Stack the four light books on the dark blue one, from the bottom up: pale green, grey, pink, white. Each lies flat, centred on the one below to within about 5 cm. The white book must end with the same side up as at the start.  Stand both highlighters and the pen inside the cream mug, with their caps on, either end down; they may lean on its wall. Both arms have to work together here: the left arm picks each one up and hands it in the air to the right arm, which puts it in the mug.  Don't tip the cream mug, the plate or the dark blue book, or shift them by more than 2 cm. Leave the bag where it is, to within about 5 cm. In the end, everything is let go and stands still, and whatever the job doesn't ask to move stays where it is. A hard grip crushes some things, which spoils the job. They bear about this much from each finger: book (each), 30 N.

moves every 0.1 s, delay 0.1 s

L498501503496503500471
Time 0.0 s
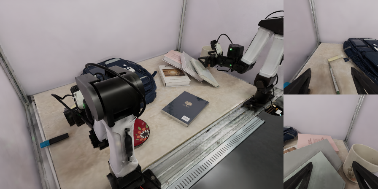C537 R598612499441511580579487560094 L434611381435514575575494566095

L496502506493506499471
L493503510487511499482
L489497516485514500500
L489495520483518501500
L492501521480520500500
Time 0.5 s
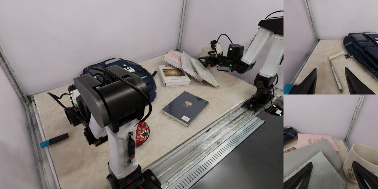C537 R598612499441511580579487560094 L430612383442525578580501560066

L495508519478522498500
L496509518477522498500
L497508517477522498500
L497510516477522497500
L498514514476522496500
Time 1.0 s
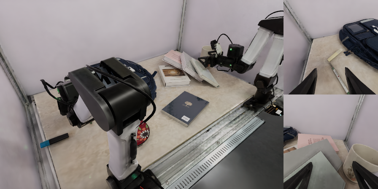C537 R598612499441511580579487560094 L426612390458542580590511542066

L497516512475521496500
L498515511476521496500
L498513510476521496500
L498513509476521496500
L498512508477521495500
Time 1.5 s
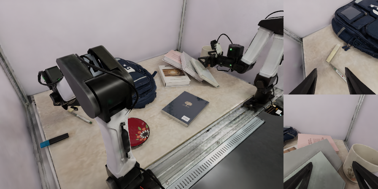C537 R598612499441511580579487560094 L422615397476565572597517517066

L498511506477521495500
L499511505477521495500
L500510504477521495500
L501510503476520494500
L502510502476520494500
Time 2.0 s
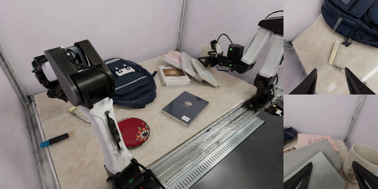C537 R598612499441511580579487560094 L416617403493583556598515489066

L502510501475520495500
L505511500474520495500
L508512500474520495500
L512516496478516494500
L516518491483512494500
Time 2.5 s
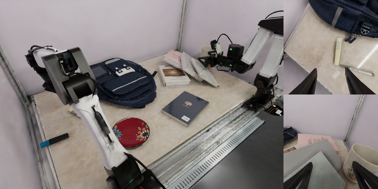C537 R598612499441511580579487560094 L410620410503593536594509467066

L518518486487508494500
L514511490491505496500
L510507497495504498500
L508507501496504499500
L507508503497504499500
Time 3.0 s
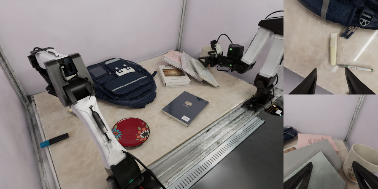C537 R598612499441511580579487560094 L413626408508596526593502462066

L506509503497504499500
L506506503498503499500
L505501502498503499500
L505498502
L505497502
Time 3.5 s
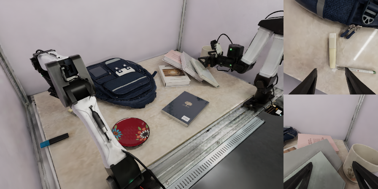C537 R598612499441511580579487560094 L413629408509597524592502461066

L506499500499502499500
L507500500498502498500
L506500500
L504500500
L503500499
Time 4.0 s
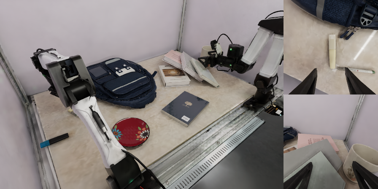C537 R598612499441511580579487560094 L414629409510597523591500459066

L501500498
hold
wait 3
L500509502
L500517503
L501520503
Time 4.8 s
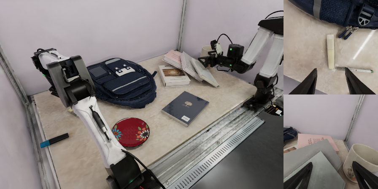C537 R598612499441511580579487560094 L415629408511597522591499459066

L502523503
L501521505
L501519505
L501518505
L501518504
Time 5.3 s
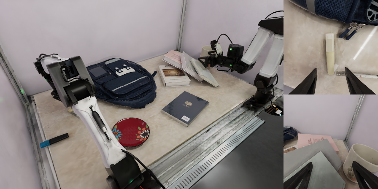C537 R598612499441511580579487560094 L415635409511597522591499459066

L501518503
L502519502
L502518501
L502515501
L502511502
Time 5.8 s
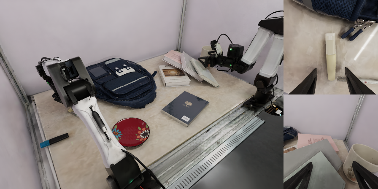C537 R598612499441511580579487560094 L415639409511597522591499459066

L502509502
L502508501
L503508501
L503508500
L502506500
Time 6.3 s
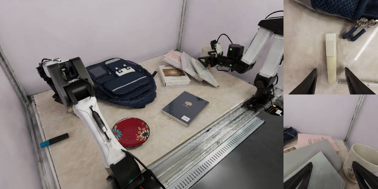C537 R598612499441511580579487560094 L415640409511597522591500458066

L501503500
hold
hold
R495497494500496498463 L500500500500500500460
R489494488499492496463 L500500500500500500460
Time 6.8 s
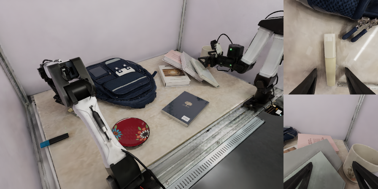C537 R598613499441512580579487560082 L415641410511597522591499459052

R482490479499486494476 L499500500500500500460
R477485474499482492500 L500500499500500500473
R471486468498478490500 L500500499500500500479
R468490467497476488500 L500500499500500500480
R467492466496476487500 L500485499500500500480
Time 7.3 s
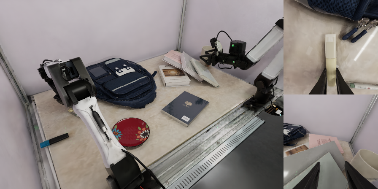C537 R592606491429516569566482573058 L415641410511597523591499459021

R468495465495476486500 L500470499500500500480
R476499473496481488500 L500470499
R480499475496483489500 L499457501504501499490
R482499477497484490500 L500451499505502497490
R480494475498483491500 L502443498507502495490
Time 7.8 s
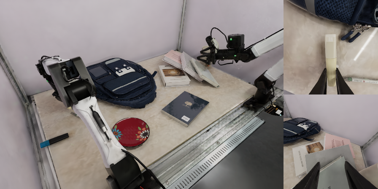C537 R584605482419529551546479586058 L415635410511597523591499459021

R476486472499481492500 L512439500513504492490
R475484470499480492500 L523446497515505488490
R479486474499483493500 L525455493514505488490
R482488475499484494500 L532454497517505490490
R484490475499484493500 L539454501519505492490
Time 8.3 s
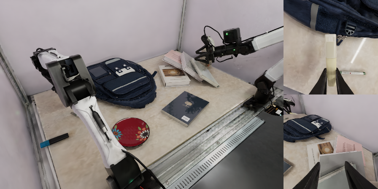C537 R576602474414538534527478594058 L421625410524592531589492456021

R482487474499483494500 L545458504521505493490
R485487479500486496500 L532461509519504496490
R485490479499486495500 L533462515521504497490
R485494478498486493500 L537465517521504496490
R481491475498484493500 L546468512521504493490
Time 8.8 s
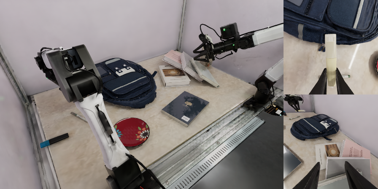C537 R572599467413544521512478597058 L435621408533585541587490452021

R485490479499486495500 L536466513519503495490
R486492478499486495500 L534462516521503495490
R486493477498486494500 L535462516521503495490
R483491474498484494500 L544466512521503493490
R486490479498486495500 L536466511518503494490
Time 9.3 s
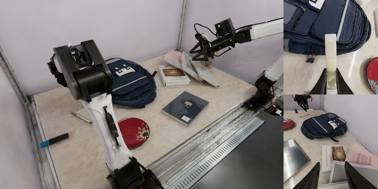C537 R567596462413549509498479598058 L449619408540577549585489448021

R487491478498486495500 L536464513520503494490
R487492477498485494500 L536463514521503493490
R484490473498483494500 L544467511521503492490
R488491477498486495500 L537466511519503493490
R489491476498486495500 L536463513520503493490
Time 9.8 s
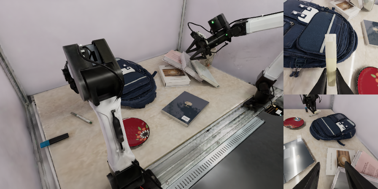C537 R560593455417555494481481596058 L467617409549566557582488444021

R489492475498485494500 L536462513521503493490
R485490473497483494500 L543465510522504491490
R488491477498486496500 L536466510519504493490
R490492476497486495500 L535463512520504493490
R491492474497485494500 L535462513521503493490
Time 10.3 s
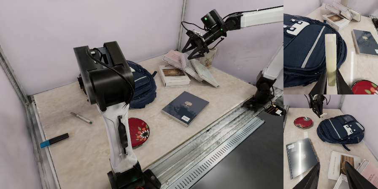C537 R556590450422560483468484593058 L480615410555554564580488441021

R487489472497483494500 L544464509522504491490
R490491475497486495500 L536464509520504493490
R493493474496486494500 L535461511521504493490
R493493473496485493500 L534459512522503493490
R489490471496483493500 L543460509523504492490
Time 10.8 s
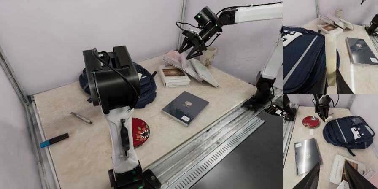C537 R551587444429565472454488588058 L494613411561540568577489438021

R492492474496486495500 L535462508520504493490
R494494473496486494500 L533460510522502493490
R495495472496486494500 L532461511522501493490
R489492470496484494500 L539466509522501492490
R493494473496486495500 L532472508518501494490
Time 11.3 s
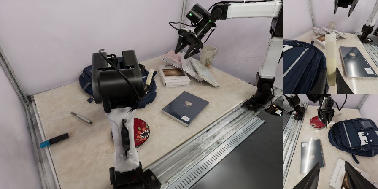C537 R545585438438569462441491581058 L511608411569523569572491431021

R494499473495487494500 L529476511517499493490
R495503472495488494500 L528477514518498493490
R491503471496488495500 L535479515519498492490
R489509469496491496500 L537489517516499494490
R490512472496493497500 L527491520515497495490
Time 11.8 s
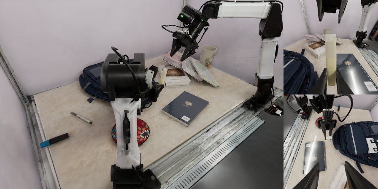C537 R540586431446571455433496574058 L525610413573512567568493427021

R491513476496496499500 L517490524514496496490
R492508484497498500500 L507480523514495497490
R491512486497499499500 L502472519514495497490
R491513486497499499500 L499468514513496498490
R491516485497499498500 L498470512512497498490
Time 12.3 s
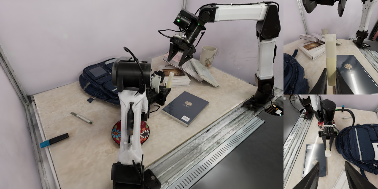C537 R537589425448571452430496571058 L531615416572508568569494428021

R494515487497500498500 L499473511511498498490
R494513489497500498500 L499474511510498498490
R495511491 L499477509509498499490
R494510491 L499485505506499499490
R494512490498500498500 L499492502
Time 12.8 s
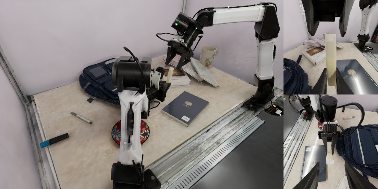C537 R535592423448570451429496571058 L531610418571502570570499429021

R495514489498500497500 L500495501
R496514489498500497500 L500497500
R497512491498500497500
R499509493498500497500
R500507494
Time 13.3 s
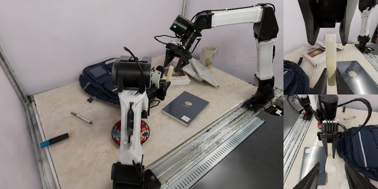C537 R533594421448570451429497571058 L531609419571500570570500429021

R500506495
R500506495
R500506495
R501505495
R501503496
R501501497
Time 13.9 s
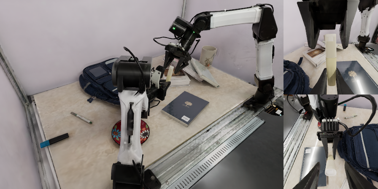C537 R533596420449571451429499571058 L531609419571500570570500429021

hold
hold
hold
L500502500
L500502500
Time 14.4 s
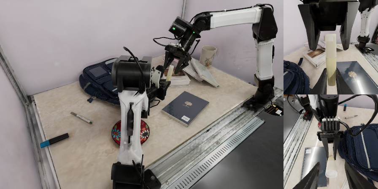C537 R533596420450571450429499571058 L531608419571500570570500429021

L500502500
L500502500
L500502500
L500502500
L500502500
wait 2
R500500500500500501460
R500500499500500500460
R500499500500500501460
R499497500501500502479
R499497500501500501481
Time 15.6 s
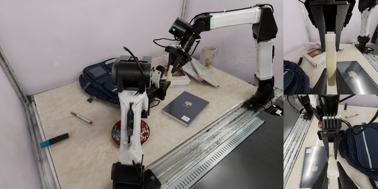C537 R533597420450571450429500571020 L531608419571500570570500429021

R499497500500500501481
R499497500500500501481
R499497500
R499497500
R499497500
R499497500
R499497500
R499497500
R499497500
R499497500
R499497500
R499497500
R499497500
R499497500
R499497500
R499497500
R499497500
R499497500
R499497500
R499498500
R499498500
R499498500
R499498500
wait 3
L500501500499500500540
L500501500499500500540
L500502500499500500540
R502503500 L500502500499500500513
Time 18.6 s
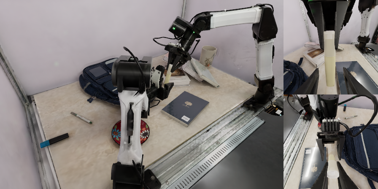C537 R532595420448570450429498571020 L531608419571500570570500429061

R504506500 L500501500499500500509
R504506500
R503506500
R503506500
R503505500
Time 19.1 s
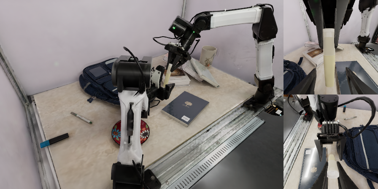C537 R532595420448570450429498571020 L531608419571501570570499429070

R506497502 L489500490
R508489504 L478500479500499500500
R508488505 L477500478
R510479510501501500490 L469492477500493498500
R511474514501503501490 L466484480501489495500
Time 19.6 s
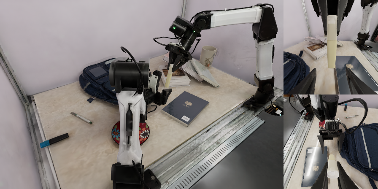C537 R534595420451571450429501571020 L526613414570506571572495430070

R511475513501503501490 L471485482500489495500
R517471521501505502490 L469486487499485493500
R521467526502508502490 L467489492496481492500
R527471532501511501490 L462492490494477491500
R530477536501514499490 L458492491493474490500
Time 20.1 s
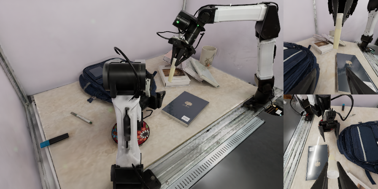C537 R539587426447571453434501575020 L516612406558507581581485443070

R532487537501516497490 L456494492492473490500
R533498537500517495490 L456498491489473489500
R533503537500518494490 L455502490488472489500
R533503538501519494490 L455504490487472489500
R532501539501519495490 L455508489486472489500
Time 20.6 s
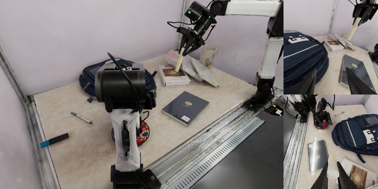C537 R549583437441571461447502585020 L505610401536510593591473468070

R532499540502519495490 L454511488485472489500
R532500540501519495490 L453514486484472489500
R532502540501519494490 L454516485484472489500
R533504538501519493490 L455518484483472489500
R534504538501519493490 L455520482482472489500
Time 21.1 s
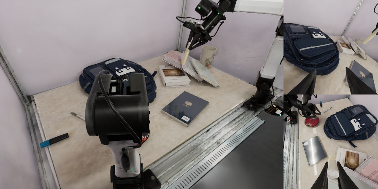C537 R559581450436572475466503594020 L491609397509520598592460500070

R535504538500519493490 L455520481482472489500
R535503538500519494490 L455517482483472489500
R535503537500519494490 L455514484484472489500
R535504536500519493490 L456509486485472489500
R536504536500519493490 L456507485486472489500
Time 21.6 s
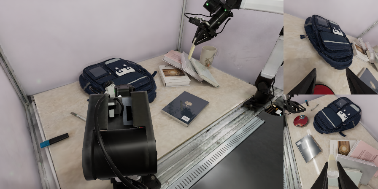C537 R570579465434575490489504599020 L476614390482540590579452538070

R536504536500519493490 L457507483486472490500
R536503536500519493490 L457507482486472490500
R536502536500518494490 L458506481487472490500
R536500536500518494490 L458505481487472491500
R536498537501519495490 L459506481487472491500
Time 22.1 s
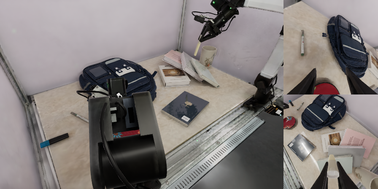C537 R582580478437578502510506599020 L462615385463556574557451566070

R535496537501519495490 L459509480485473490500
R534494538502519495490 L459509479485473490500
R533493538502519495490 L460508478486473491500
R533495539501519494490 L462507478486473491500
R534499539500519494490 L463507477486473491500
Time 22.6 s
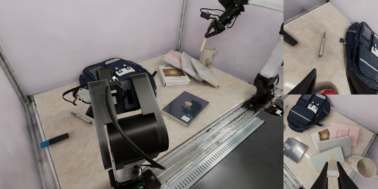C537 R593578490441579516531504595020 L449617380452572551529458586070

R535501541499519494490 L462506477486473491500
R535503540499519493490 L462506476486473492500
R535502540499519493490 L463506475485473492500
R535501540499519494490 L464506474485473492500
R536501540499519494490 L464506473484473491500
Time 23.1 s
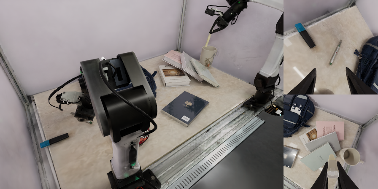C537 R602577502447581526548503588020 L437619375450582527500469595070

R537502540499520494490 L465506472484473491500
R536503540499520494490 L466506471484473491500
R531507537499518494490 L467506470484474491500
R526511533499515494490 L470506470484475492500
R519511525499511495490 L479505474486481494500
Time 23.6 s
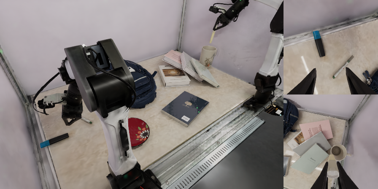C537 R613577515457583535566502575020 L422621369457590498465485593070

R514510522500509496490 L486508476488486496500
R511507520502507497490 L491511479491491498500
R509506520503506497490 L490511481492493499500
R509506520503506497490 L488510484494494500500
R509508519502506497490 L488510486494495500500
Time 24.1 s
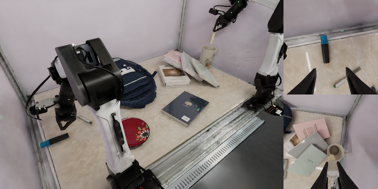C537 R614580518459584536569502573020 L419625365463592488455493589070

R509510518501505497490 L489508489495496501500
R509510517501505497490 L489508490495496501500
R509510516501505496490 L489508490495496501500
R509509516501505496490 L488507490496496502500
R509509514501505496490 L489504492497497502500
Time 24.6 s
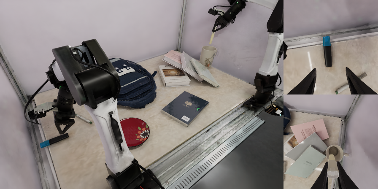C537 R614581520460584537570502572020 L418628364465592485453497588070

R509508513501504497490 L490501493497497503500
R509507512501504497490 L492501493497498502500
R509507511501504497490 L493501493496498502500
R509507511501504497490 L493501493496498502500
R508507510500503497490 L494501493497498502500
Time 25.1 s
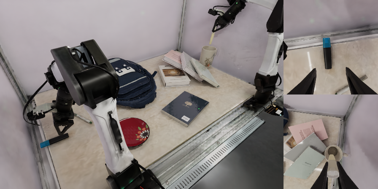C537 R614581522461584539571500570020 L416628363464592484452497588070

R506506507500502498490 L495500495
R503503504 L497498498
L499498500
R500497500
R499497499
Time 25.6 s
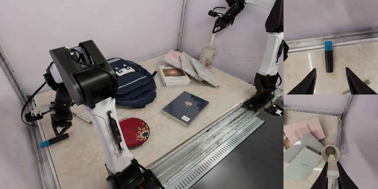C537 R616584524464585539573499569020 L415628361463591481451498587070

R499497499
R499497499
R499497499
R499497499
R499497499
R499498499
R499498499
R500498499
R499498499
R499498499
R499498499
R500498499
R500498499
R500498499
R497510501498500498490 L500506499
R494523503496500496490 L501512497500498499500
R494535504495500495490 L501518495
R494547505493501494490 L503524493
R494556505492501494490 L505529491498498498500
R495558506492501494490 L505531490498497498500
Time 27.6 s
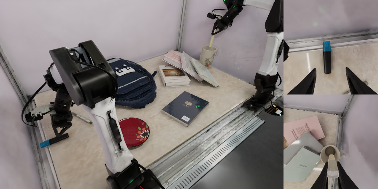C537 R615590524466587537572499569020 L415631362462591482450496587070

R497544506494501495490 L504524492498498498500
R498539505495501496490 L503520492
R497535505496501496490 L503518492
R497538502495501496490 L504518491
R497535501495501496490 L504517491498499498500
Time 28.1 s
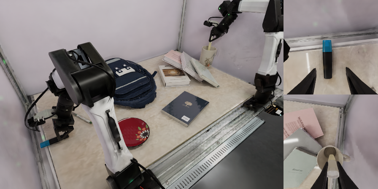C537 R614600526469588535572499569020 L415635362462591483449495586070

R498533501495501496490 L504517491498499498500
R499530500495501496490 L504516491498499498500
R499530500495501496490 L504516490497499497500
R499531499494501496490 L505516490497499497500
R498531498494501496490 L505515490497499497500
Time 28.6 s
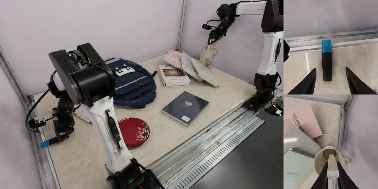C537 R614604527470589534572498569020 L414637362462591483449495586070

R498531498494501496490 L505514491497499497500
R498530497494501496490 L505514490497499498500
R499527497494501497490 L505514490497499497500
R500524497495501497490 L505513490497499498500
R500522496495501497490 L505513490497499497500
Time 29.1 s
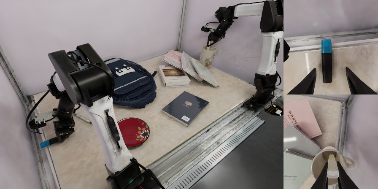C537 R614607527471590533572498569020 L414638362462591483449495586070

R500521496495501497490 L505512490497499497500
R500520496495501497490 L505512490497499497500
R500520496495501497490 L505511491498499498500
R500519496495501497490 L503507494
R500513496496501498490 L501502498
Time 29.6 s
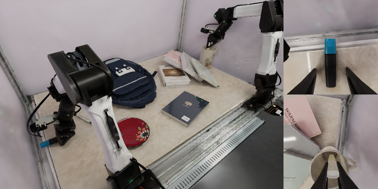C537 R613611527472591531573499569020 L415640360464591480448498586070

R500505498
hold
R501498499
R500498499
hold
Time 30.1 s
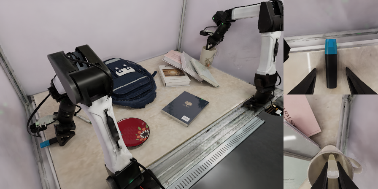C537 R614613526474592529573499568020 L415640360463591480448498586070

R500498499
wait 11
R500498501501500500526 L501501500500500499460
R500498501501500500526 L501501500500500499460
R500498501501500500524 L501501501501500499460
L501501502501500499469
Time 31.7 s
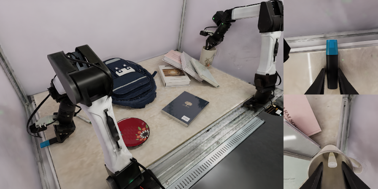C537 R614613526474592529573499568044 L415640359463591479448499586027

L501501503501500499474
L502501503501500499475
L502501503501500499475
L501501502
R500489500 L501501502
R500479500 L502501502
R499469499501499501500 L501501502
R498460499 L501501502
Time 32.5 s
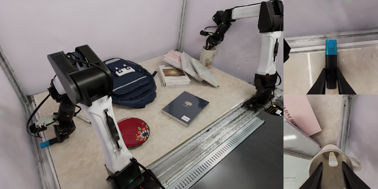C537 R614611526474592529573499568044 L415640359463591479448499585026

R496457494501497501500 L501484502
R495456489499496501500 L502468502
R489465479498492502500 L511458507504507502490
R484474472497489503500 L519450512507513506490
R486487474497490503500 L516454510507512507490
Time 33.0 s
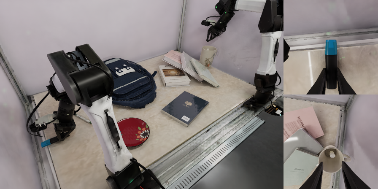C537 R612596525472591532572498570044 L417638360465592481448498586026

R482493471497488504500 L522464513507517509490
R479496469498486505500 L525478516507520510490
R475500463497483506500 L533487516507523510490
R471500461498482507500 L533482523511526512490
R471499463499481507500 L528475529515526515490
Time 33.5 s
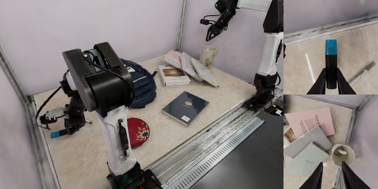C537 R604592512463590525560503580044 L430631363458591499469487594026

R471500464499481507500 L527474530516526516490
R470499466500481508500 L528476530516526516490
R469499467500482508500 L528477531516526515490
R469499466500482509500 L528477531516525515490
R469498467501482509500 L529476531517525515490
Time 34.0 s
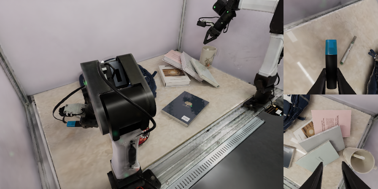C537 R594592498453587515543507590044 L444628370451583526501470595026

R469498466501481509500 L530475532517525515490
R469498467500481509500 L531474531517525515490
R469498466500481509500 L531473532518525515490
R469499466500482509500 L531473532518525515490
R470499465500482509500 L532473531519525515490
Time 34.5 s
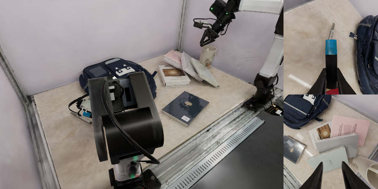C537 R585591485444583505523510597044 L457626377455572552532458585026

R469498465500482509500 L533471532519525515490
R469497466500482510500 L534470532520525515490
R469498466499482509500 L535468532521525514490
R470498465499482509500 L536467532522524514490
R470498465499482509500 L537466531522525514490
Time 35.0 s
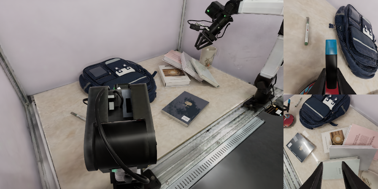C537 R574589472438578494503510599044 L471625384467559573560453565026

R471498464499481509500 L538465532522525514490
R471498464500482509500 L538467531522525514490
R471497464500482510500 L539467530522525514490
R471498464499482509500 L541466529523525513490
R470497465499482510500 L542463529524526513490
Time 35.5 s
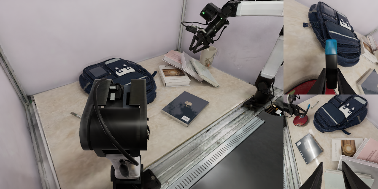C537 R565589458435574481482510598044 L484623392485545588580453538026

R470497465499482510500 L543461528525526512490
R469498465499481509500 L544461527525526512490
R469501465499481508500 L545461525525526512490
R468503466498481508500 L546460525526526512490
R467502468498482508500 L546457525527527512490
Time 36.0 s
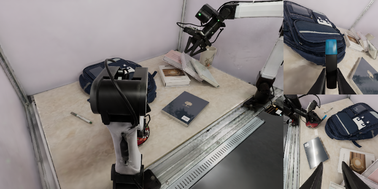C537 R557587445434569469464507593044 L496623399506534594590457509026

R468499471499482509500 L546453528528527511490
R469497473499482510500 L547450529529527511490
R471499477499482511500 L549450527529527511490
R473503479499481510500 L550455524528528511490
R475507481499482510500 L549458522527528511490
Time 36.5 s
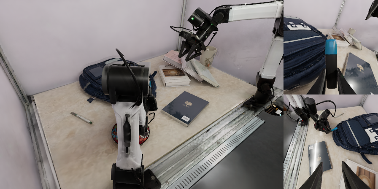C537 R548588433437564455445504583044 L512619408535519592591469472026

R476509482499483509500 L547460521527528511490
R478510483499485509500 L545463521526527511490
R478510484499486508500 L542466520525527511490
R481507489499490507500 L533470514522520508490
R482507489499492506500 L528473511520518508490
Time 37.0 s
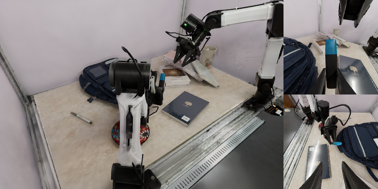C537 R543593428441561447433501575044 L525614416560509580580484442026

R482507489498494505500 L523476509518517507490
R484506490498495504500 L519476509517513506490
R484510490497496503500 L513478507514509504490
R485511491497497502500 L508482503510505503490
R486512492497497501500 L505483503509503502490
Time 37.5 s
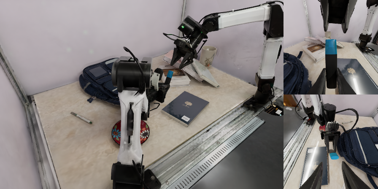C537 R539593425440559446431496572044 L530613418570505571571492430026

R489513493497498500500 L504482505509501502490
R490515494497498499500 L504482505509501502490
R490515494497499499500 L503484505508500501490
R490517493497499498500 L501487503506500501490
R489519493496499498500 L501490501504500500490
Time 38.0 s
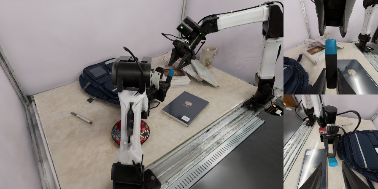C537 R537593423440557445430495571044 L531611419571503571571497429026

R491519495497499497500 L501492500503500500490
R493518498497500497500 L501493500
R495517499497500497500 L501493500
R496515499497500497500 L501494500
R497516499497499497500 L501495500
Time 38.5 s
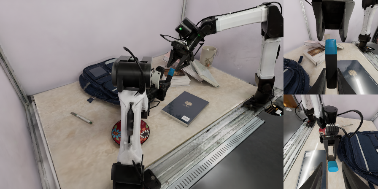C537 R535594422439557444430495571044 L531610419571502571571499429026

R497516498498499497500 L501496500
R498515498498499497500 L501496500
R499510498498499498500 L500497500
R500503498
R500498498
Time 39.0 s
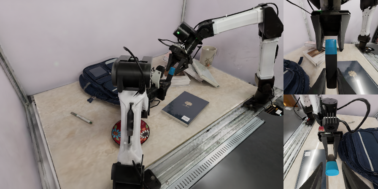C537 R535599422441558444430498571044 L531608419571501571571500429026

R500497498
R500497499
R501498499
R501498499
hold
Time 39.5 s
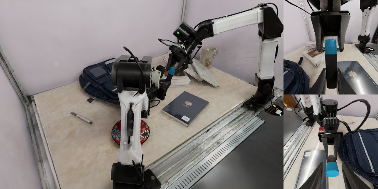C537 R534598421441557443429499571044 L531608419571501571571500429026

hold
R500499500500500500460
R500499500500500500460
R500499500500500500470
R500499500500500500475
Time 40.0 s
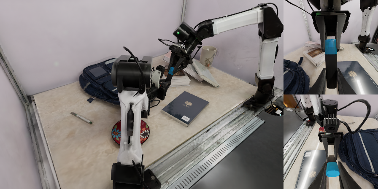C537 R534598421441557442429499571026 L531608419571501571571500429026

R500499500500500500475
R500499500500500500475
hold
hold
L500501500500500500529
L500501500500500500529
L500501500500500500527
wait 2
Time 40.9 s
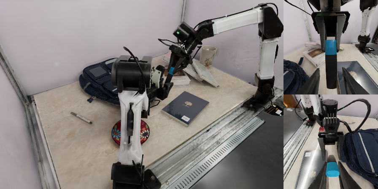C537 R534598421441557442429499571026 L531608419571500571571500429054

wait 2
R504489504 L489502490
R508478508 L478502479499499500500
R507477508 L478503479
R512471516501504501490 L469502478495495499500
R520470523502507501490 L465499480492492499500
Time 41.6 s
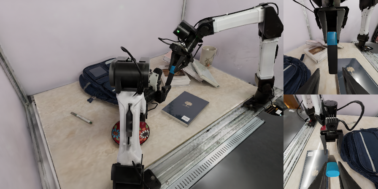C537 R536596421443558441429502571026 L526609414569502572572499431054

R521471525502507501490 L468502480491492499500
R525471531502510501490 L467505484487490498500
R528477533502513499490 L468512489483488497500
R524484529502512498490 L473519491481489497500
R528490532502514497490 L470521491479486497500
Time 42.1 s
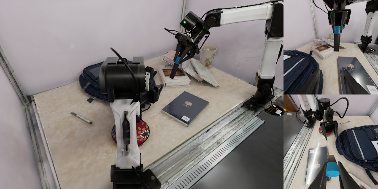C537 R543586431437558448438502578026 L516605409561506579579493439054

R531497534502516495490 L467522491478484497500
R528503531501515494490 L470524491479485498500
R530502535501517493490 L466524490479484497500
R530501536502518494490 L465527489477483497500
R527502531502516494490 L469529489478485497500
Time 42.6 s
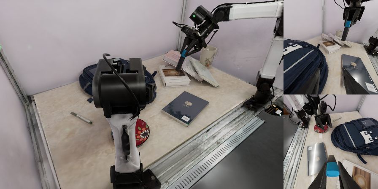C537 R552584441432560458451505587026 L506605407549516586587483454054

R530502534502517494490 L467528488478484497500
R531501535502518493490 L466528487477484497500
R528503530501516494490 L470528487478486497500
R531503534501517493490 L468525487478485497500
R532503534501518493490 L467522488479484496500
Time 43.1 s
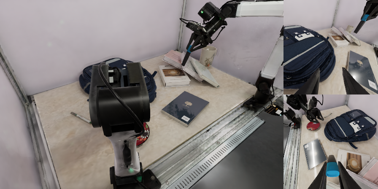C537 R560583451429564470466506594026 L497609405536530588593476471054

R529504530501515493490 L471519491482486497500
R531503533501517493490 L468515491482484497500
R533503533501517493490 L467515490481484497500
R529502529502516494490 L470513491483485497500
R532501532502517493490 L467513489482484497500
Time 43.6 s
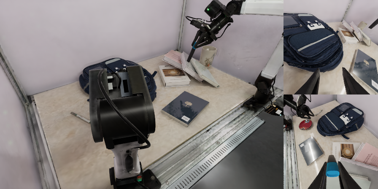C537 R570583464428568484486509599026 L486611402521546586595469493054

R533500533502517493490 L467515487481484497500
R529500529502515494490 L471514488482486497500
R531498533502517494490 L469513487482484497500
R532494535503518494490 L468514485481484497500
R528492531503516495490 L471513486483485497500
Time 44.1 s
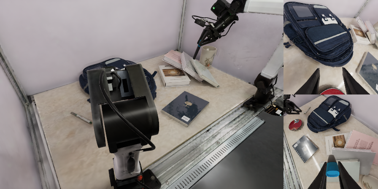C537 R580584473431572494504511599026 L476613400509559580594468513054

R531491535504517495490 L468513485482484497500
R532492535504517494490 L468516484481483497500
R529494531503515495490 L473517485482486497500
R531494535503517494490 L470519484481484496500
R532496536502518493490 L469521482479483496500
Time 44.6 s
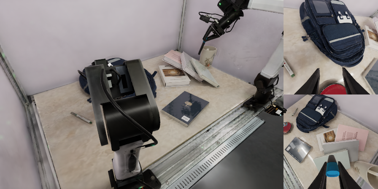C537 R589581484434575508522509597026 L466613398497569572590470532054

R528497532502516493490 L472519483481485496500
R531499536501517493490 L470518482481484496500
R533501537500518492490 L470519480480483496500
R529501533500516493490 L474518481482485496500
R533501536501517493490 L471517481481484496500
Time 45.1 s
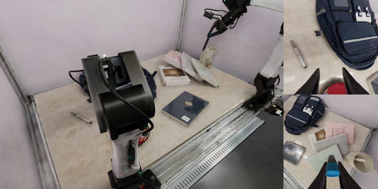C537 R597580494440578518538508592026 L457615396489579560583473550054

R534500536501518492490 L470518479479483496500
R530500532501516493490 L473516480481485496500
R533499536501517493490 L472517479480484496500
R535500536501518492490 L472518475479483496500
R532500532501516493490 L476516477481485496500
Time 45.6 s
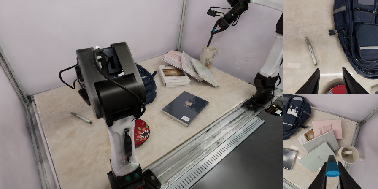C537 R607579505448581528554505584026 L446617394482588543572481567054

R532502534501517493490 L474517476481484496500
R528505531500516493490 L476517475481485496500
R527504531501515493490 L476516476481485496500
R522507527501512494490 L480521479483488496500
R517509522501510495490 L487524480486491497500
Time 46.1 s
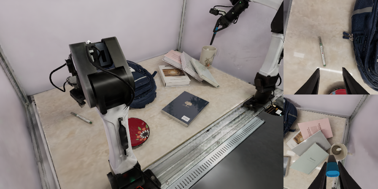C537 R614580515457583535567503575026 L437619392479594528560490579054

R513508519502507496490 L492525482488493497500
R510507518503506496490 L493522484490494497500
R510506519504506496490 L493520485491495498500
R509506519504506497490 L492519486492495498500
R509508518504505497490 L492518488493496498500
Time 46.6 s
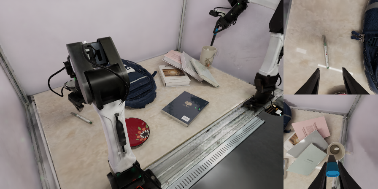C537 R614582517459584535569503572026 L435624390479595522557494582054

R509509518503505497490 L492518489493496498500
R509510516502505496490 L492516490494496499500
R509510514502505496490 L493513490495496499500
R509509512502504496490 L494509491495496500500
R509506511502504497490 L494509490495497499500
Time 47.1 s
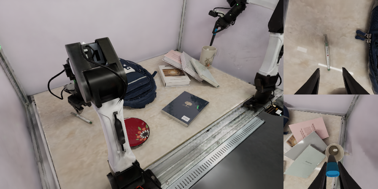C537 R614583519460584537571502571026 L434627390480596520556495582054

R510506510502504497490 L495509490495497499500
R509506510502503497490 L495509490495497499500
R508507509501503497490 L496508491495497499500
R507505506501502498490 L498505493496498499500
R505504504 L500502495
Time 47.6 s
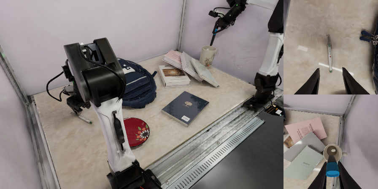C537 R616584521462584539572500569026 L433629388480596517554497584054

R502501501 L501500496
L502500498
R499498499 L501499499
R499498499
R499498499
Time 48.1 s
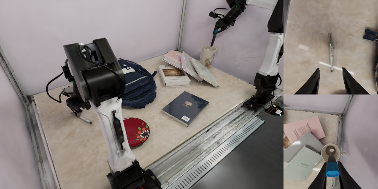C537 R617585522464584540573499568026 L433629387480597514554499584054

R499498499
R499498499
R499498499
R499498499
R499498499
R499498499
R499498499
hold
R499499499
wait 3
R497510502497500497490 L499506502
R495522504494500495490 L497512503501499500500
R495534506492500493490 L496518504501498500500
R496542507491501491490 L495524504
R496543505492501491490 L496527502499497500500
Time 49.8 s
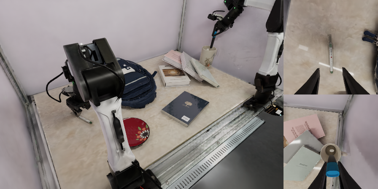C537 R616590523466587536573500569026 L432630388479597516553498585054

R498542504493501492490 L497528499
R499532503495501494490 L499523497
R500532504496501494490 L500521495
R499531504496501494490 L500519495
R499531502496501495490 L501520494
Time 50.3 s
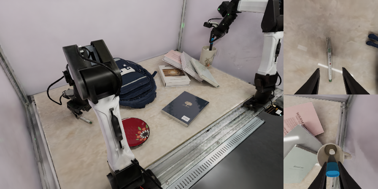C537 R615601524471591530572500569026 L431635391479596517552497585054

R499527502496501495490 L501519493
R499525501496501495490 L502519492498499499500
R499522501497501496490 L502517492
R499522501497501496490 L502517492
R499523500497501496490 L502516493497499499500
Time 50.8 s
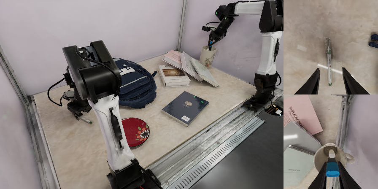C537 R615606525473592528572500569026 L430637390479596517552497585054

R500523500496501496490 L502516493497499499500
R499523500496501496490 L502517493497499499500
R500522500496501496490 L502515494
R500519499497501496490 L502514493
R500516498497501496490 L502513493
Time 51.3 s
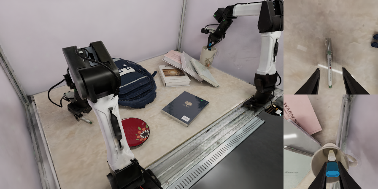C537 R615609526474593527572500569026 L430638391479596517552497585054

R500514498498501497490 L503513492
R500513498498501497490 L503514492497499499500
R500513498497501497490 L503514492497499499500
R500511498497501497490 L502512493
R500510498498501497490 L501507495
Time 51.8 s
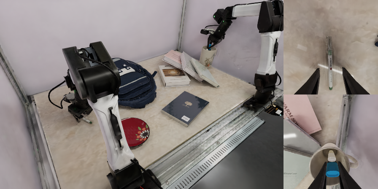C537 R615611525476593526572499569026 L431641389479597515551498586054

R501507498498501498490 L500502499
R501504498 L500502498
L501502498
L501501498
L502501498
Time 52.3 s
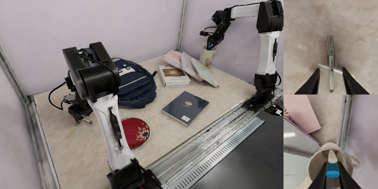C537 R615613525478594525573499569026 L430641389478597515551498586054

L502501498
R500500499500500500514 L502501498500500499460
R500500499500500500513 L502502498500500499460
R500500500500500500512 L502501499500500498461
L504501499500501498485
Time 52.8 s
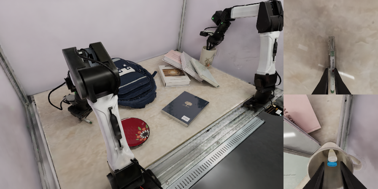C537 R615613525478594525573499568037 L430641389477596514550499586009

L504501500500501498492
L504501500500501498492
L503501499500501498492
R500487500 L503501499
R500475500 L504501499
R498460497500499501500 L503501500
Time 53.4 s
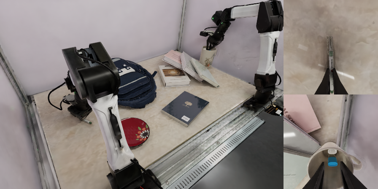C537 R615613525478594525573499568037 L430641389477596514550499586009

R496450496501498501500 L503501500
R497460493 L503501499
R492468481497494501500 L504485499
R487473472496490502500 L504470499
R479476464497485504500 L514459503504506499492
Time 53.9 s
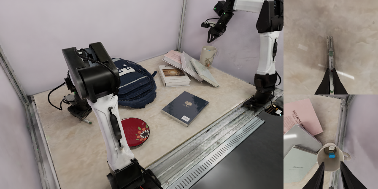C537 R613599524477594525572499570037 L430641388478597514550499586009

R472475459499481506500 L522450507509510500492
R477476466501483506500 L518451511512510502492
R477477462502482507500 L523458515516514504492
R477481460501481507500 L531471518517517505492
R481486466500484506500 L528481517515516504492
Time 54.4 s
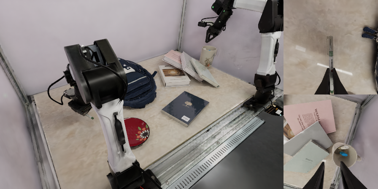C537 R605595513469593519558503581037 L438631386482596522557492582009

R477485465501482507500 L528477524518517505492
R475484463502481508500 L525471530523518507492
R480486467502484507500 L520471528521515507492
R476482466502482508500 L525469529523517507492
R474481466503481509500 L525467533525518507492
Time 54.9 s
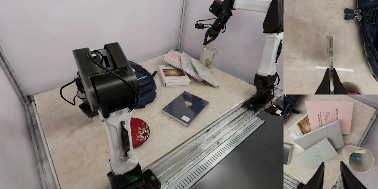C537 R596594501462592511543507590037 L449631388486592536569482570009

R479484471502484508500 L521471529522516506492
R477485465502483508500 L526470529523518506492
R475483464502482509500 L527467532525519507492
R480485470503484508500 L524470528522516506492
R476483467503482510500 L528467529524518506492
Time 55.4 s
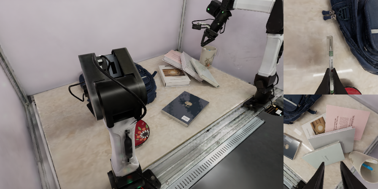C537 R588593490456590503525509596037 L459630391493585552580473554009

R476483465502481510500 L529464531526518506492
R480484471502484509500 L525467527523516506492
R476483467502483510500 L529465528525518506492
R476483464502482510500 L531463530527519507492
R480484469502484509500 L526466527524516506492
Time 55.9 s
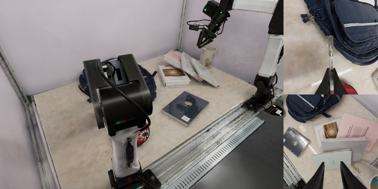C537 R580591481451587495508510599037 L468628394501576565587467537009

R477483466502482510500 L531464527525518506492
R476483465502482511500 L532460529528519506492
R480484471502484510500 L528462526525516506492
R478483466501483510500 L532461526526518505492
R477482465501482511500 L533458527528518506492
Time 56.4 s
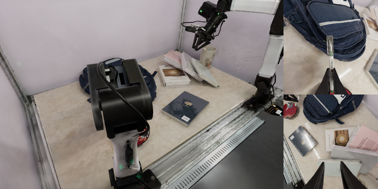C537 R572590470448584486490510599037 L479627398511565575592464517009

R481483471501484510500 L529460525526516505492
R477482467501483511500 L533462523526518505492
R475481466501482511500 L535462524527519505492
R478482472501484510500 L531467521524516505492
R475481469501482511500 L535468520525518504492
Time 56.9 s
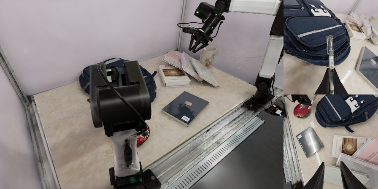C537 R565588458447581476472509595037 L489623402524551583594465495009

R473481469501482512500 L537465521527519504492
R477484474501484510500 L531465519525516504492
R474484470500483510500 L535464518526517504492
R472483469500482511500 L538462518528518504492
R476484474500484510500 L533464516526516504492
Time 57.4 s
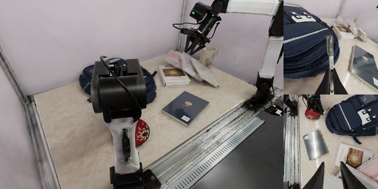C537 R557586448447579468456507589037 L499621405537538585591468475009

R475484469499482511500 L536465515526518504492
R474483467499481511500 L538462515528518504492
R477483473499484510500 L533462514526516504492
R475487469499484510500 L537462515528517504492
R475491467499484509500 L539456517531518503492
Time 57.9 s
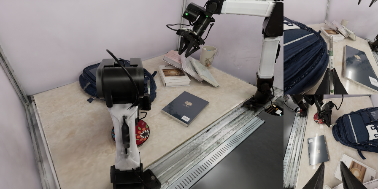C537 R549585438449576459441504581037 L508621407549528582586473457009

R479491473499487509500 L533456517529516503492
R477495474499489509500 L538456518530518503492
R478500477499491508500 L541454517532519503492
R478503480499494508500 L545456524530517502492
R480507481498495506500 L544461525525513502492
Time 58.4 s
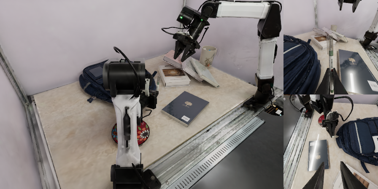C537 R542587429451574454432500573037 L519618411563515576577484439009

R484508485497497504500 L538463524521509501492
R488505491497499503500 L527465519518506501492
R489506491497499502500 L516469514515503501492
R490508490498499502500 L509474510513501501492
R490508489498499502500 L507475508512501500492
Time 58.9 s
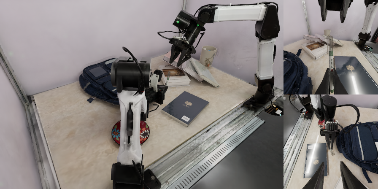C537 R537591425450572452430498571037 L529614417570508571571491430009

R492507491 L507475508512501500492
R493505494 L507475508512501500492
R493505496 L507474508512501500492
R493506495 L506476507511501500492
R493508494 L504484504508500500492
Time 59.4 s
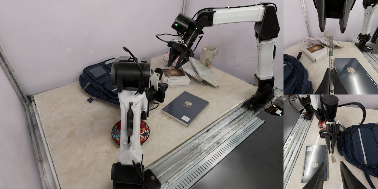C537 R535593422449571452430498571037 L530610418571503570570496429009

R493508493 L502492501504500500492
R494506495 L500497500
R495503497
R497501498
R498501499
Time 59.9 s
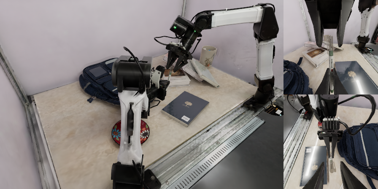C537 R534595421449571451430499571037 L531608418571500570570499429009

R498500499
R499501498
R499501498
hold
hold
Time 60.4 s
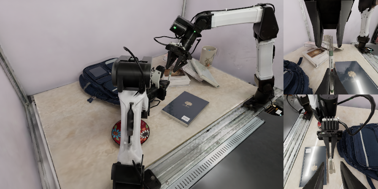C537 R533595421449571451430498571037 L531608418571500570570499429009

hold
hold
hold
R500500499499499500463
R500500499499499500463
R500500499499499500478
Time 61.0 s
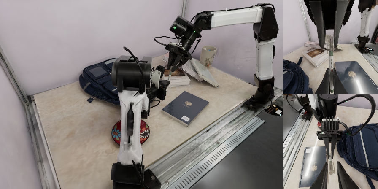C537 R533595421449571451430499571017 L531608419571500570570499429008

R499499499500499501490
R499498500500499501490
R499499500500499501490
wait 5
R499498500
R499498500
R499498500
R499498500
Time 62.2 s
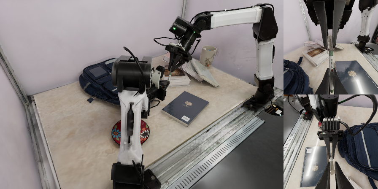C537 R534596421450571450430500571011 L531609418571501570570499429008

R499498500
R499498500
R499498500
R499498500
R499498500
R499498500
R499498500
R499498501
R499498500
R499498501
R499498501
R499498500
R499498501
R499498501
R499498500 L500499500501499500540
R499498500 L500499500501499500540
R499499500 L500499500501500501540
R503501501499502497490 L501499500502500502540
R504502501499502496490 L501500500502500502538
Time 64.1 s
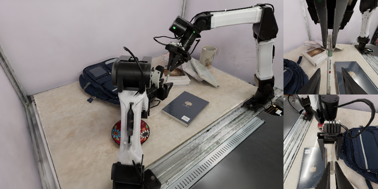C537 R532595420448569450429496570011 L531608419571501570570496429058

R505502501499502496490 L501500500502500502522
R505503500499502496490
R505505501499502496490
R504504501499502496490
R503503501499501497490
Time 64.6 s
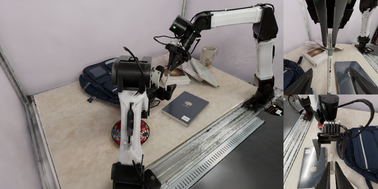C537 R533595420448570450429497570011 L531608419571501571570498429087

R507489505 L493500491
R509474509 L486500483499500499500
R516466518500505500490 L489500482498498497500
R522467525500508499490 L495500485497497495500
R529474529500510498490 L501500491496497494500
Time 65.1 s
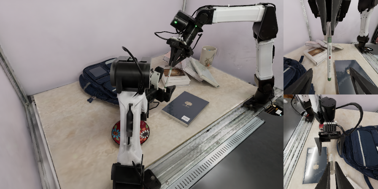C537 R535589423449571451431500572011 L529608415570500571571499430087

R533477533500513498490 L510501497493495492500
R535479534500516499490 L518501500492494490500
R534485532500516499490 L522501502491494489500
R535493533500517497490 L523500506491493488500
R533496535500518497490 L522501511491491487500
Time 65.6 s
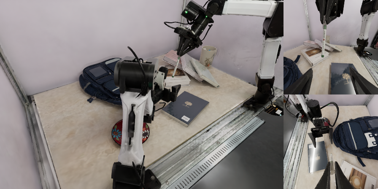C537 R545582434443572460443501582011 L536607414567498574573490433087

R531499533500517497490 L521500514491491488500
R532498535500518497490 L523503517490490487500
R533496535500518497490 L523509518488490488500
R531496532500517497490 L521515517487490489500
R533497533500518497490 L523519517486491489500
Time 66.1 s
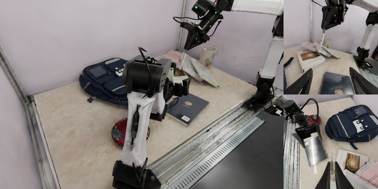C537 R557580449438574475465502594011 L548602418560492579576476440087

R534498533500518497490 L523520517485490489500
R533499532499517496490 L522519517486491490500
R533499533499518496490 L524519517486491490500
R533499533499518496490 L524520517486491490500
R532498531500517497490 L523521517486491490500
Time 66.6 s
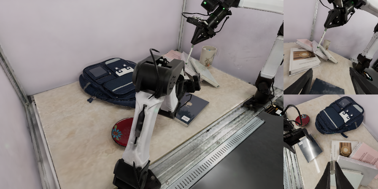C537 R567578462437576488487504599011 L558600423553491585577462448087

R534497532501518497490 L524523516485491490500
R535496532501518497490 L525523516485491490500
R533497530500517497490 L523523515486491491500
R533497532500517497490 L525523515486491491500
R533495533500518497490 L525524515486491491500
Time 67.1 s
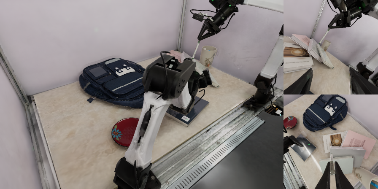C537 R579578475439579502509505599011 L569599427544492589575448458087

R531493531501517498490 L524525515486492492500
R531490534502517498490 L525526515486492492500
R531491534502517498490 L525527514486492492500
R530491533502517498490 L524528514486492492500
R530494536501518497490 L524530513486492492500
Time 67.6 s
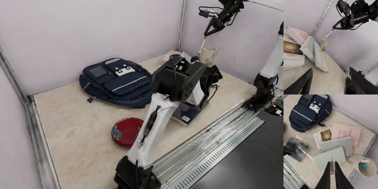C537 R591575487443580516531504595011 L580598432536494593570436469087

R530497537500518497490 L523532514486492492500
R529499536500517497490 L521533514487493493500
R531499537500518496490 L518540515487493493500
R532498537500518496490 L515545515486493493500
R530497536500517497490 L512547514487493494500
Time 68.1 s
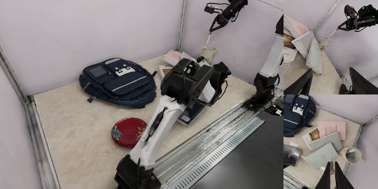C537 R601573500450582527551502586011 L588600437528498596563425480087

R531498536500518497490 L509549513487493494500
R529500533500517497490 L507548511488494494500
R526499531500516497490 L506545510489495495500
R522500527500513497490 L504541508491496496500
R515505523500510498490 L503539507492496497500
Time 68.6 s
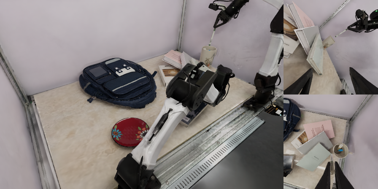C537 R610572510458584535565501576011 L591608441522504597558419490087

R509510518500507498490 L503537505492497497500
R506512516501505499490 L503535505493497498500
R504511516501504499490 L502534504493498499500
R503512517502504499490 L502532503494498499500
R503514517501504499490 L502532503494499500500
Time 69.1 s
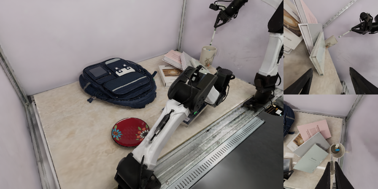C537 R612573514461584537570501571011 L591612443519506598554416495087

R503514517501504499490 L502532503494499500500
R503515516501503499490 L502532503494499500500
R503513515501503499490 L501531502494499500500
R503511512 L500529502495499501500
R503508511 L500527501495499501500
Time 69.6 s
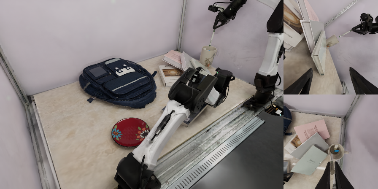C537 R612576517463585538572501570011 L592615444518507598552414497087

R503508510 L500525501496499502500
R503508509 L500525501496499502500
R503508509 L500525501496499502500
R503507508 L500524500496500502500
R502504506 L500517499497500502500
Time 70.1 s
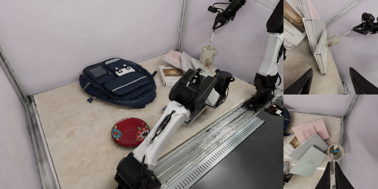C537 R612577518463585539572500569011 L592620444517510598553415499087

R501501504 L500506499
L500498500
L500496500
L500496500
L500496500
L500496500
L500496500
L500496500
L500496500
L500497500
L500497500
L500497500
L500497500
L500497500
L500497500
L500497500
L500497500
L500497500
R499512502497500499490 L502499507
R498525506494499498490 L505500514
R497537507492499497490 L507501521
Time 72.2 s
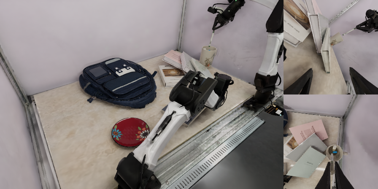C537 R612579520464585538573500568011 L592620445517510598552415500087

R496544507492499497490 L507509525499501501500
R496544504493499497490 L504526525496502504500
R495542503495499498490 L500536527494501507500
R496528504 L497536521493501507500
R496527505499500499490 L497531520494501506500
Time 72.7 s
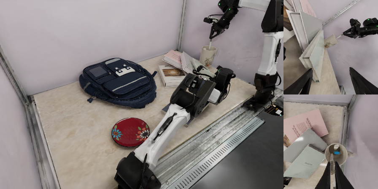C537 R612595521468590528573505568011 L596616453518506598549413496087

R496524505500500499490 L498527517494501506500
R495526504499500499490 L500524518496501505500
R496522503 L498525514495501505500
R495519502499499499490 L496528510495501506500
R495517501 L495529507494501506500
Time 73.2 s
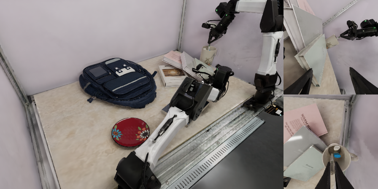C537 R612601522468591526574506567011 L597616457518506598549413496087

R495516500499499499490 L495528506495501505500
R495517499 L495528506495500505500
R495517499 L494527506495500505500
R494517498498499499490 L494527505495500505500
R494517498 L495525503495500505500
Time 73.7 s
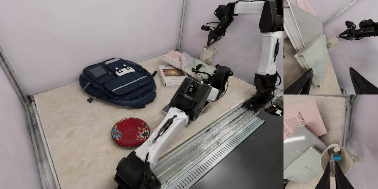C537 R612605523469591526574506567011 L597617457519507598550413496087

R494513499 L496523502496500504500
R495510498 L498512501
R495507497 L502493499
R495507497 L504489498
R495507497 L504489498
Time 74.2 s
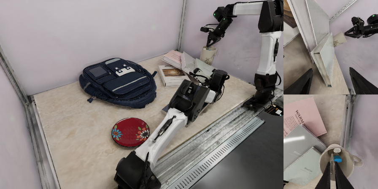C537 R611607523469592525574507567011 L595625459518513597554416501087

R495507497 L503489498
R496506497 L503489498
R498504498 L503489498
L503489498
L503490498
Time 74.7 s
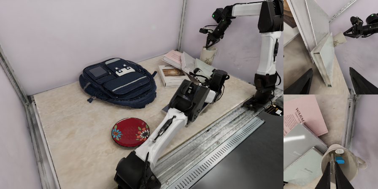C537 R610609522469592524573507568011 L595625459518513597554416501087

L503490498
L503490498
L502490498
L501490499
L500491499
L500491500
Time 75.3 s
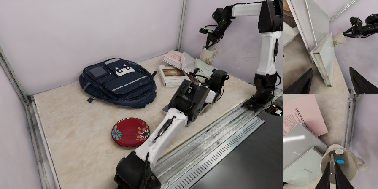C537 R610609523469592524573507568011 L595625459518512598554416500087

L500492500
L500492500
L500493500
L500493500
L500493500
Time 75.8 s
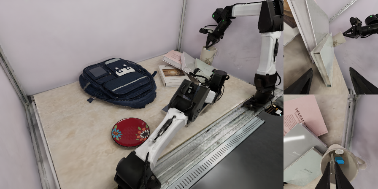C537 R610609523469592524573507568011 L595625459518512598553415500087

L500493501
L500494501
L500496501
L501498500
hold
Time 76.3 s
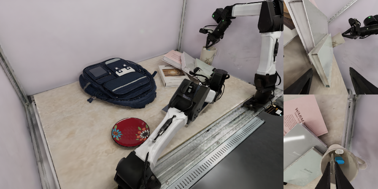C537 R610609523469592524573507568011 L595624459518512598553415500087

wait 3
L500498501
L499498505498501498500
L498498509496503496500
L497498512494504495500
L496499513494504494500
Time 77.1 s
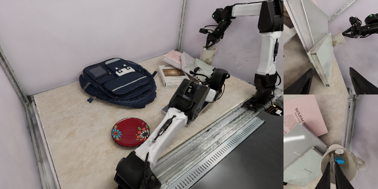C537 R610609523469592524573507568011 L596623459520513597553415501087

L493502514493503494500
L493504513493503494500
L496507511493503495500
L498510510493504495500
L499511507494503496500
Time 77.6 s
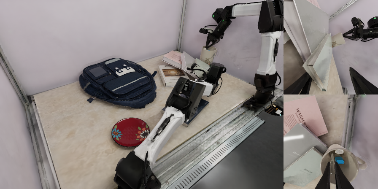C537 R610609523469592524573507568011 L594619464525518595547412504087

L498517505495502497500
L498524502495501499500
L498524502496501500500
L498522502497500500500
L498521502
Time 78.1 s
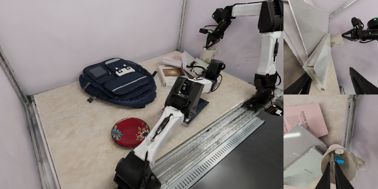C537 R610609523469592524573507568011 L594618464527519594545411505087

L497520502
L498520502
L498518501
L499512501
L500503500
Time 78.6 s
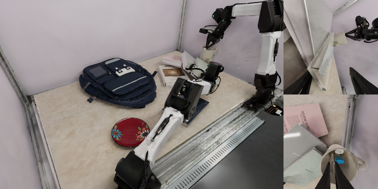C537 R610609523469592524573507568011 L593623465527521594545411508087

L501497500
L501495500
L501495500
L501496500
L501496500
L501497500
L501498499
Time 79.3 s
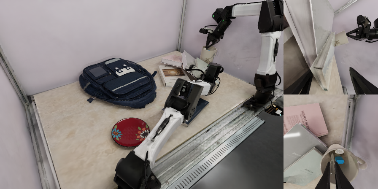C537 R610609523469592524573507568011 L593624465527521594545411508087

hold
hold
L500500499500500500460
L501500499500501500460
L501500499500501500460
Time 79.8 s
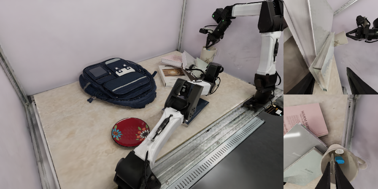C537 R610609523469592524573507568011 L593624465527521594544411507049

L500500499500500500480
L500500499500500500486
hold
hold
hold
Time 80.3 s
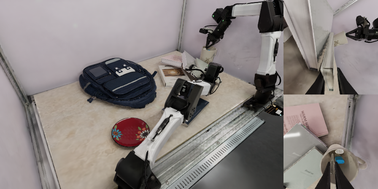C537 R610609523469592524573507568011 L593624465527521594545411507029

hold
L500497500
L500496500
L500496500
L500496500
L500496501
L500496501
L500496501
L500496500
L500496500
L500496500
L500496500
L500496500
L500496500
L500496500
L500496500
L500497500
L500497500
L500497500
L500497500
L500497500
L500498500
hold
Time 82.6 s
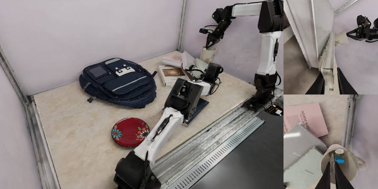C537 R610609523469592524573507568011 L593624465527521594545411507029

hold
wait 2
R500499500500500500514 L500501500500500501495
R500499500500500500511 L500501500500500501495
R500499500500500500509 L500501500500500501492
L500501500500500501492
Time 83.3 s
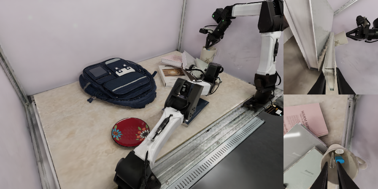C537 R610609522469592524573507568022 L593624465527521594544411507024

L500501500500500501492
L500501500500500501492
L500501500500500500492
L500502500500500501493
L500502500499500501494
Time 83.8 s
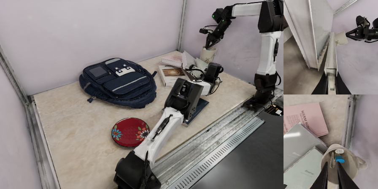C537 R610609522469592524573507568021 L593624465527521594544411507015

L501502500499500501495
L500502500499500501495
R499491501 L500501501499500501506
R499483501
R499475501 L498489493502503499500
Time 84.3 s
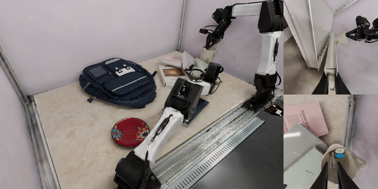C537 R610608522470592523573507568021 L593623465527521594544411507015

R499471501 L496477485504505498500
R500469498500499500500 L494461475506507496500
R501467495500498500500 L494444472509509494500
R501470494500497500500 L491440470510510491500
R501476492499496501500 L488441470511510489500
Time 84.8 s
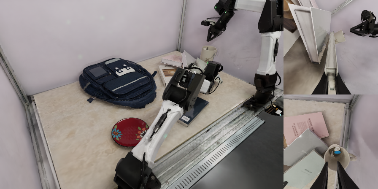C537 R610594523468591527573505568021 L590616456533521592545411504015

R500483492499495501500 L486450472510509489500
R500487491500493502500 L479463473507509490500
R498489490501492503500 L472477473503509490500
R499488490503491504500 L466487471500509490500
R500489492503493504500 L475487480500507490500
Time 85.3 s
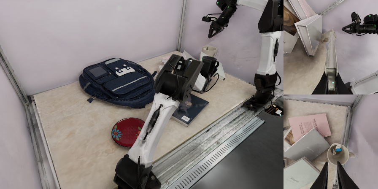C537 R610589520466591525569506572021 L581607444544518588541409498015

R500490492503492504500 L477485479501507489500
R500494491503492504500 L477485476500508489500
R499497490502491504500 L471491468498510490500
R499499492502492504500 L477489476499507490500
R498496494503492504500 L476486478500507490500
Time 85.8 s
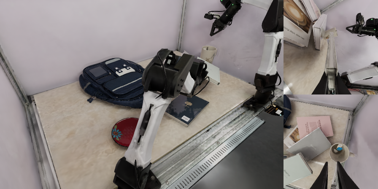C537 R610585516460588525563506577021 L570606435551520583535406501015

R498496494504492505500 L476488475500508489500
R498495494504491505500 L471495467497510490500
R498496496504492505500 L477494476498508491500
R497494497505492505500 L477490476499508491500
R497496495505491505500 L478490474499509490500
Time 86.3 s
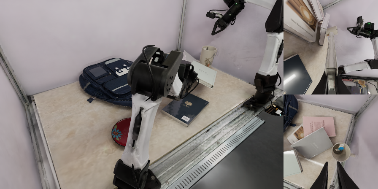C537 R611583514455586525558506582021 L560604427558520579529404502015

R497495494505491506500 L472497466496510491500
R497495497505492505500 L478497474497508492500
R496494497505492505500 L478495474498508492500
R496495497505491505500 L478496471497509492500
R497496495505490506500 L472501464495511492500
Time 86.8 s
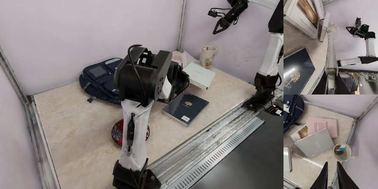C537 R611581511451584525552505585021 L551604418565520574524403505015

R497497497504492505500 L477500473496508493500
R496497497505492505500 L479499473496509493500
R494497497505491506500 L480504469495511493500
R494499496505490506500 L473509462493512493500
R494499499504492506500 L478508471494509494500
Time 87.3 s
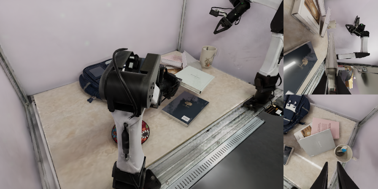C537 R611580508445580523544505590021 L538603407572519567518402508015

R493499499505491506500 L485518475495509495500
R492500498506489507500 L492531477494509495500
R493500498506491506500 L494535479494508496500
R492501500506491506500 L495539486495505497500
R490502502506491506500 L499535492497504497500
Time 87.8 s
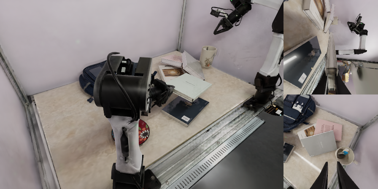C537 R610580507440577521537503593021 L533609401576519562515402511015

R489504503505492506500 L502532495499503497500
R491504503504493505500 L501527495499502498500
R491504503504494505500 L500521495
R491503503504494505500 L500517495
R492504503503494505500 L500519495
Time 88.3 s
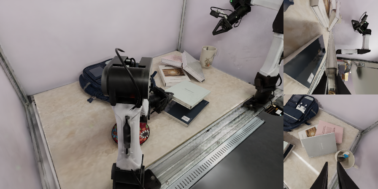C537 R608581507436574520532501595021 L533615401577518561515402510015

R492503503503495504500 L500522494498501498500
R492503502503495504500 L500522493498501498500
R492504502502495504500 L500519494498501498500
R493505502502495504500 L500519494498501498500
R493504502502496504500 L500517493497501498500
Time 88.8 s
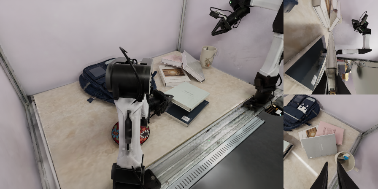C537 R607582507435573520529500596021 L533620401578518561515402509015

R494504502502496503500 L500515493497501498500
R495504502501497503500 L499513493497501498500
R495502502501497503500 L499512492497501498500
R495502502501497503500 L499513492496501498500
R495502501501497502500 L499513492496501498500
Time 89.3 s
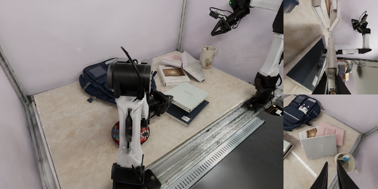C537 R606582508433571520527499596021 L533620401578517561515401508015

R497503501 L499514492496501498500
R499503501 L499512493496501499500
R500503501 L500506496
R500503501
R500504501 L500498500
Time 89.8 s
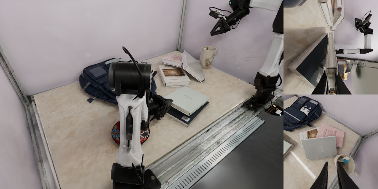C537 R606582508432570520525498597021 L533624399578518559514402512016

R500504501
R500504501
R500503501
R501502500
hold
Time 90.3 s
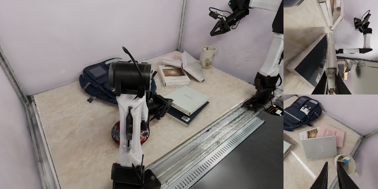C537 R606582508432570519525499597021 L533624399578518559513402512016

hold
hold
hold
L502501502497500504540
L503502503494500508540
L506502505490500514540
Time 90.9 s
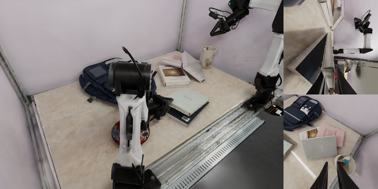C537 R606583508432571519525499597021 L533625398578521559515402515054

L508500510488499519534
L508504510485499522529
L507514504481499525514
L503524498478499526500
L500527494476499528500
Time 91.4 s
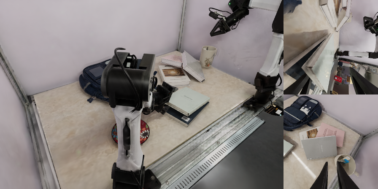C537 R606583508432571519525499597021 L535621403573539556531408523088

L496523490479499525500
L493518488482499523500
L484514481487500517500
L479509477491500513500
L477495477497501508500
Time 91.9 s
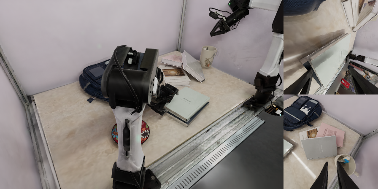C537 R606583508432571519525499597021 L534627401561565545550424542088

L475485478501500506500
L484471490506500505500
L497459502509500504500
L511466519511501504500
L517475533511500504500
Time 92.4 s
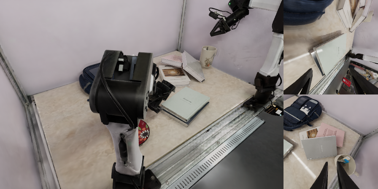C537 R606583508432571519525499597021 L528616399558563551552423536088

L523483540512500504500
L518494532508499504500
L517495535509498503500
L519490539511498503500
L524485548514498502500
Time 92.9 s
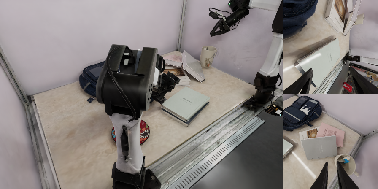C537 R606583508432571519525499597021 L534613409557560556555421529088

L520487538512498502500
L520487538512498501500
L520486539512498501500
L525483547514498501500
L522487537512499501500
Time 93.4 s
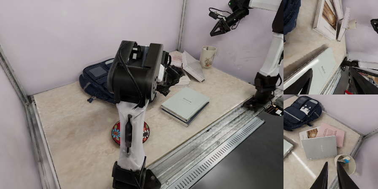C537 R606583508432571519525499597021 L541610424556552564555418518088

L521487536512498502500
L521487537512498502500
L525484546514498502500
L522487536512499502500
L522489535512499503500
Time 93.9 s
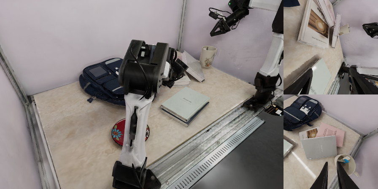C537 R606583508432571519525499597021 L548608438556544570555417509088

L522488536513499503500
L526484544515498502500
L522487534512498502500
L522495532511498502500
L522499531510499503500
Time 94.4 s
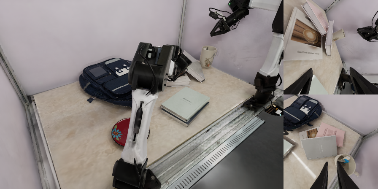C537 R606583508432571519525499597021 L554606450555537575555417500088

L523499535511499502500
L521502529509499502500
L518506521506499502500
L516504516505499502500
L515503514505499502500
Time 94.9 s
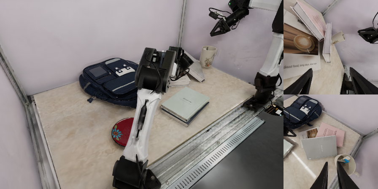C537 R606583508432571519525499597021 L559609460555532577556417495088

L514503511505499502500
L513504509504499502500
L512503508504499501500
L512502509504499501500
L512502509504499501500
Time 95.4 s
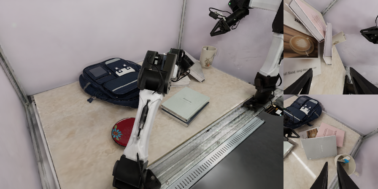C537 R606583508432571519525499597021 L560612463554531578556418494088

L512501508504499501500
L511499506503499501500
L510498504503499501500
L509496503503499501500
L509496503503499501500
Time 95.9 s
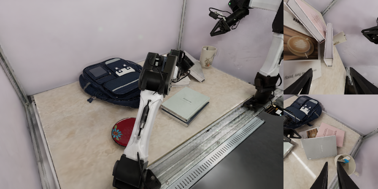C537 R606583508432571519525499597021 L561613464554531578556418493088

L509497503503499502500
L508497502
L505499501
hold
L498501501
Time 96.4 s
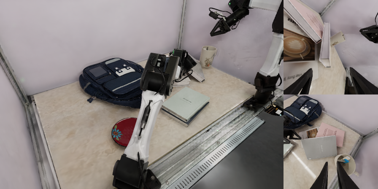C537 R606583508432571519525499597021 L564612464554529579557419491088

L497501501
L498500501
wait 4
L503503507
L507506513500500499500
L510509518
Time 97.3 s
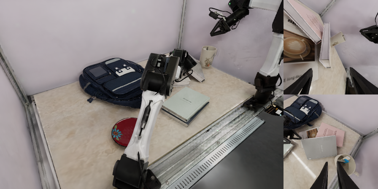C537 R606583508432571519525499597021 L564611466553528580557419490088

L510515517498500499500
L506516510496500500500
L507514508496500500500
L507511507496500500500
L508507509
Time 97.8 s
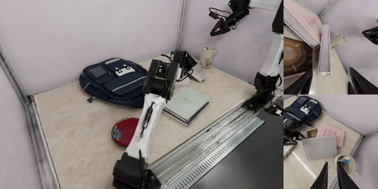C537 R606583508432571519525499597021 L567614472554526580557418489088

L507508504496500500500
L506511502495500501500
L506512501495500501500
L508510503496500500500
L508511503496500500500
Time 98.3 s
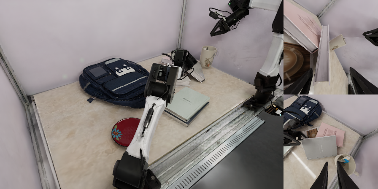C537 R606583508432571519525499597021 L569614476554525581556418488088

L509512503496500500500
L508512501495500501500
L507510498495501501500
L506509496495501500500
L505508495496501500500
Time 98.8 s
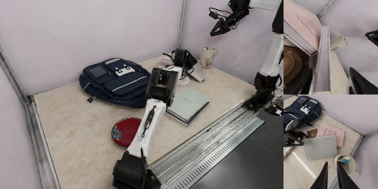C537 R606583508432571519525499597021 L570616479553526581557418489088

L506506495497501500500
L506506495497501500500
L505506495497501500500
L504505496
L502503498
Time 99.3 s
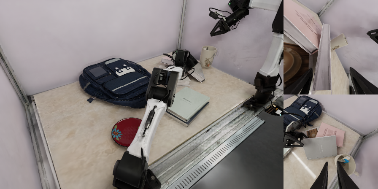C537 R606583508432571519525499597021 L571617478554527580557419489088

L500502499
L499502500
hold
hold
L499500500500499500460
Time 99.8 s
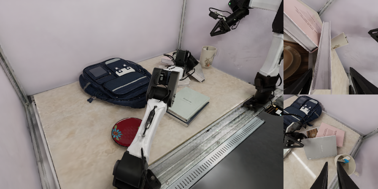C537 R606583508432571519525499597021 L571617477554528579557418491088

L499500500500499500460
L499500500500500500460
L499500500500500500484
L499500500500500500490
hold
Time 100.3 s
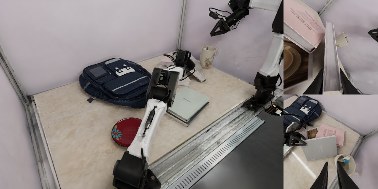C537 R606583508432571519525499597021 L571617477554528579557418491034

hold
hold
L500498500
L500497500
L499497500
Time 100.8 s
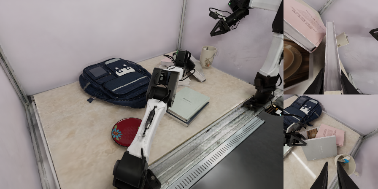C537 R606583508432571519525499597021 L571618477554529579557418491034

L500496501
L500495501
L500494501
L500494501
L500494501
L500494501
L500495501
L500495501
L500495501
L500495501
L500495501
L500495501
L500496501
L500496501
L500496501
L500496501
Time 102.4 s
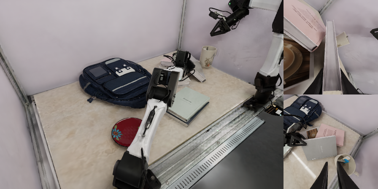C537 R606583508432571519525499597021 L571618477554529579557418491034

L500498500
hold
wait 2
L499500500500500500495
L500500500500500500495
L500500500500500500492
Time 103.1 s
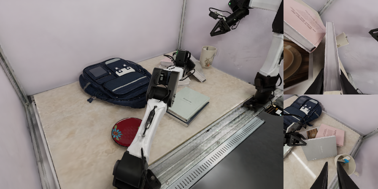C537 R606583508432571519525499597021 L571618477554529579557418491031

L500500500500500500492
L499500500500500500492
L499500500500500500492
L500500500500500500492
L500500500500500500495
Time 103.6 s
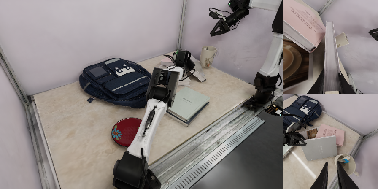C537 R606583508432571519525499597021 L571618477554529579557418491026

L500500500500500500495
L500500500500500500506
hold
L496486494499501499500
L492473488498503498500
L485460476496506496500
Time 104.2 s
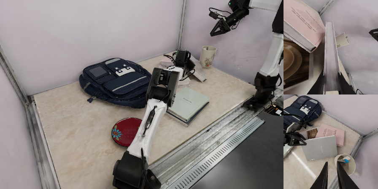C537 R606583508432571519525499597021 L571618477554529579557418492025

L482443466496509493500
L477449461496511491500
L474459461498511490500
L476477459497512489500
L486494469497510492500
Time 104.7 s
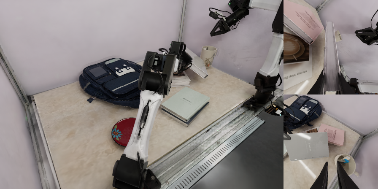C537 R606583508432571519525499597021 L562603463563530572550414492025

L488502468496511492500
L488499465496512492500
L483497457496513491500
L485488467498510492500
L485482468500510491500
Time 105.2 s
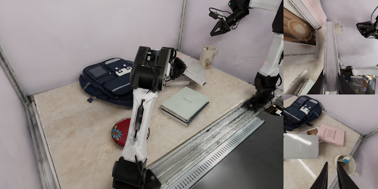C537 R606583508432571519525499597021 L555609450572532562542410497026

L485484465500511491500
L483494456497513490500
L486496465497511492500
L485495465497511492500
L485495462497512492500
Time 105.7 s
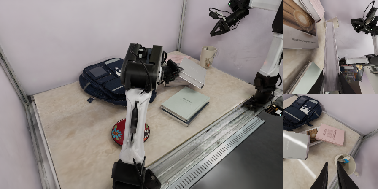C537 R606583508432571519525499597021 L549606440579526556534406496026

L482498453495514491500
L485497463496511492500
L485496463496512492500
L485498460495512492500
L482502452494514491500
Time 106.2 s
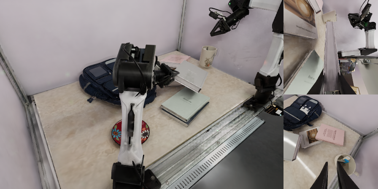C537 R606583508432571519525499597021 L542606427586521546525403497026

L485501460495512493500
L485501461495512492500
L485502458494513492500
L482506451493514491500
L486505460494512493500
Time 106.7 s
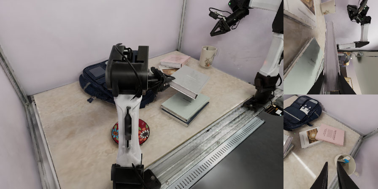C537 R606583508432571519525499597021 L535606415591516538518402500026

L491512468495511494500
L496519475496510495500
L496526476496508496500
L496528480495507496500
L497531485494505497500
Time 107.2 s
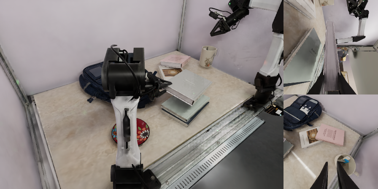C537 R606583508432571519525499597021 L531608407595511530512401499026

L499531489494505498500
L499529490494504498500
L499527490494504499500
L499526490495503499500
L499526490494503499500
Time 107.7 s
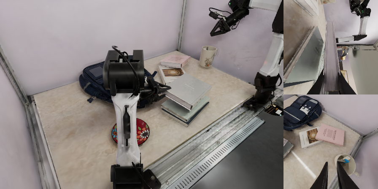C537 R606583508432571519525499597021 L531613406595511529512401499026

L499528490494503499500
L499527490494503499500
L499524490494503499500
L499521490494503499500
L499518490494503499500
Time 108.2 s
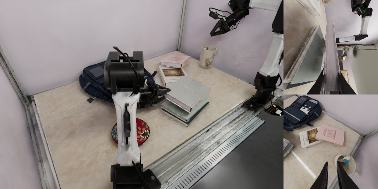C537 R606583508432571519525499597021 L531616407595511529512401499026

L499518489494503499500
L499519490494503498500
L499519489493503498500
L499517491494503499500
L500509493495502499500
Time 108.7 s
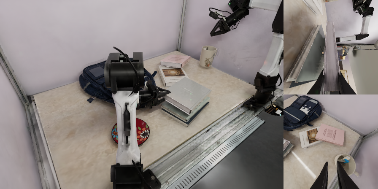C537 R606583508432571519525499597021 L531619405596511528511401501026

L501502497
L501500498
hold
hold
hold
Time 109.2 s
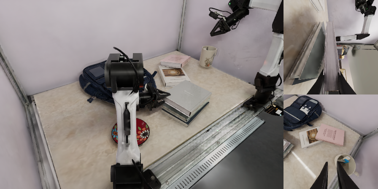C537 R606583508432571519525499597021 L531620404596511526510401503026

hold
hold
hold
R497503500503499500540 L502499501499500505540
R495505499506498500540 L503499501497500510540
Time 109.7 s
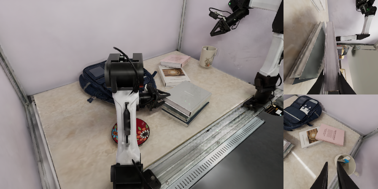C537 R606583508432571519525499597027 L531621404596511526510401504032

R492509499510496500540 L506497503496499517540
R490508500514495500529 L507490508498499524524
R486507502518493500523 L508492507498499528519
R485507503521493500510 L508500502495500530507
R484508505523493500500 L504510498492499532500
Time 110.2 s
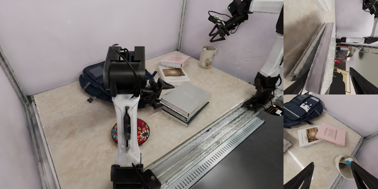C537 R604588505431569522521490597087 L533618406591532525531405509088

R484508506524492500500 L502514496491499533500
R484506508524492500500 L500511497493499532500
R484505509525492500500 L498506498495499530500
R484506509525493500500 L488503496497499524500
R483506507525493500500 L478500495499499519500
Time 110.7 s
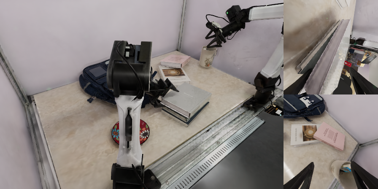C537 R600594503429564528513473595087 L535623405578560519557420519088

R483504507525493501500 L468497493500500513500
R483503508525493501500 L463494492502500510500
R484502508525493501500 L467478496507500511500
R485501508524493501500 L478460500513502511500
R487498508521494501500 L491451500516503511500
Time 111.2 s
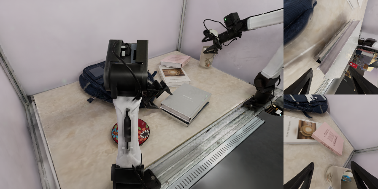C537 R595601502426557535504452588087 L524622401569570518566428521088

R486498508522494501500 L496449505521504513500
R485499506523494501500 L497455507523504515500
R484503504524493501500 L498462509525505517500
R484504504524493501500 L497466511526505518500
R483501505525494501500 L495467514528504518500
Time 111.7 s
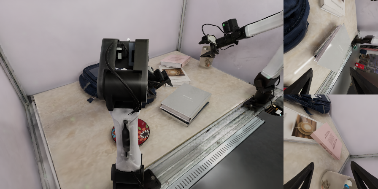C537 R591605501423550539497437577087 L524608402561573531576435501088

R482502506525494501500 L494467516529504518500
R482505506525493501500 L494467516530504518500
R484509508524494501500 L494470515530504519500
R485513509524494501500 L495471514530504519500
R485512510524494501500 L495470515530504519500
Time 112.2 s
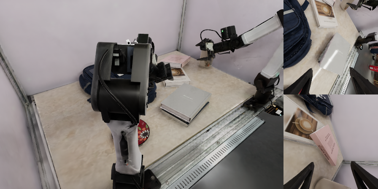C537 R586610500419541542491421561087 L523598404551571548585452479088

R486515516524493502500 L495471517531503518500
R487516521524493502500 L495472519531503518500
R490509518520495502500 L496478516525501514500
R493507516518495502500 L499487519524501513500
R494502515518495503500 L501495521523501511500
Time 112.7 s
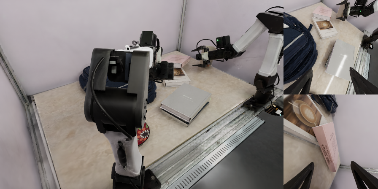C537 R583620505417535543487412545087 L522593407543565563590474465088

R494506516516495503500 L502499521522501511500
R496506514512497502500 L502493519519500508500
R496500513511497503500 L502491519517499507500
R495493514512497503500 L502493518515499506500
R496495514511498503500 L502499516513499505500
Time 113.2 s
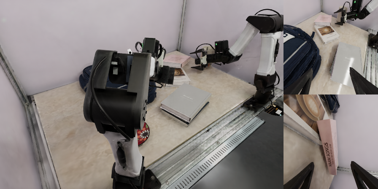C537 R582624507415530542485408536087 L523595410540558571590487459088

R496497514509498502500 L502502515511499505500
R496497513509498502500 L502502514510499505500
R496497514509498503500 L503500514510499505500
R497498514509498503500 L503500513510499504500
R497498512507499502500 L502499511509498504500
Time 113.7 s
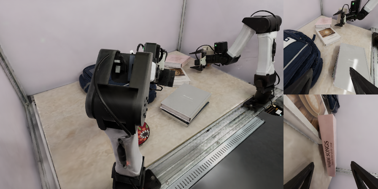C537 R582626509414528542485406532087 L524598412539555573590493457088

R497495510506499502500 L501497510508498503500
R497492509506499502500 L501494509507498502500
R497492508506500502500 L501493508506498502500
R497493508505500502500 L500495507505498502500
R497494508505500502500 L500496506504498502500
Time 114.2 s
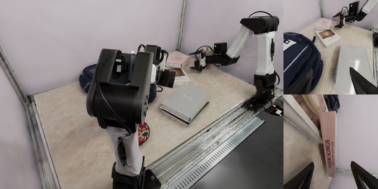C537 R581627510413527542485406530087 L524599413539553575590495456088

R498496507504500502500 L500497506504498502500
R499498504 L500498504503498501500
R500499502 L500499502
hold
hold
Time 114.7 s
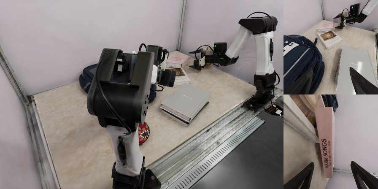C537 R581625512413523543487404526087 L524598415537550578591499458088

hold
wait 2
R493501503499500499500
R485501507
R486501507
R485506506497501497500
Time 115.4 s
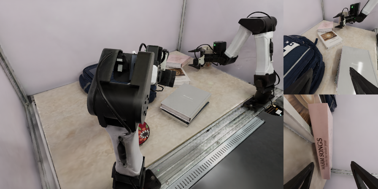C537 R579623515413521544488403523087 L524598415537550578591499458088

R485511502496501497500
R484511503496501497500
R488511502496501497500
R490511502496502497500
R491509501496502498500
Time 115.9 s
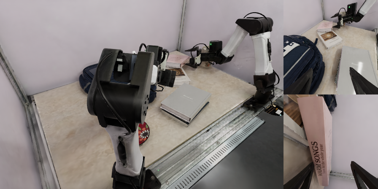C537 R575624517412522543487404524087 L524598415537550578591499458088

R489509501497501498500
R489509501497501498500
R489509502496501498500
R490508501496501498500
R493508499496501498500
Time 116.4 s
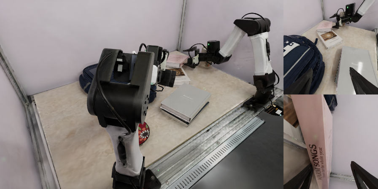C537 R572625518413522543487404523087 L524598415537550578591499458088

R495508498496502498500
R496507497497502499500
R496507497497501499500
R496507497496501499500
R497506497497501499500
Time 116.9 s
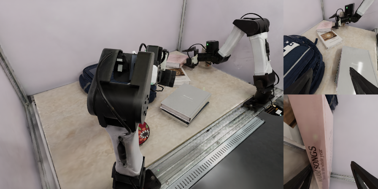C537 R571625519413523543486404524087 L524598415537550578591499458088

R499503499
hold
hold
hold
hold
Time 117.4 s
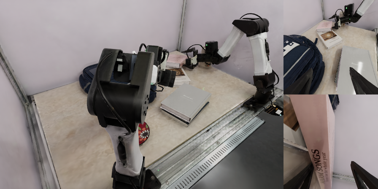C537 R570627518414525544485405526087 L524598415537551578591499458088

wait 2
R498499501
R495500503
R493500504
R493500503
R495502501
R497502499
R498502500
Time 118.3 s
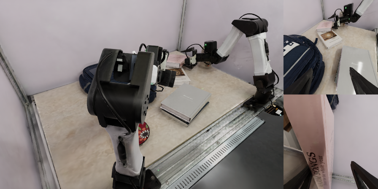C537 R569626519414525544486405526087 L524598415537551578591499458088

R498501500
R498501500
hold
hold
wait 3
R500500500500500500460
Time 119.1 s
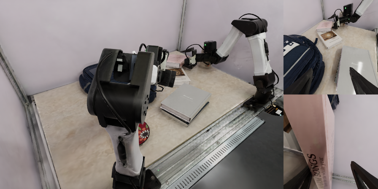C537 R569627519414525544486405526087 L524598415537551578591499458088

R500500500500500500460
R500500500500500500464
R500500500500500500489
R500499500500500500493
hold
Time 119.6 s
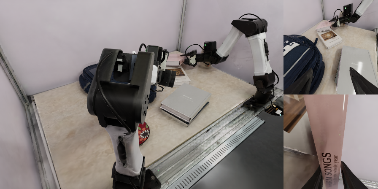C537 R569627519414525544485405527039 L524598415537551578591499458088

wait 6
R500499500500500501495 L498498501
R500499500500500501495 L497497501499500500500
R500499500501500500492 L495496502
R500499500501500500492 L494495502498500501500
R502484499503500503492 L493491504
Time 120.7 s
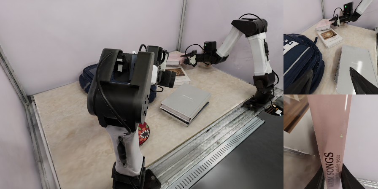C537 R569627519414526544485405527032 L524599414536552577591498458088

R505469498506501506492 L494487505
R505468498506501506495 L494484507
R506459488508502508495 L493483508502501500500
R507452479509502508506 L493483507
R507453474509502508500 L494482507502501500500
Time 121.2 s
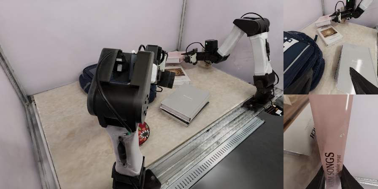C537 R570621517414521546489404525030 L523600414535556575591497459088

R503460466509501507500 L494483507502502501500
R501469461508501505500 L494483507
R501481455506502503500 L493482508502502501500
R502486466505502502500 L494484507
R503483468505503503500 L494484507
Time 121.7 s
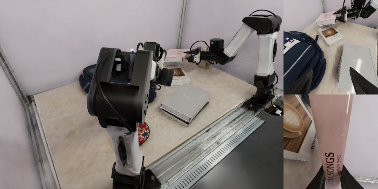C537 R568614501412517544492402520030 L521598414535557575591498459088

R504482468506503503500 L494485506501502500500
R505484459505503502500 L493485507
R503484467505502503500 L494484507
R504484468505503503500 L494485507501501501500
R505485468505504503500 L493486506
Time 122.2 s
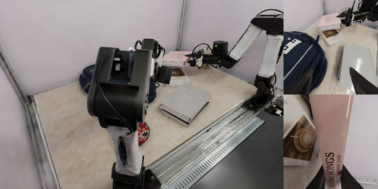C537 R567612488412516544491402518030 L520596415535558574591497459088

R506488460504504502500 L492485507
R505486468504504503500 L492487507
R506487471504505503500 L492488507501502501500
R507490471503506502500 L493486507500502501500
R507492462503505501500 L493485508
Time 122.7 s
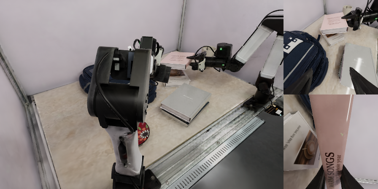C537 R566609473412515544491402515030 L518595415534559573591498459088

R507492471503504501500 L494487507
R508494473502506501500 L494492506
R509498473501507499500 L493493506499502501500
R508501463501506498500 L492490507
R509500472501505499500 L493489508
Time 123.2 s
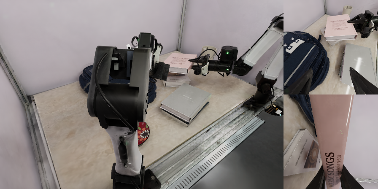C537 R565606458411512544492401512030 L517592415534560573591498459088

R511501477501507499500 L494492507499502501500
R511503477501508498500 L494494507
R509502466501507498500 L493494507
R509500474501506499500 L493496508
R510500479501508499500 L494497507498502501500
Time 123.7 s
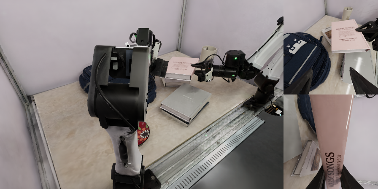C537 R564605439410512541491401510030 L515590416533560572591498460088

R510500479501509499500 L494496508
R508497470501508499500 L494494508
R506495476501506500500 L494495507
R504492480501508501500 L494497507499502501500
R503492479501509501500 L494496507
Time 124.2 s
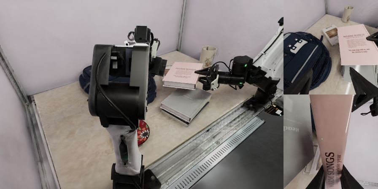C537 R565605427411514544489401508030 L513589416533562571591498459088

R502493468501507501500 L494495508499502501500
R502497476501506500500 L494495507
R503499479501508499500 L494496507
R503499477502508499500 L494497507498502500500
R502498467502507499500 L494496507
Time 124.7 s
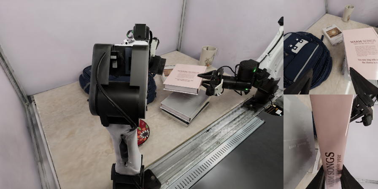C537 R565603412411513545490401508030 L512588416532563570591499459088

R502499476502506499500 L495496508
R504511488502507499500 L495496507
R504520497502507499500 L495497506
R504525496502506499500 L495497507499502501500
R503517496500505501500 L495497507
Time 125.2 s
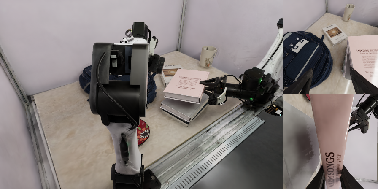C537 R564608402412514546486401504030 L511587417532564570591498459088

R502509500498504503500 L496496508
R501505503497505504500 L495497507
R501506505498504504500 L495497507
R502508505499504503500 L495498507
R502507505499503503500 L496497507
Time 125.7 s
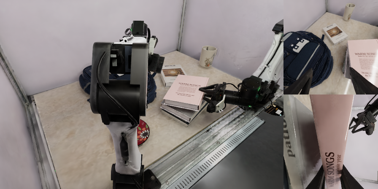C537 R564613401413514547487401505030 L511587417532565569591499459088

R503507506499503503500 L496497507
R504508506500503502500 L496496507
R504508507500503501500 L496497506
R505506507501503501500 L498499503
R506504508501503501500
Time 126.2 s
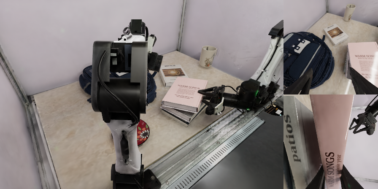C537 R563615400413513547489401507030 L509586419532565569591499459088

R506503508501503500500
R506503508502503500500
R506503509502503499500
R506503509502503499500
R506504508502503499500
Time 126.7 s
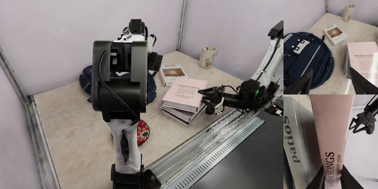C537 R564615400413513547490401507030 L509586419533565569591499458088

R504502506
R502501503
hold
hold
hold
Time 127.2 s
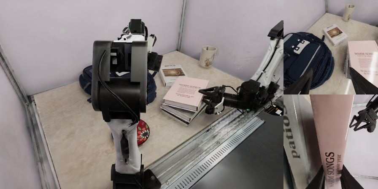C537 R565615402414512549490401507030 L509586419533565569591499458088

hold
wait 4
R498498501498499495540 L505507510499500500482
R497496502495499491540 L510513520498500501482
R495493502492499487540 L516520530498501501488
R493492500490498484520 L518524535
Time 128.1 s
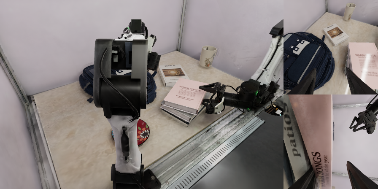C537 R565614402414515549487401508070 L510588422533566567591498458071

R494499501491498481515 L521521533500501501500
R497505502491498479505 L522516535
R500508503491498478500 L522513537502500501500
R501506502491498479500 L521512537
R502505502489499480500 L521515537502500501500
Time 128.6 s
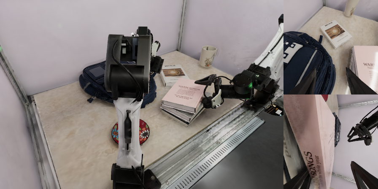C537 R562612403419537546468407518087 L517599437534569563589497455070

R503504501488499480500 L522518536
R503504500488499481500 L521517535501500501500
R504504500488499482500 L522517536
R505504500488499482500 L523518536500500501500
R505504499489499483500 L522518533
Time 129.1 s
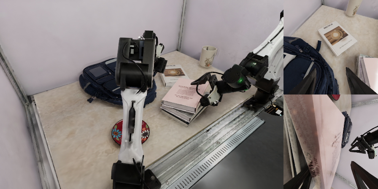C537 R561614403428556541451417527087 L522607450535569563588498453070

R509502496491499486500 L524525527
R514503492492499488500 L525532520497500502500
R517504491494500490500 L524531514497500502500
R520501490495501493500 L524534503497499502500
R522496486496500496500 L523536492
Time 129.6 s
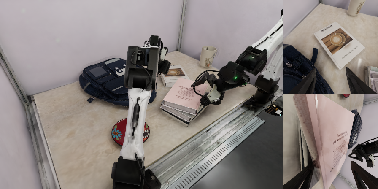C537 R565616403437568537440427533087 L530618461536571561587498451070

R520494485496500498500 L520530488
R519478489493501498500 L519531485
R516462495489503499500 L518527485
R512459497489503499500 L514518489503498500500
R509461510487503499500 L511505494504498499500
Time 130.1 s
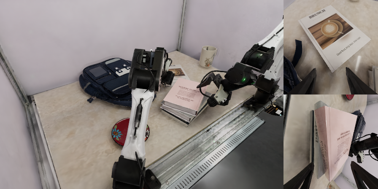C537 R569610399438571533440430538087 L535634455534575557587497451070

R509473526487502497500 L508491500506498499500
R510481536487502495500 L506488502505498499500
R508485542488500496500 L505490499504498500500
R509492539489497496500 L504491498503498500500
R509500538490495495500 L504491497502498500500
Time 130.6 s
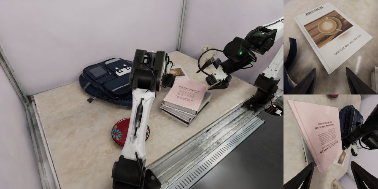C537 R569602411439574527444435552087 L536634456535573559587498452070

R508504524493494495500 L505491497
R505502522492493497500 L504488499
R503500523491493498500 L503486501503500499500
R503498533490494499500 L500489501
R502496525492495500500 L499494501
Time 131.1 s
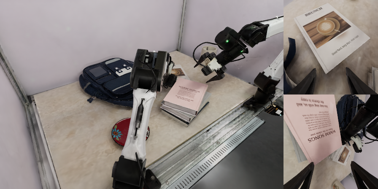C537 R571603427443579522442443558087 L538632455534572561588498453070

R501496521492493501500
R500495521491492502500 L498505499
R499494530490493502500 L498506499
R499493524492494502500 L498506499
R495492520491493502500 L498505499
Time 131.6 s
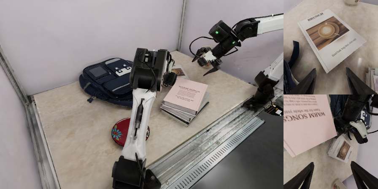C537 R574605445446582518444449566087 L538630455534571562588499453070

R493489522491492503500 L498505499
R494488531490493503500 L499505499
R497490524491494502500 L500505499
R498491520491493502500 L500505499
R498492520490493501500 L500505499
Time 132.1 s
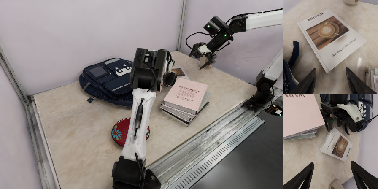C537 R572604458445583512445453569087 L538630455534571562588499453070

R498491528488494502500 L500504499
R499491522490495501500 L501504499
R500492520490494502500 L501504499
R500491519489493502500 L501504499
R499490527488494502500 L500504499
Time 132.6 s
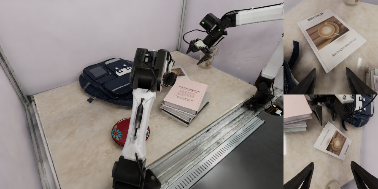C537 R572604470445584506445459572087 L538630455534571562588499453070

R500492521489495502500 L500504499
R501493518489495502500 L500504499
R501492517488495502500 L501504499
R499489526487495502500 L500504499
R501491520488496502500 L500504499
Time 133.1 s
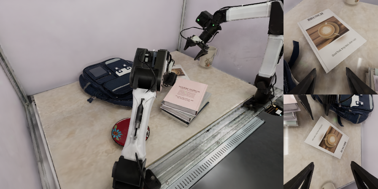C537 R571603487446584499445465576087 L538630455534571562588499452070

R503493518487496502500 L500503499
R503492515486496502500 L500503499
R501489524486496503500 L500503499
R501491515488496503500 L500503500
R504499513485497502500 L500502500
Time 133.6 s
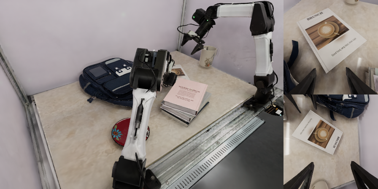C537 R571604504446584494446470579087 L538631455535571561588498452070

R503504510483497501500
R499504516483498502500
R497519505481498502500 L500498501
R500529492480499502500 L500498501
R500527483481499502500 L500498501
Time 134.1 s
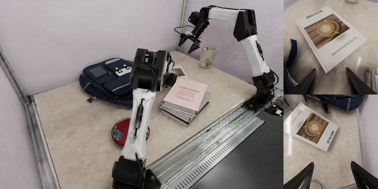C537 R570612514448584485446481582087 L538632455534572561588498452070

R496526481483499503500 L500498501
R494527483484500504500
R493529483485500504500 L500498501
R493523486487501504500 L501498500
R493517488488501505500 L501498500
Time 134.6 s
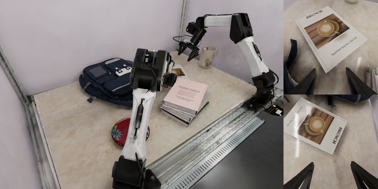C537 R570625511449583476446491584087 L538632455534572561588498452070

R494511489489501505500
R494508488489501505500 L500498501
R495508487489501504500
R496507487489502503500
R496506487489502503500
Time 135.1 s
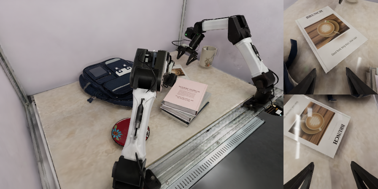C537 R569630511448581474446493584087 L538632455534572561588498452070

R496505486489502503500
R496505486489501504500
R496503486489501504500
R496501486490501504500
R497498486490501503500
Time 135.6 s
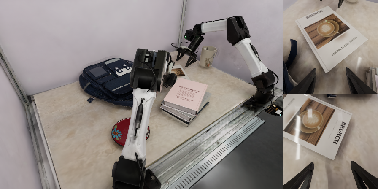C537 R569633511448581473447494585087 L538632455534572561588498452070

R497496486491501503500
R497494487491500503500
R497494487491500503500
R497495488492500503500
R498495490493500502500
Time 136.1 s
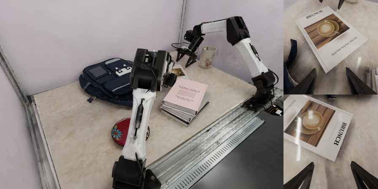C537 R568633510446579471447496585087 L538632455534572561588498452070

R499495493496500502500
R499496496
R499498499
hold
hold
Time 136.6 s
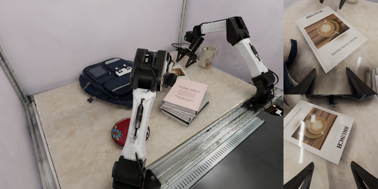C537 R568632508445576467448499585087 L538632455534572561588498452070

hold
R499507501501500499482 L500509501
R498516500501501499482 L500519502
R497522500501501500488 L500528502
R497528499 L500536501
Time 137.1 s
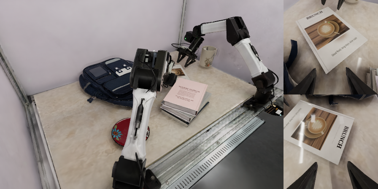C537 R568634507445576467448500586070 L538632456535570562588499452070

R495521499 L501533500
R493514499 L501526500
R492510495 L503517504
R491507492 L505510508
R491505489 L507505512
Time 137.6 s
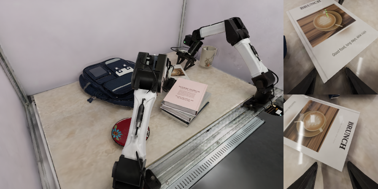C537 R567639506445576467449500586070 L538639456534571561588498452070

R490499490 L506503512
R490493493504500501500 L505504508
R493492492503500500500 L505504507
R493491488 L506503508
R492490485502498499500 L506501509
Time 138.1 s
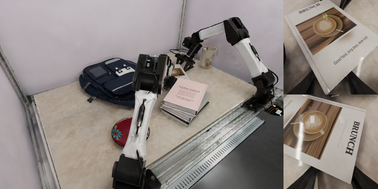C537 R565641504444576467450500587070 L540639460535572560588497452070

R491490482502497499500 L507499511
R491490483502497500500 L506498510
R491490483501497500500 L506498510504499500500
R491490483500496501500 L505498509505499500500
R491490483500496501500 L505498509505499500500
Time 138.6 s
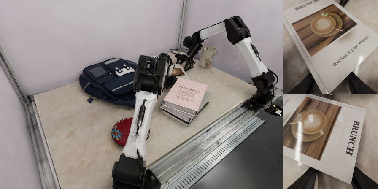C537 R565641505444577470452499588070 L540639460535574557587496451070

R491490483500496501500 L506498509505499500500
R491490482500496501500 L506498509505499500500
R491491483499496501500 L505498509505499500500
R491491483498496501500 L505498510505499500500
R491491483498496501500 L505498509505499500500
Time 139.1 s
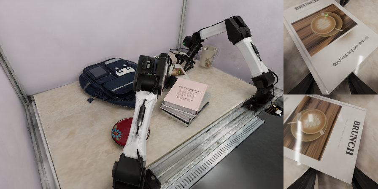C537 R565641505444578472452498588070 L540639460535574557587496451070

R491491483498496501500 L505498510505499500500
R493478478498499501500 L504480506506502500500
R495465473498502501500 L501462503506505500500
R498450465497506502500 L498445500506509500500
R498438460497509503500 L495427497506512500500
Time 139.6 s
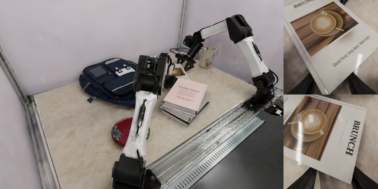C537 R567637502445579474455498589071 L540639459535576554586496449070

R495450468497507503500 L499428501508511498500
R496454470497509503500 L498414503511512497500
R496475478496506502500 L500423508514509496500
R502476472494509500500 L502415503514512495500
R499481478496506500500 L505423507515509494500
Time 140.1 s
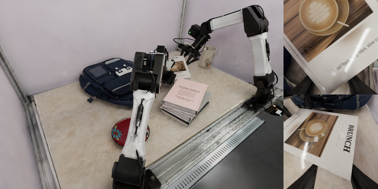C537 R567621494440577480464496593071 L537631454539580545580494441070

R498485483497504500500 L506429510515507494500
R498478476498506501500 L505420505516509494500
R499485477498504501500 L506427506516508494500
R501475466498508501500 L505416499516512493500
R498476475500505502500 L506420505517509493500
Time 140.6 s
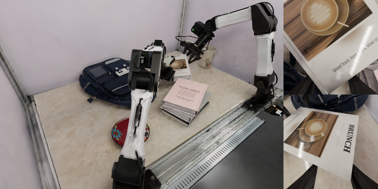C537 R568615488439578483472499596071 L536624451542581540575493435070

R496485480499503502500 L508428508517508493500
R496483472499505502500 L508423502517510492500
R499482459497508501500 L506419492516513492500
R500483461498507501500 L508423493516512492500
R495479473499503503500 L510427501518509492500
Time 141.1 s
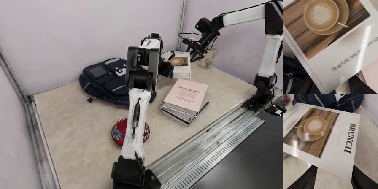C537 R571608478439579491484499599071 L533614444547582533568491427070

R493484472499502504500 L510430500519508492500
R495492463497503502500 L511436491517509492500
R495491457497503502500 L512440486515510492500
R493485451499501505500 L514446477515509492500
R491484450499500506500 L514454475515508492500
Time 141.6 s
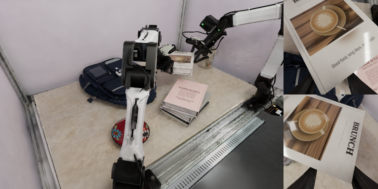C537 R573605469440580496492499600071 L532603439549580534564493424070

R490490456499499506500 L515466478513507492500
R489490458500499506500 L516470480514507492500
R489490460501500507500 L517474481514506493500
R487489464501500508500 L517479483513506493500
R487487462502500509500 L518476480514506493500
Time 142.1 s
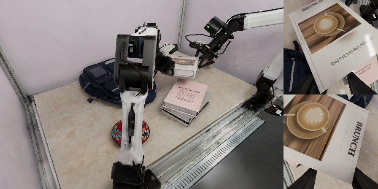C537 R575605450443582495494502600071 L531599423552580532561492421070

R485485463502501510500 L520474479515507493500
R484486467503500511500 L520477481514507493500
R482484465502500511500 L520476478513507493500
R480483465502501512500 L520477478513507493500
R479483469503501512500 L519481480512506493500
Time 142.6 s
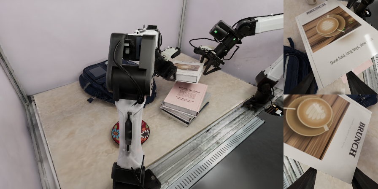C537 R577606435445583496496502600071 L531598410552579532559493419070

R479483468502501513500 L519480479512506493500
R478481473502502514500 L519480483513506492500
R477480474502502514500 L518482485512506492500
R476479479502502514500 L518483489511505493500
R475483486502502515500 L517487495510505493500
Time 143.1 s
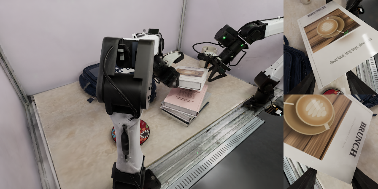C537 R578607423446584497497501600071 L532597399554578532557495418070

R475487490501502515500 L518492499510505493500
R474489492501501515500 L517495501510505493500
R472487494501501516500 L516495502509504493500
R470484495501501516500 L515493502509504493500
R470484495501500517500 L515493501509504493500
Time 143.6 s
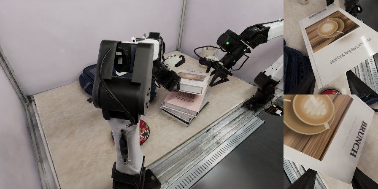C537 R580610419447585499499501600071 L533599396554578532555495417070

R470484495502500517500 L515494500509504493500
R469484495502500517500 L515493501508504493500
R469481497502500517500 L515491503508504494500
R469478500501500517500 L515488505508503494500
R469477500501500517500 L515488505508503494500
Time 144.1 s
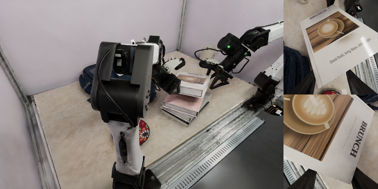C537 R580612417447585499500500600071 L533601395555577532555496417070

R469477500501499517500 L514488505508503494500
R469477500501499517500 L514488505508503494500
R469477500501499517500 L514488505508503494500
R469477500501499517500 L514488505507503494500
R469477500501499517500 L513488505507503494500
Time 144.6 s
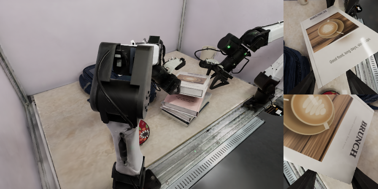C537 R580612417447585500500500600071 L533600395555576533555496417070

R469477499501499517500 L513489505507504494500
R469477499501499517500 L513489505507504494500
R469479499501499517500 L513496505506503495500
R469481499500499517500 L513502505506504495500
R468484499500498517500 L512511505506503495500
R468485498500498517500 L512517505506503495500
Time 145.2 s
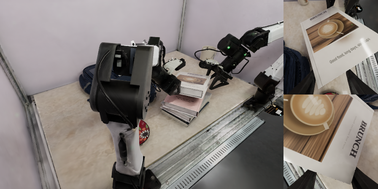C537 R580614418447585500500500600071 L533603395555576534555497417070

R467486498500498517500 L512519505506503495500
R469488499500498516500 L512517507506503495500
R471488499501499514500 L511512509506503495500
R471487499501498514500 L511510510506503495500
R479490499500498514500 L507509509505503495500
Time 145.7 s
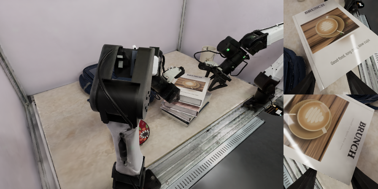C537 R579615418445584501501500600071 L533610394556576534555497416070

R486494498500498515500 L504509506505503495500
R496497499500498515500 L498507504505503496500
R505499500500498513500 L491507501504502496500
R510493504500498510500 L484502496503502497500
R511488511501499507500 L477498491
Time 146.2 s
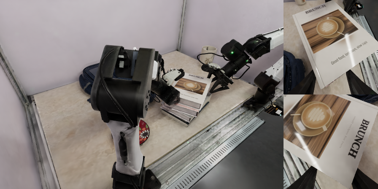C537 R582618417440580498499501600071 L534612395559572536553499415070

R511473516503501506500 L476484486
R514466519504502503500 L477471483
R513458518504502501500 L482463481497502501500
R508448516504502501500 L486456484497502501500
R503461514504502501500 L492470487496502500500
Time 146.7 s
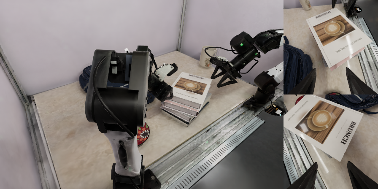C537 R588605418435576495496504600071 L526601394560570540553503415070

R502480512504502500500 L494488486494502500500
R502495511504502499500 L495503486493501500500
R499497511505503500500 L495507488493501501500
R496494512505503502500 L495504492495501501500
R495493512505503503500 L496504493496501500500
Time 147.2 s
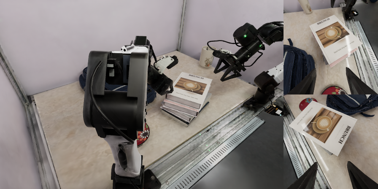C537 R589602418437578494495504600071 L525597392560570538552501415070

R494493511504503503500 L496502495
R494493509503503503500 L498501498
R495493506503502503500
R495494504502501502500
R496496502
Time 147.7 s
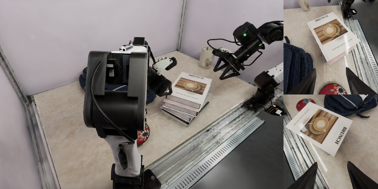C537 R589601421436577498497500600071 L524597390561571535551499414070

R497497500
R498499500
hold
hold
hold
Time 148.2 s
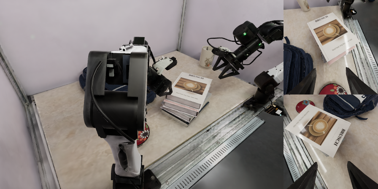C537 R588600421435576499498499600071 L524597390561571535551499414070

hold
hold
hold
hold
hold
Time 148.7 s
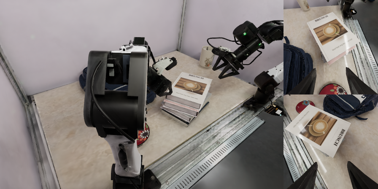C537 R588600421435576499498499600071 L524597390561571535551498414070

hold
hold
hold
hold
hold
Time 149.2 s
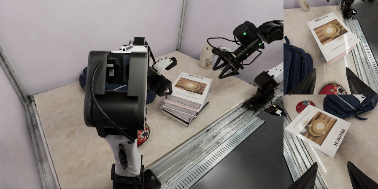C537 R588600421435576499498499600071 L524597390561571535551498414070

hold
hold
hold
hold
hold
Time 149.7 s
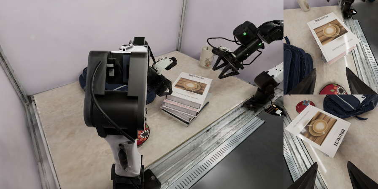C537 R588600421435576499498499600071 L524597390561571535551499414070

done
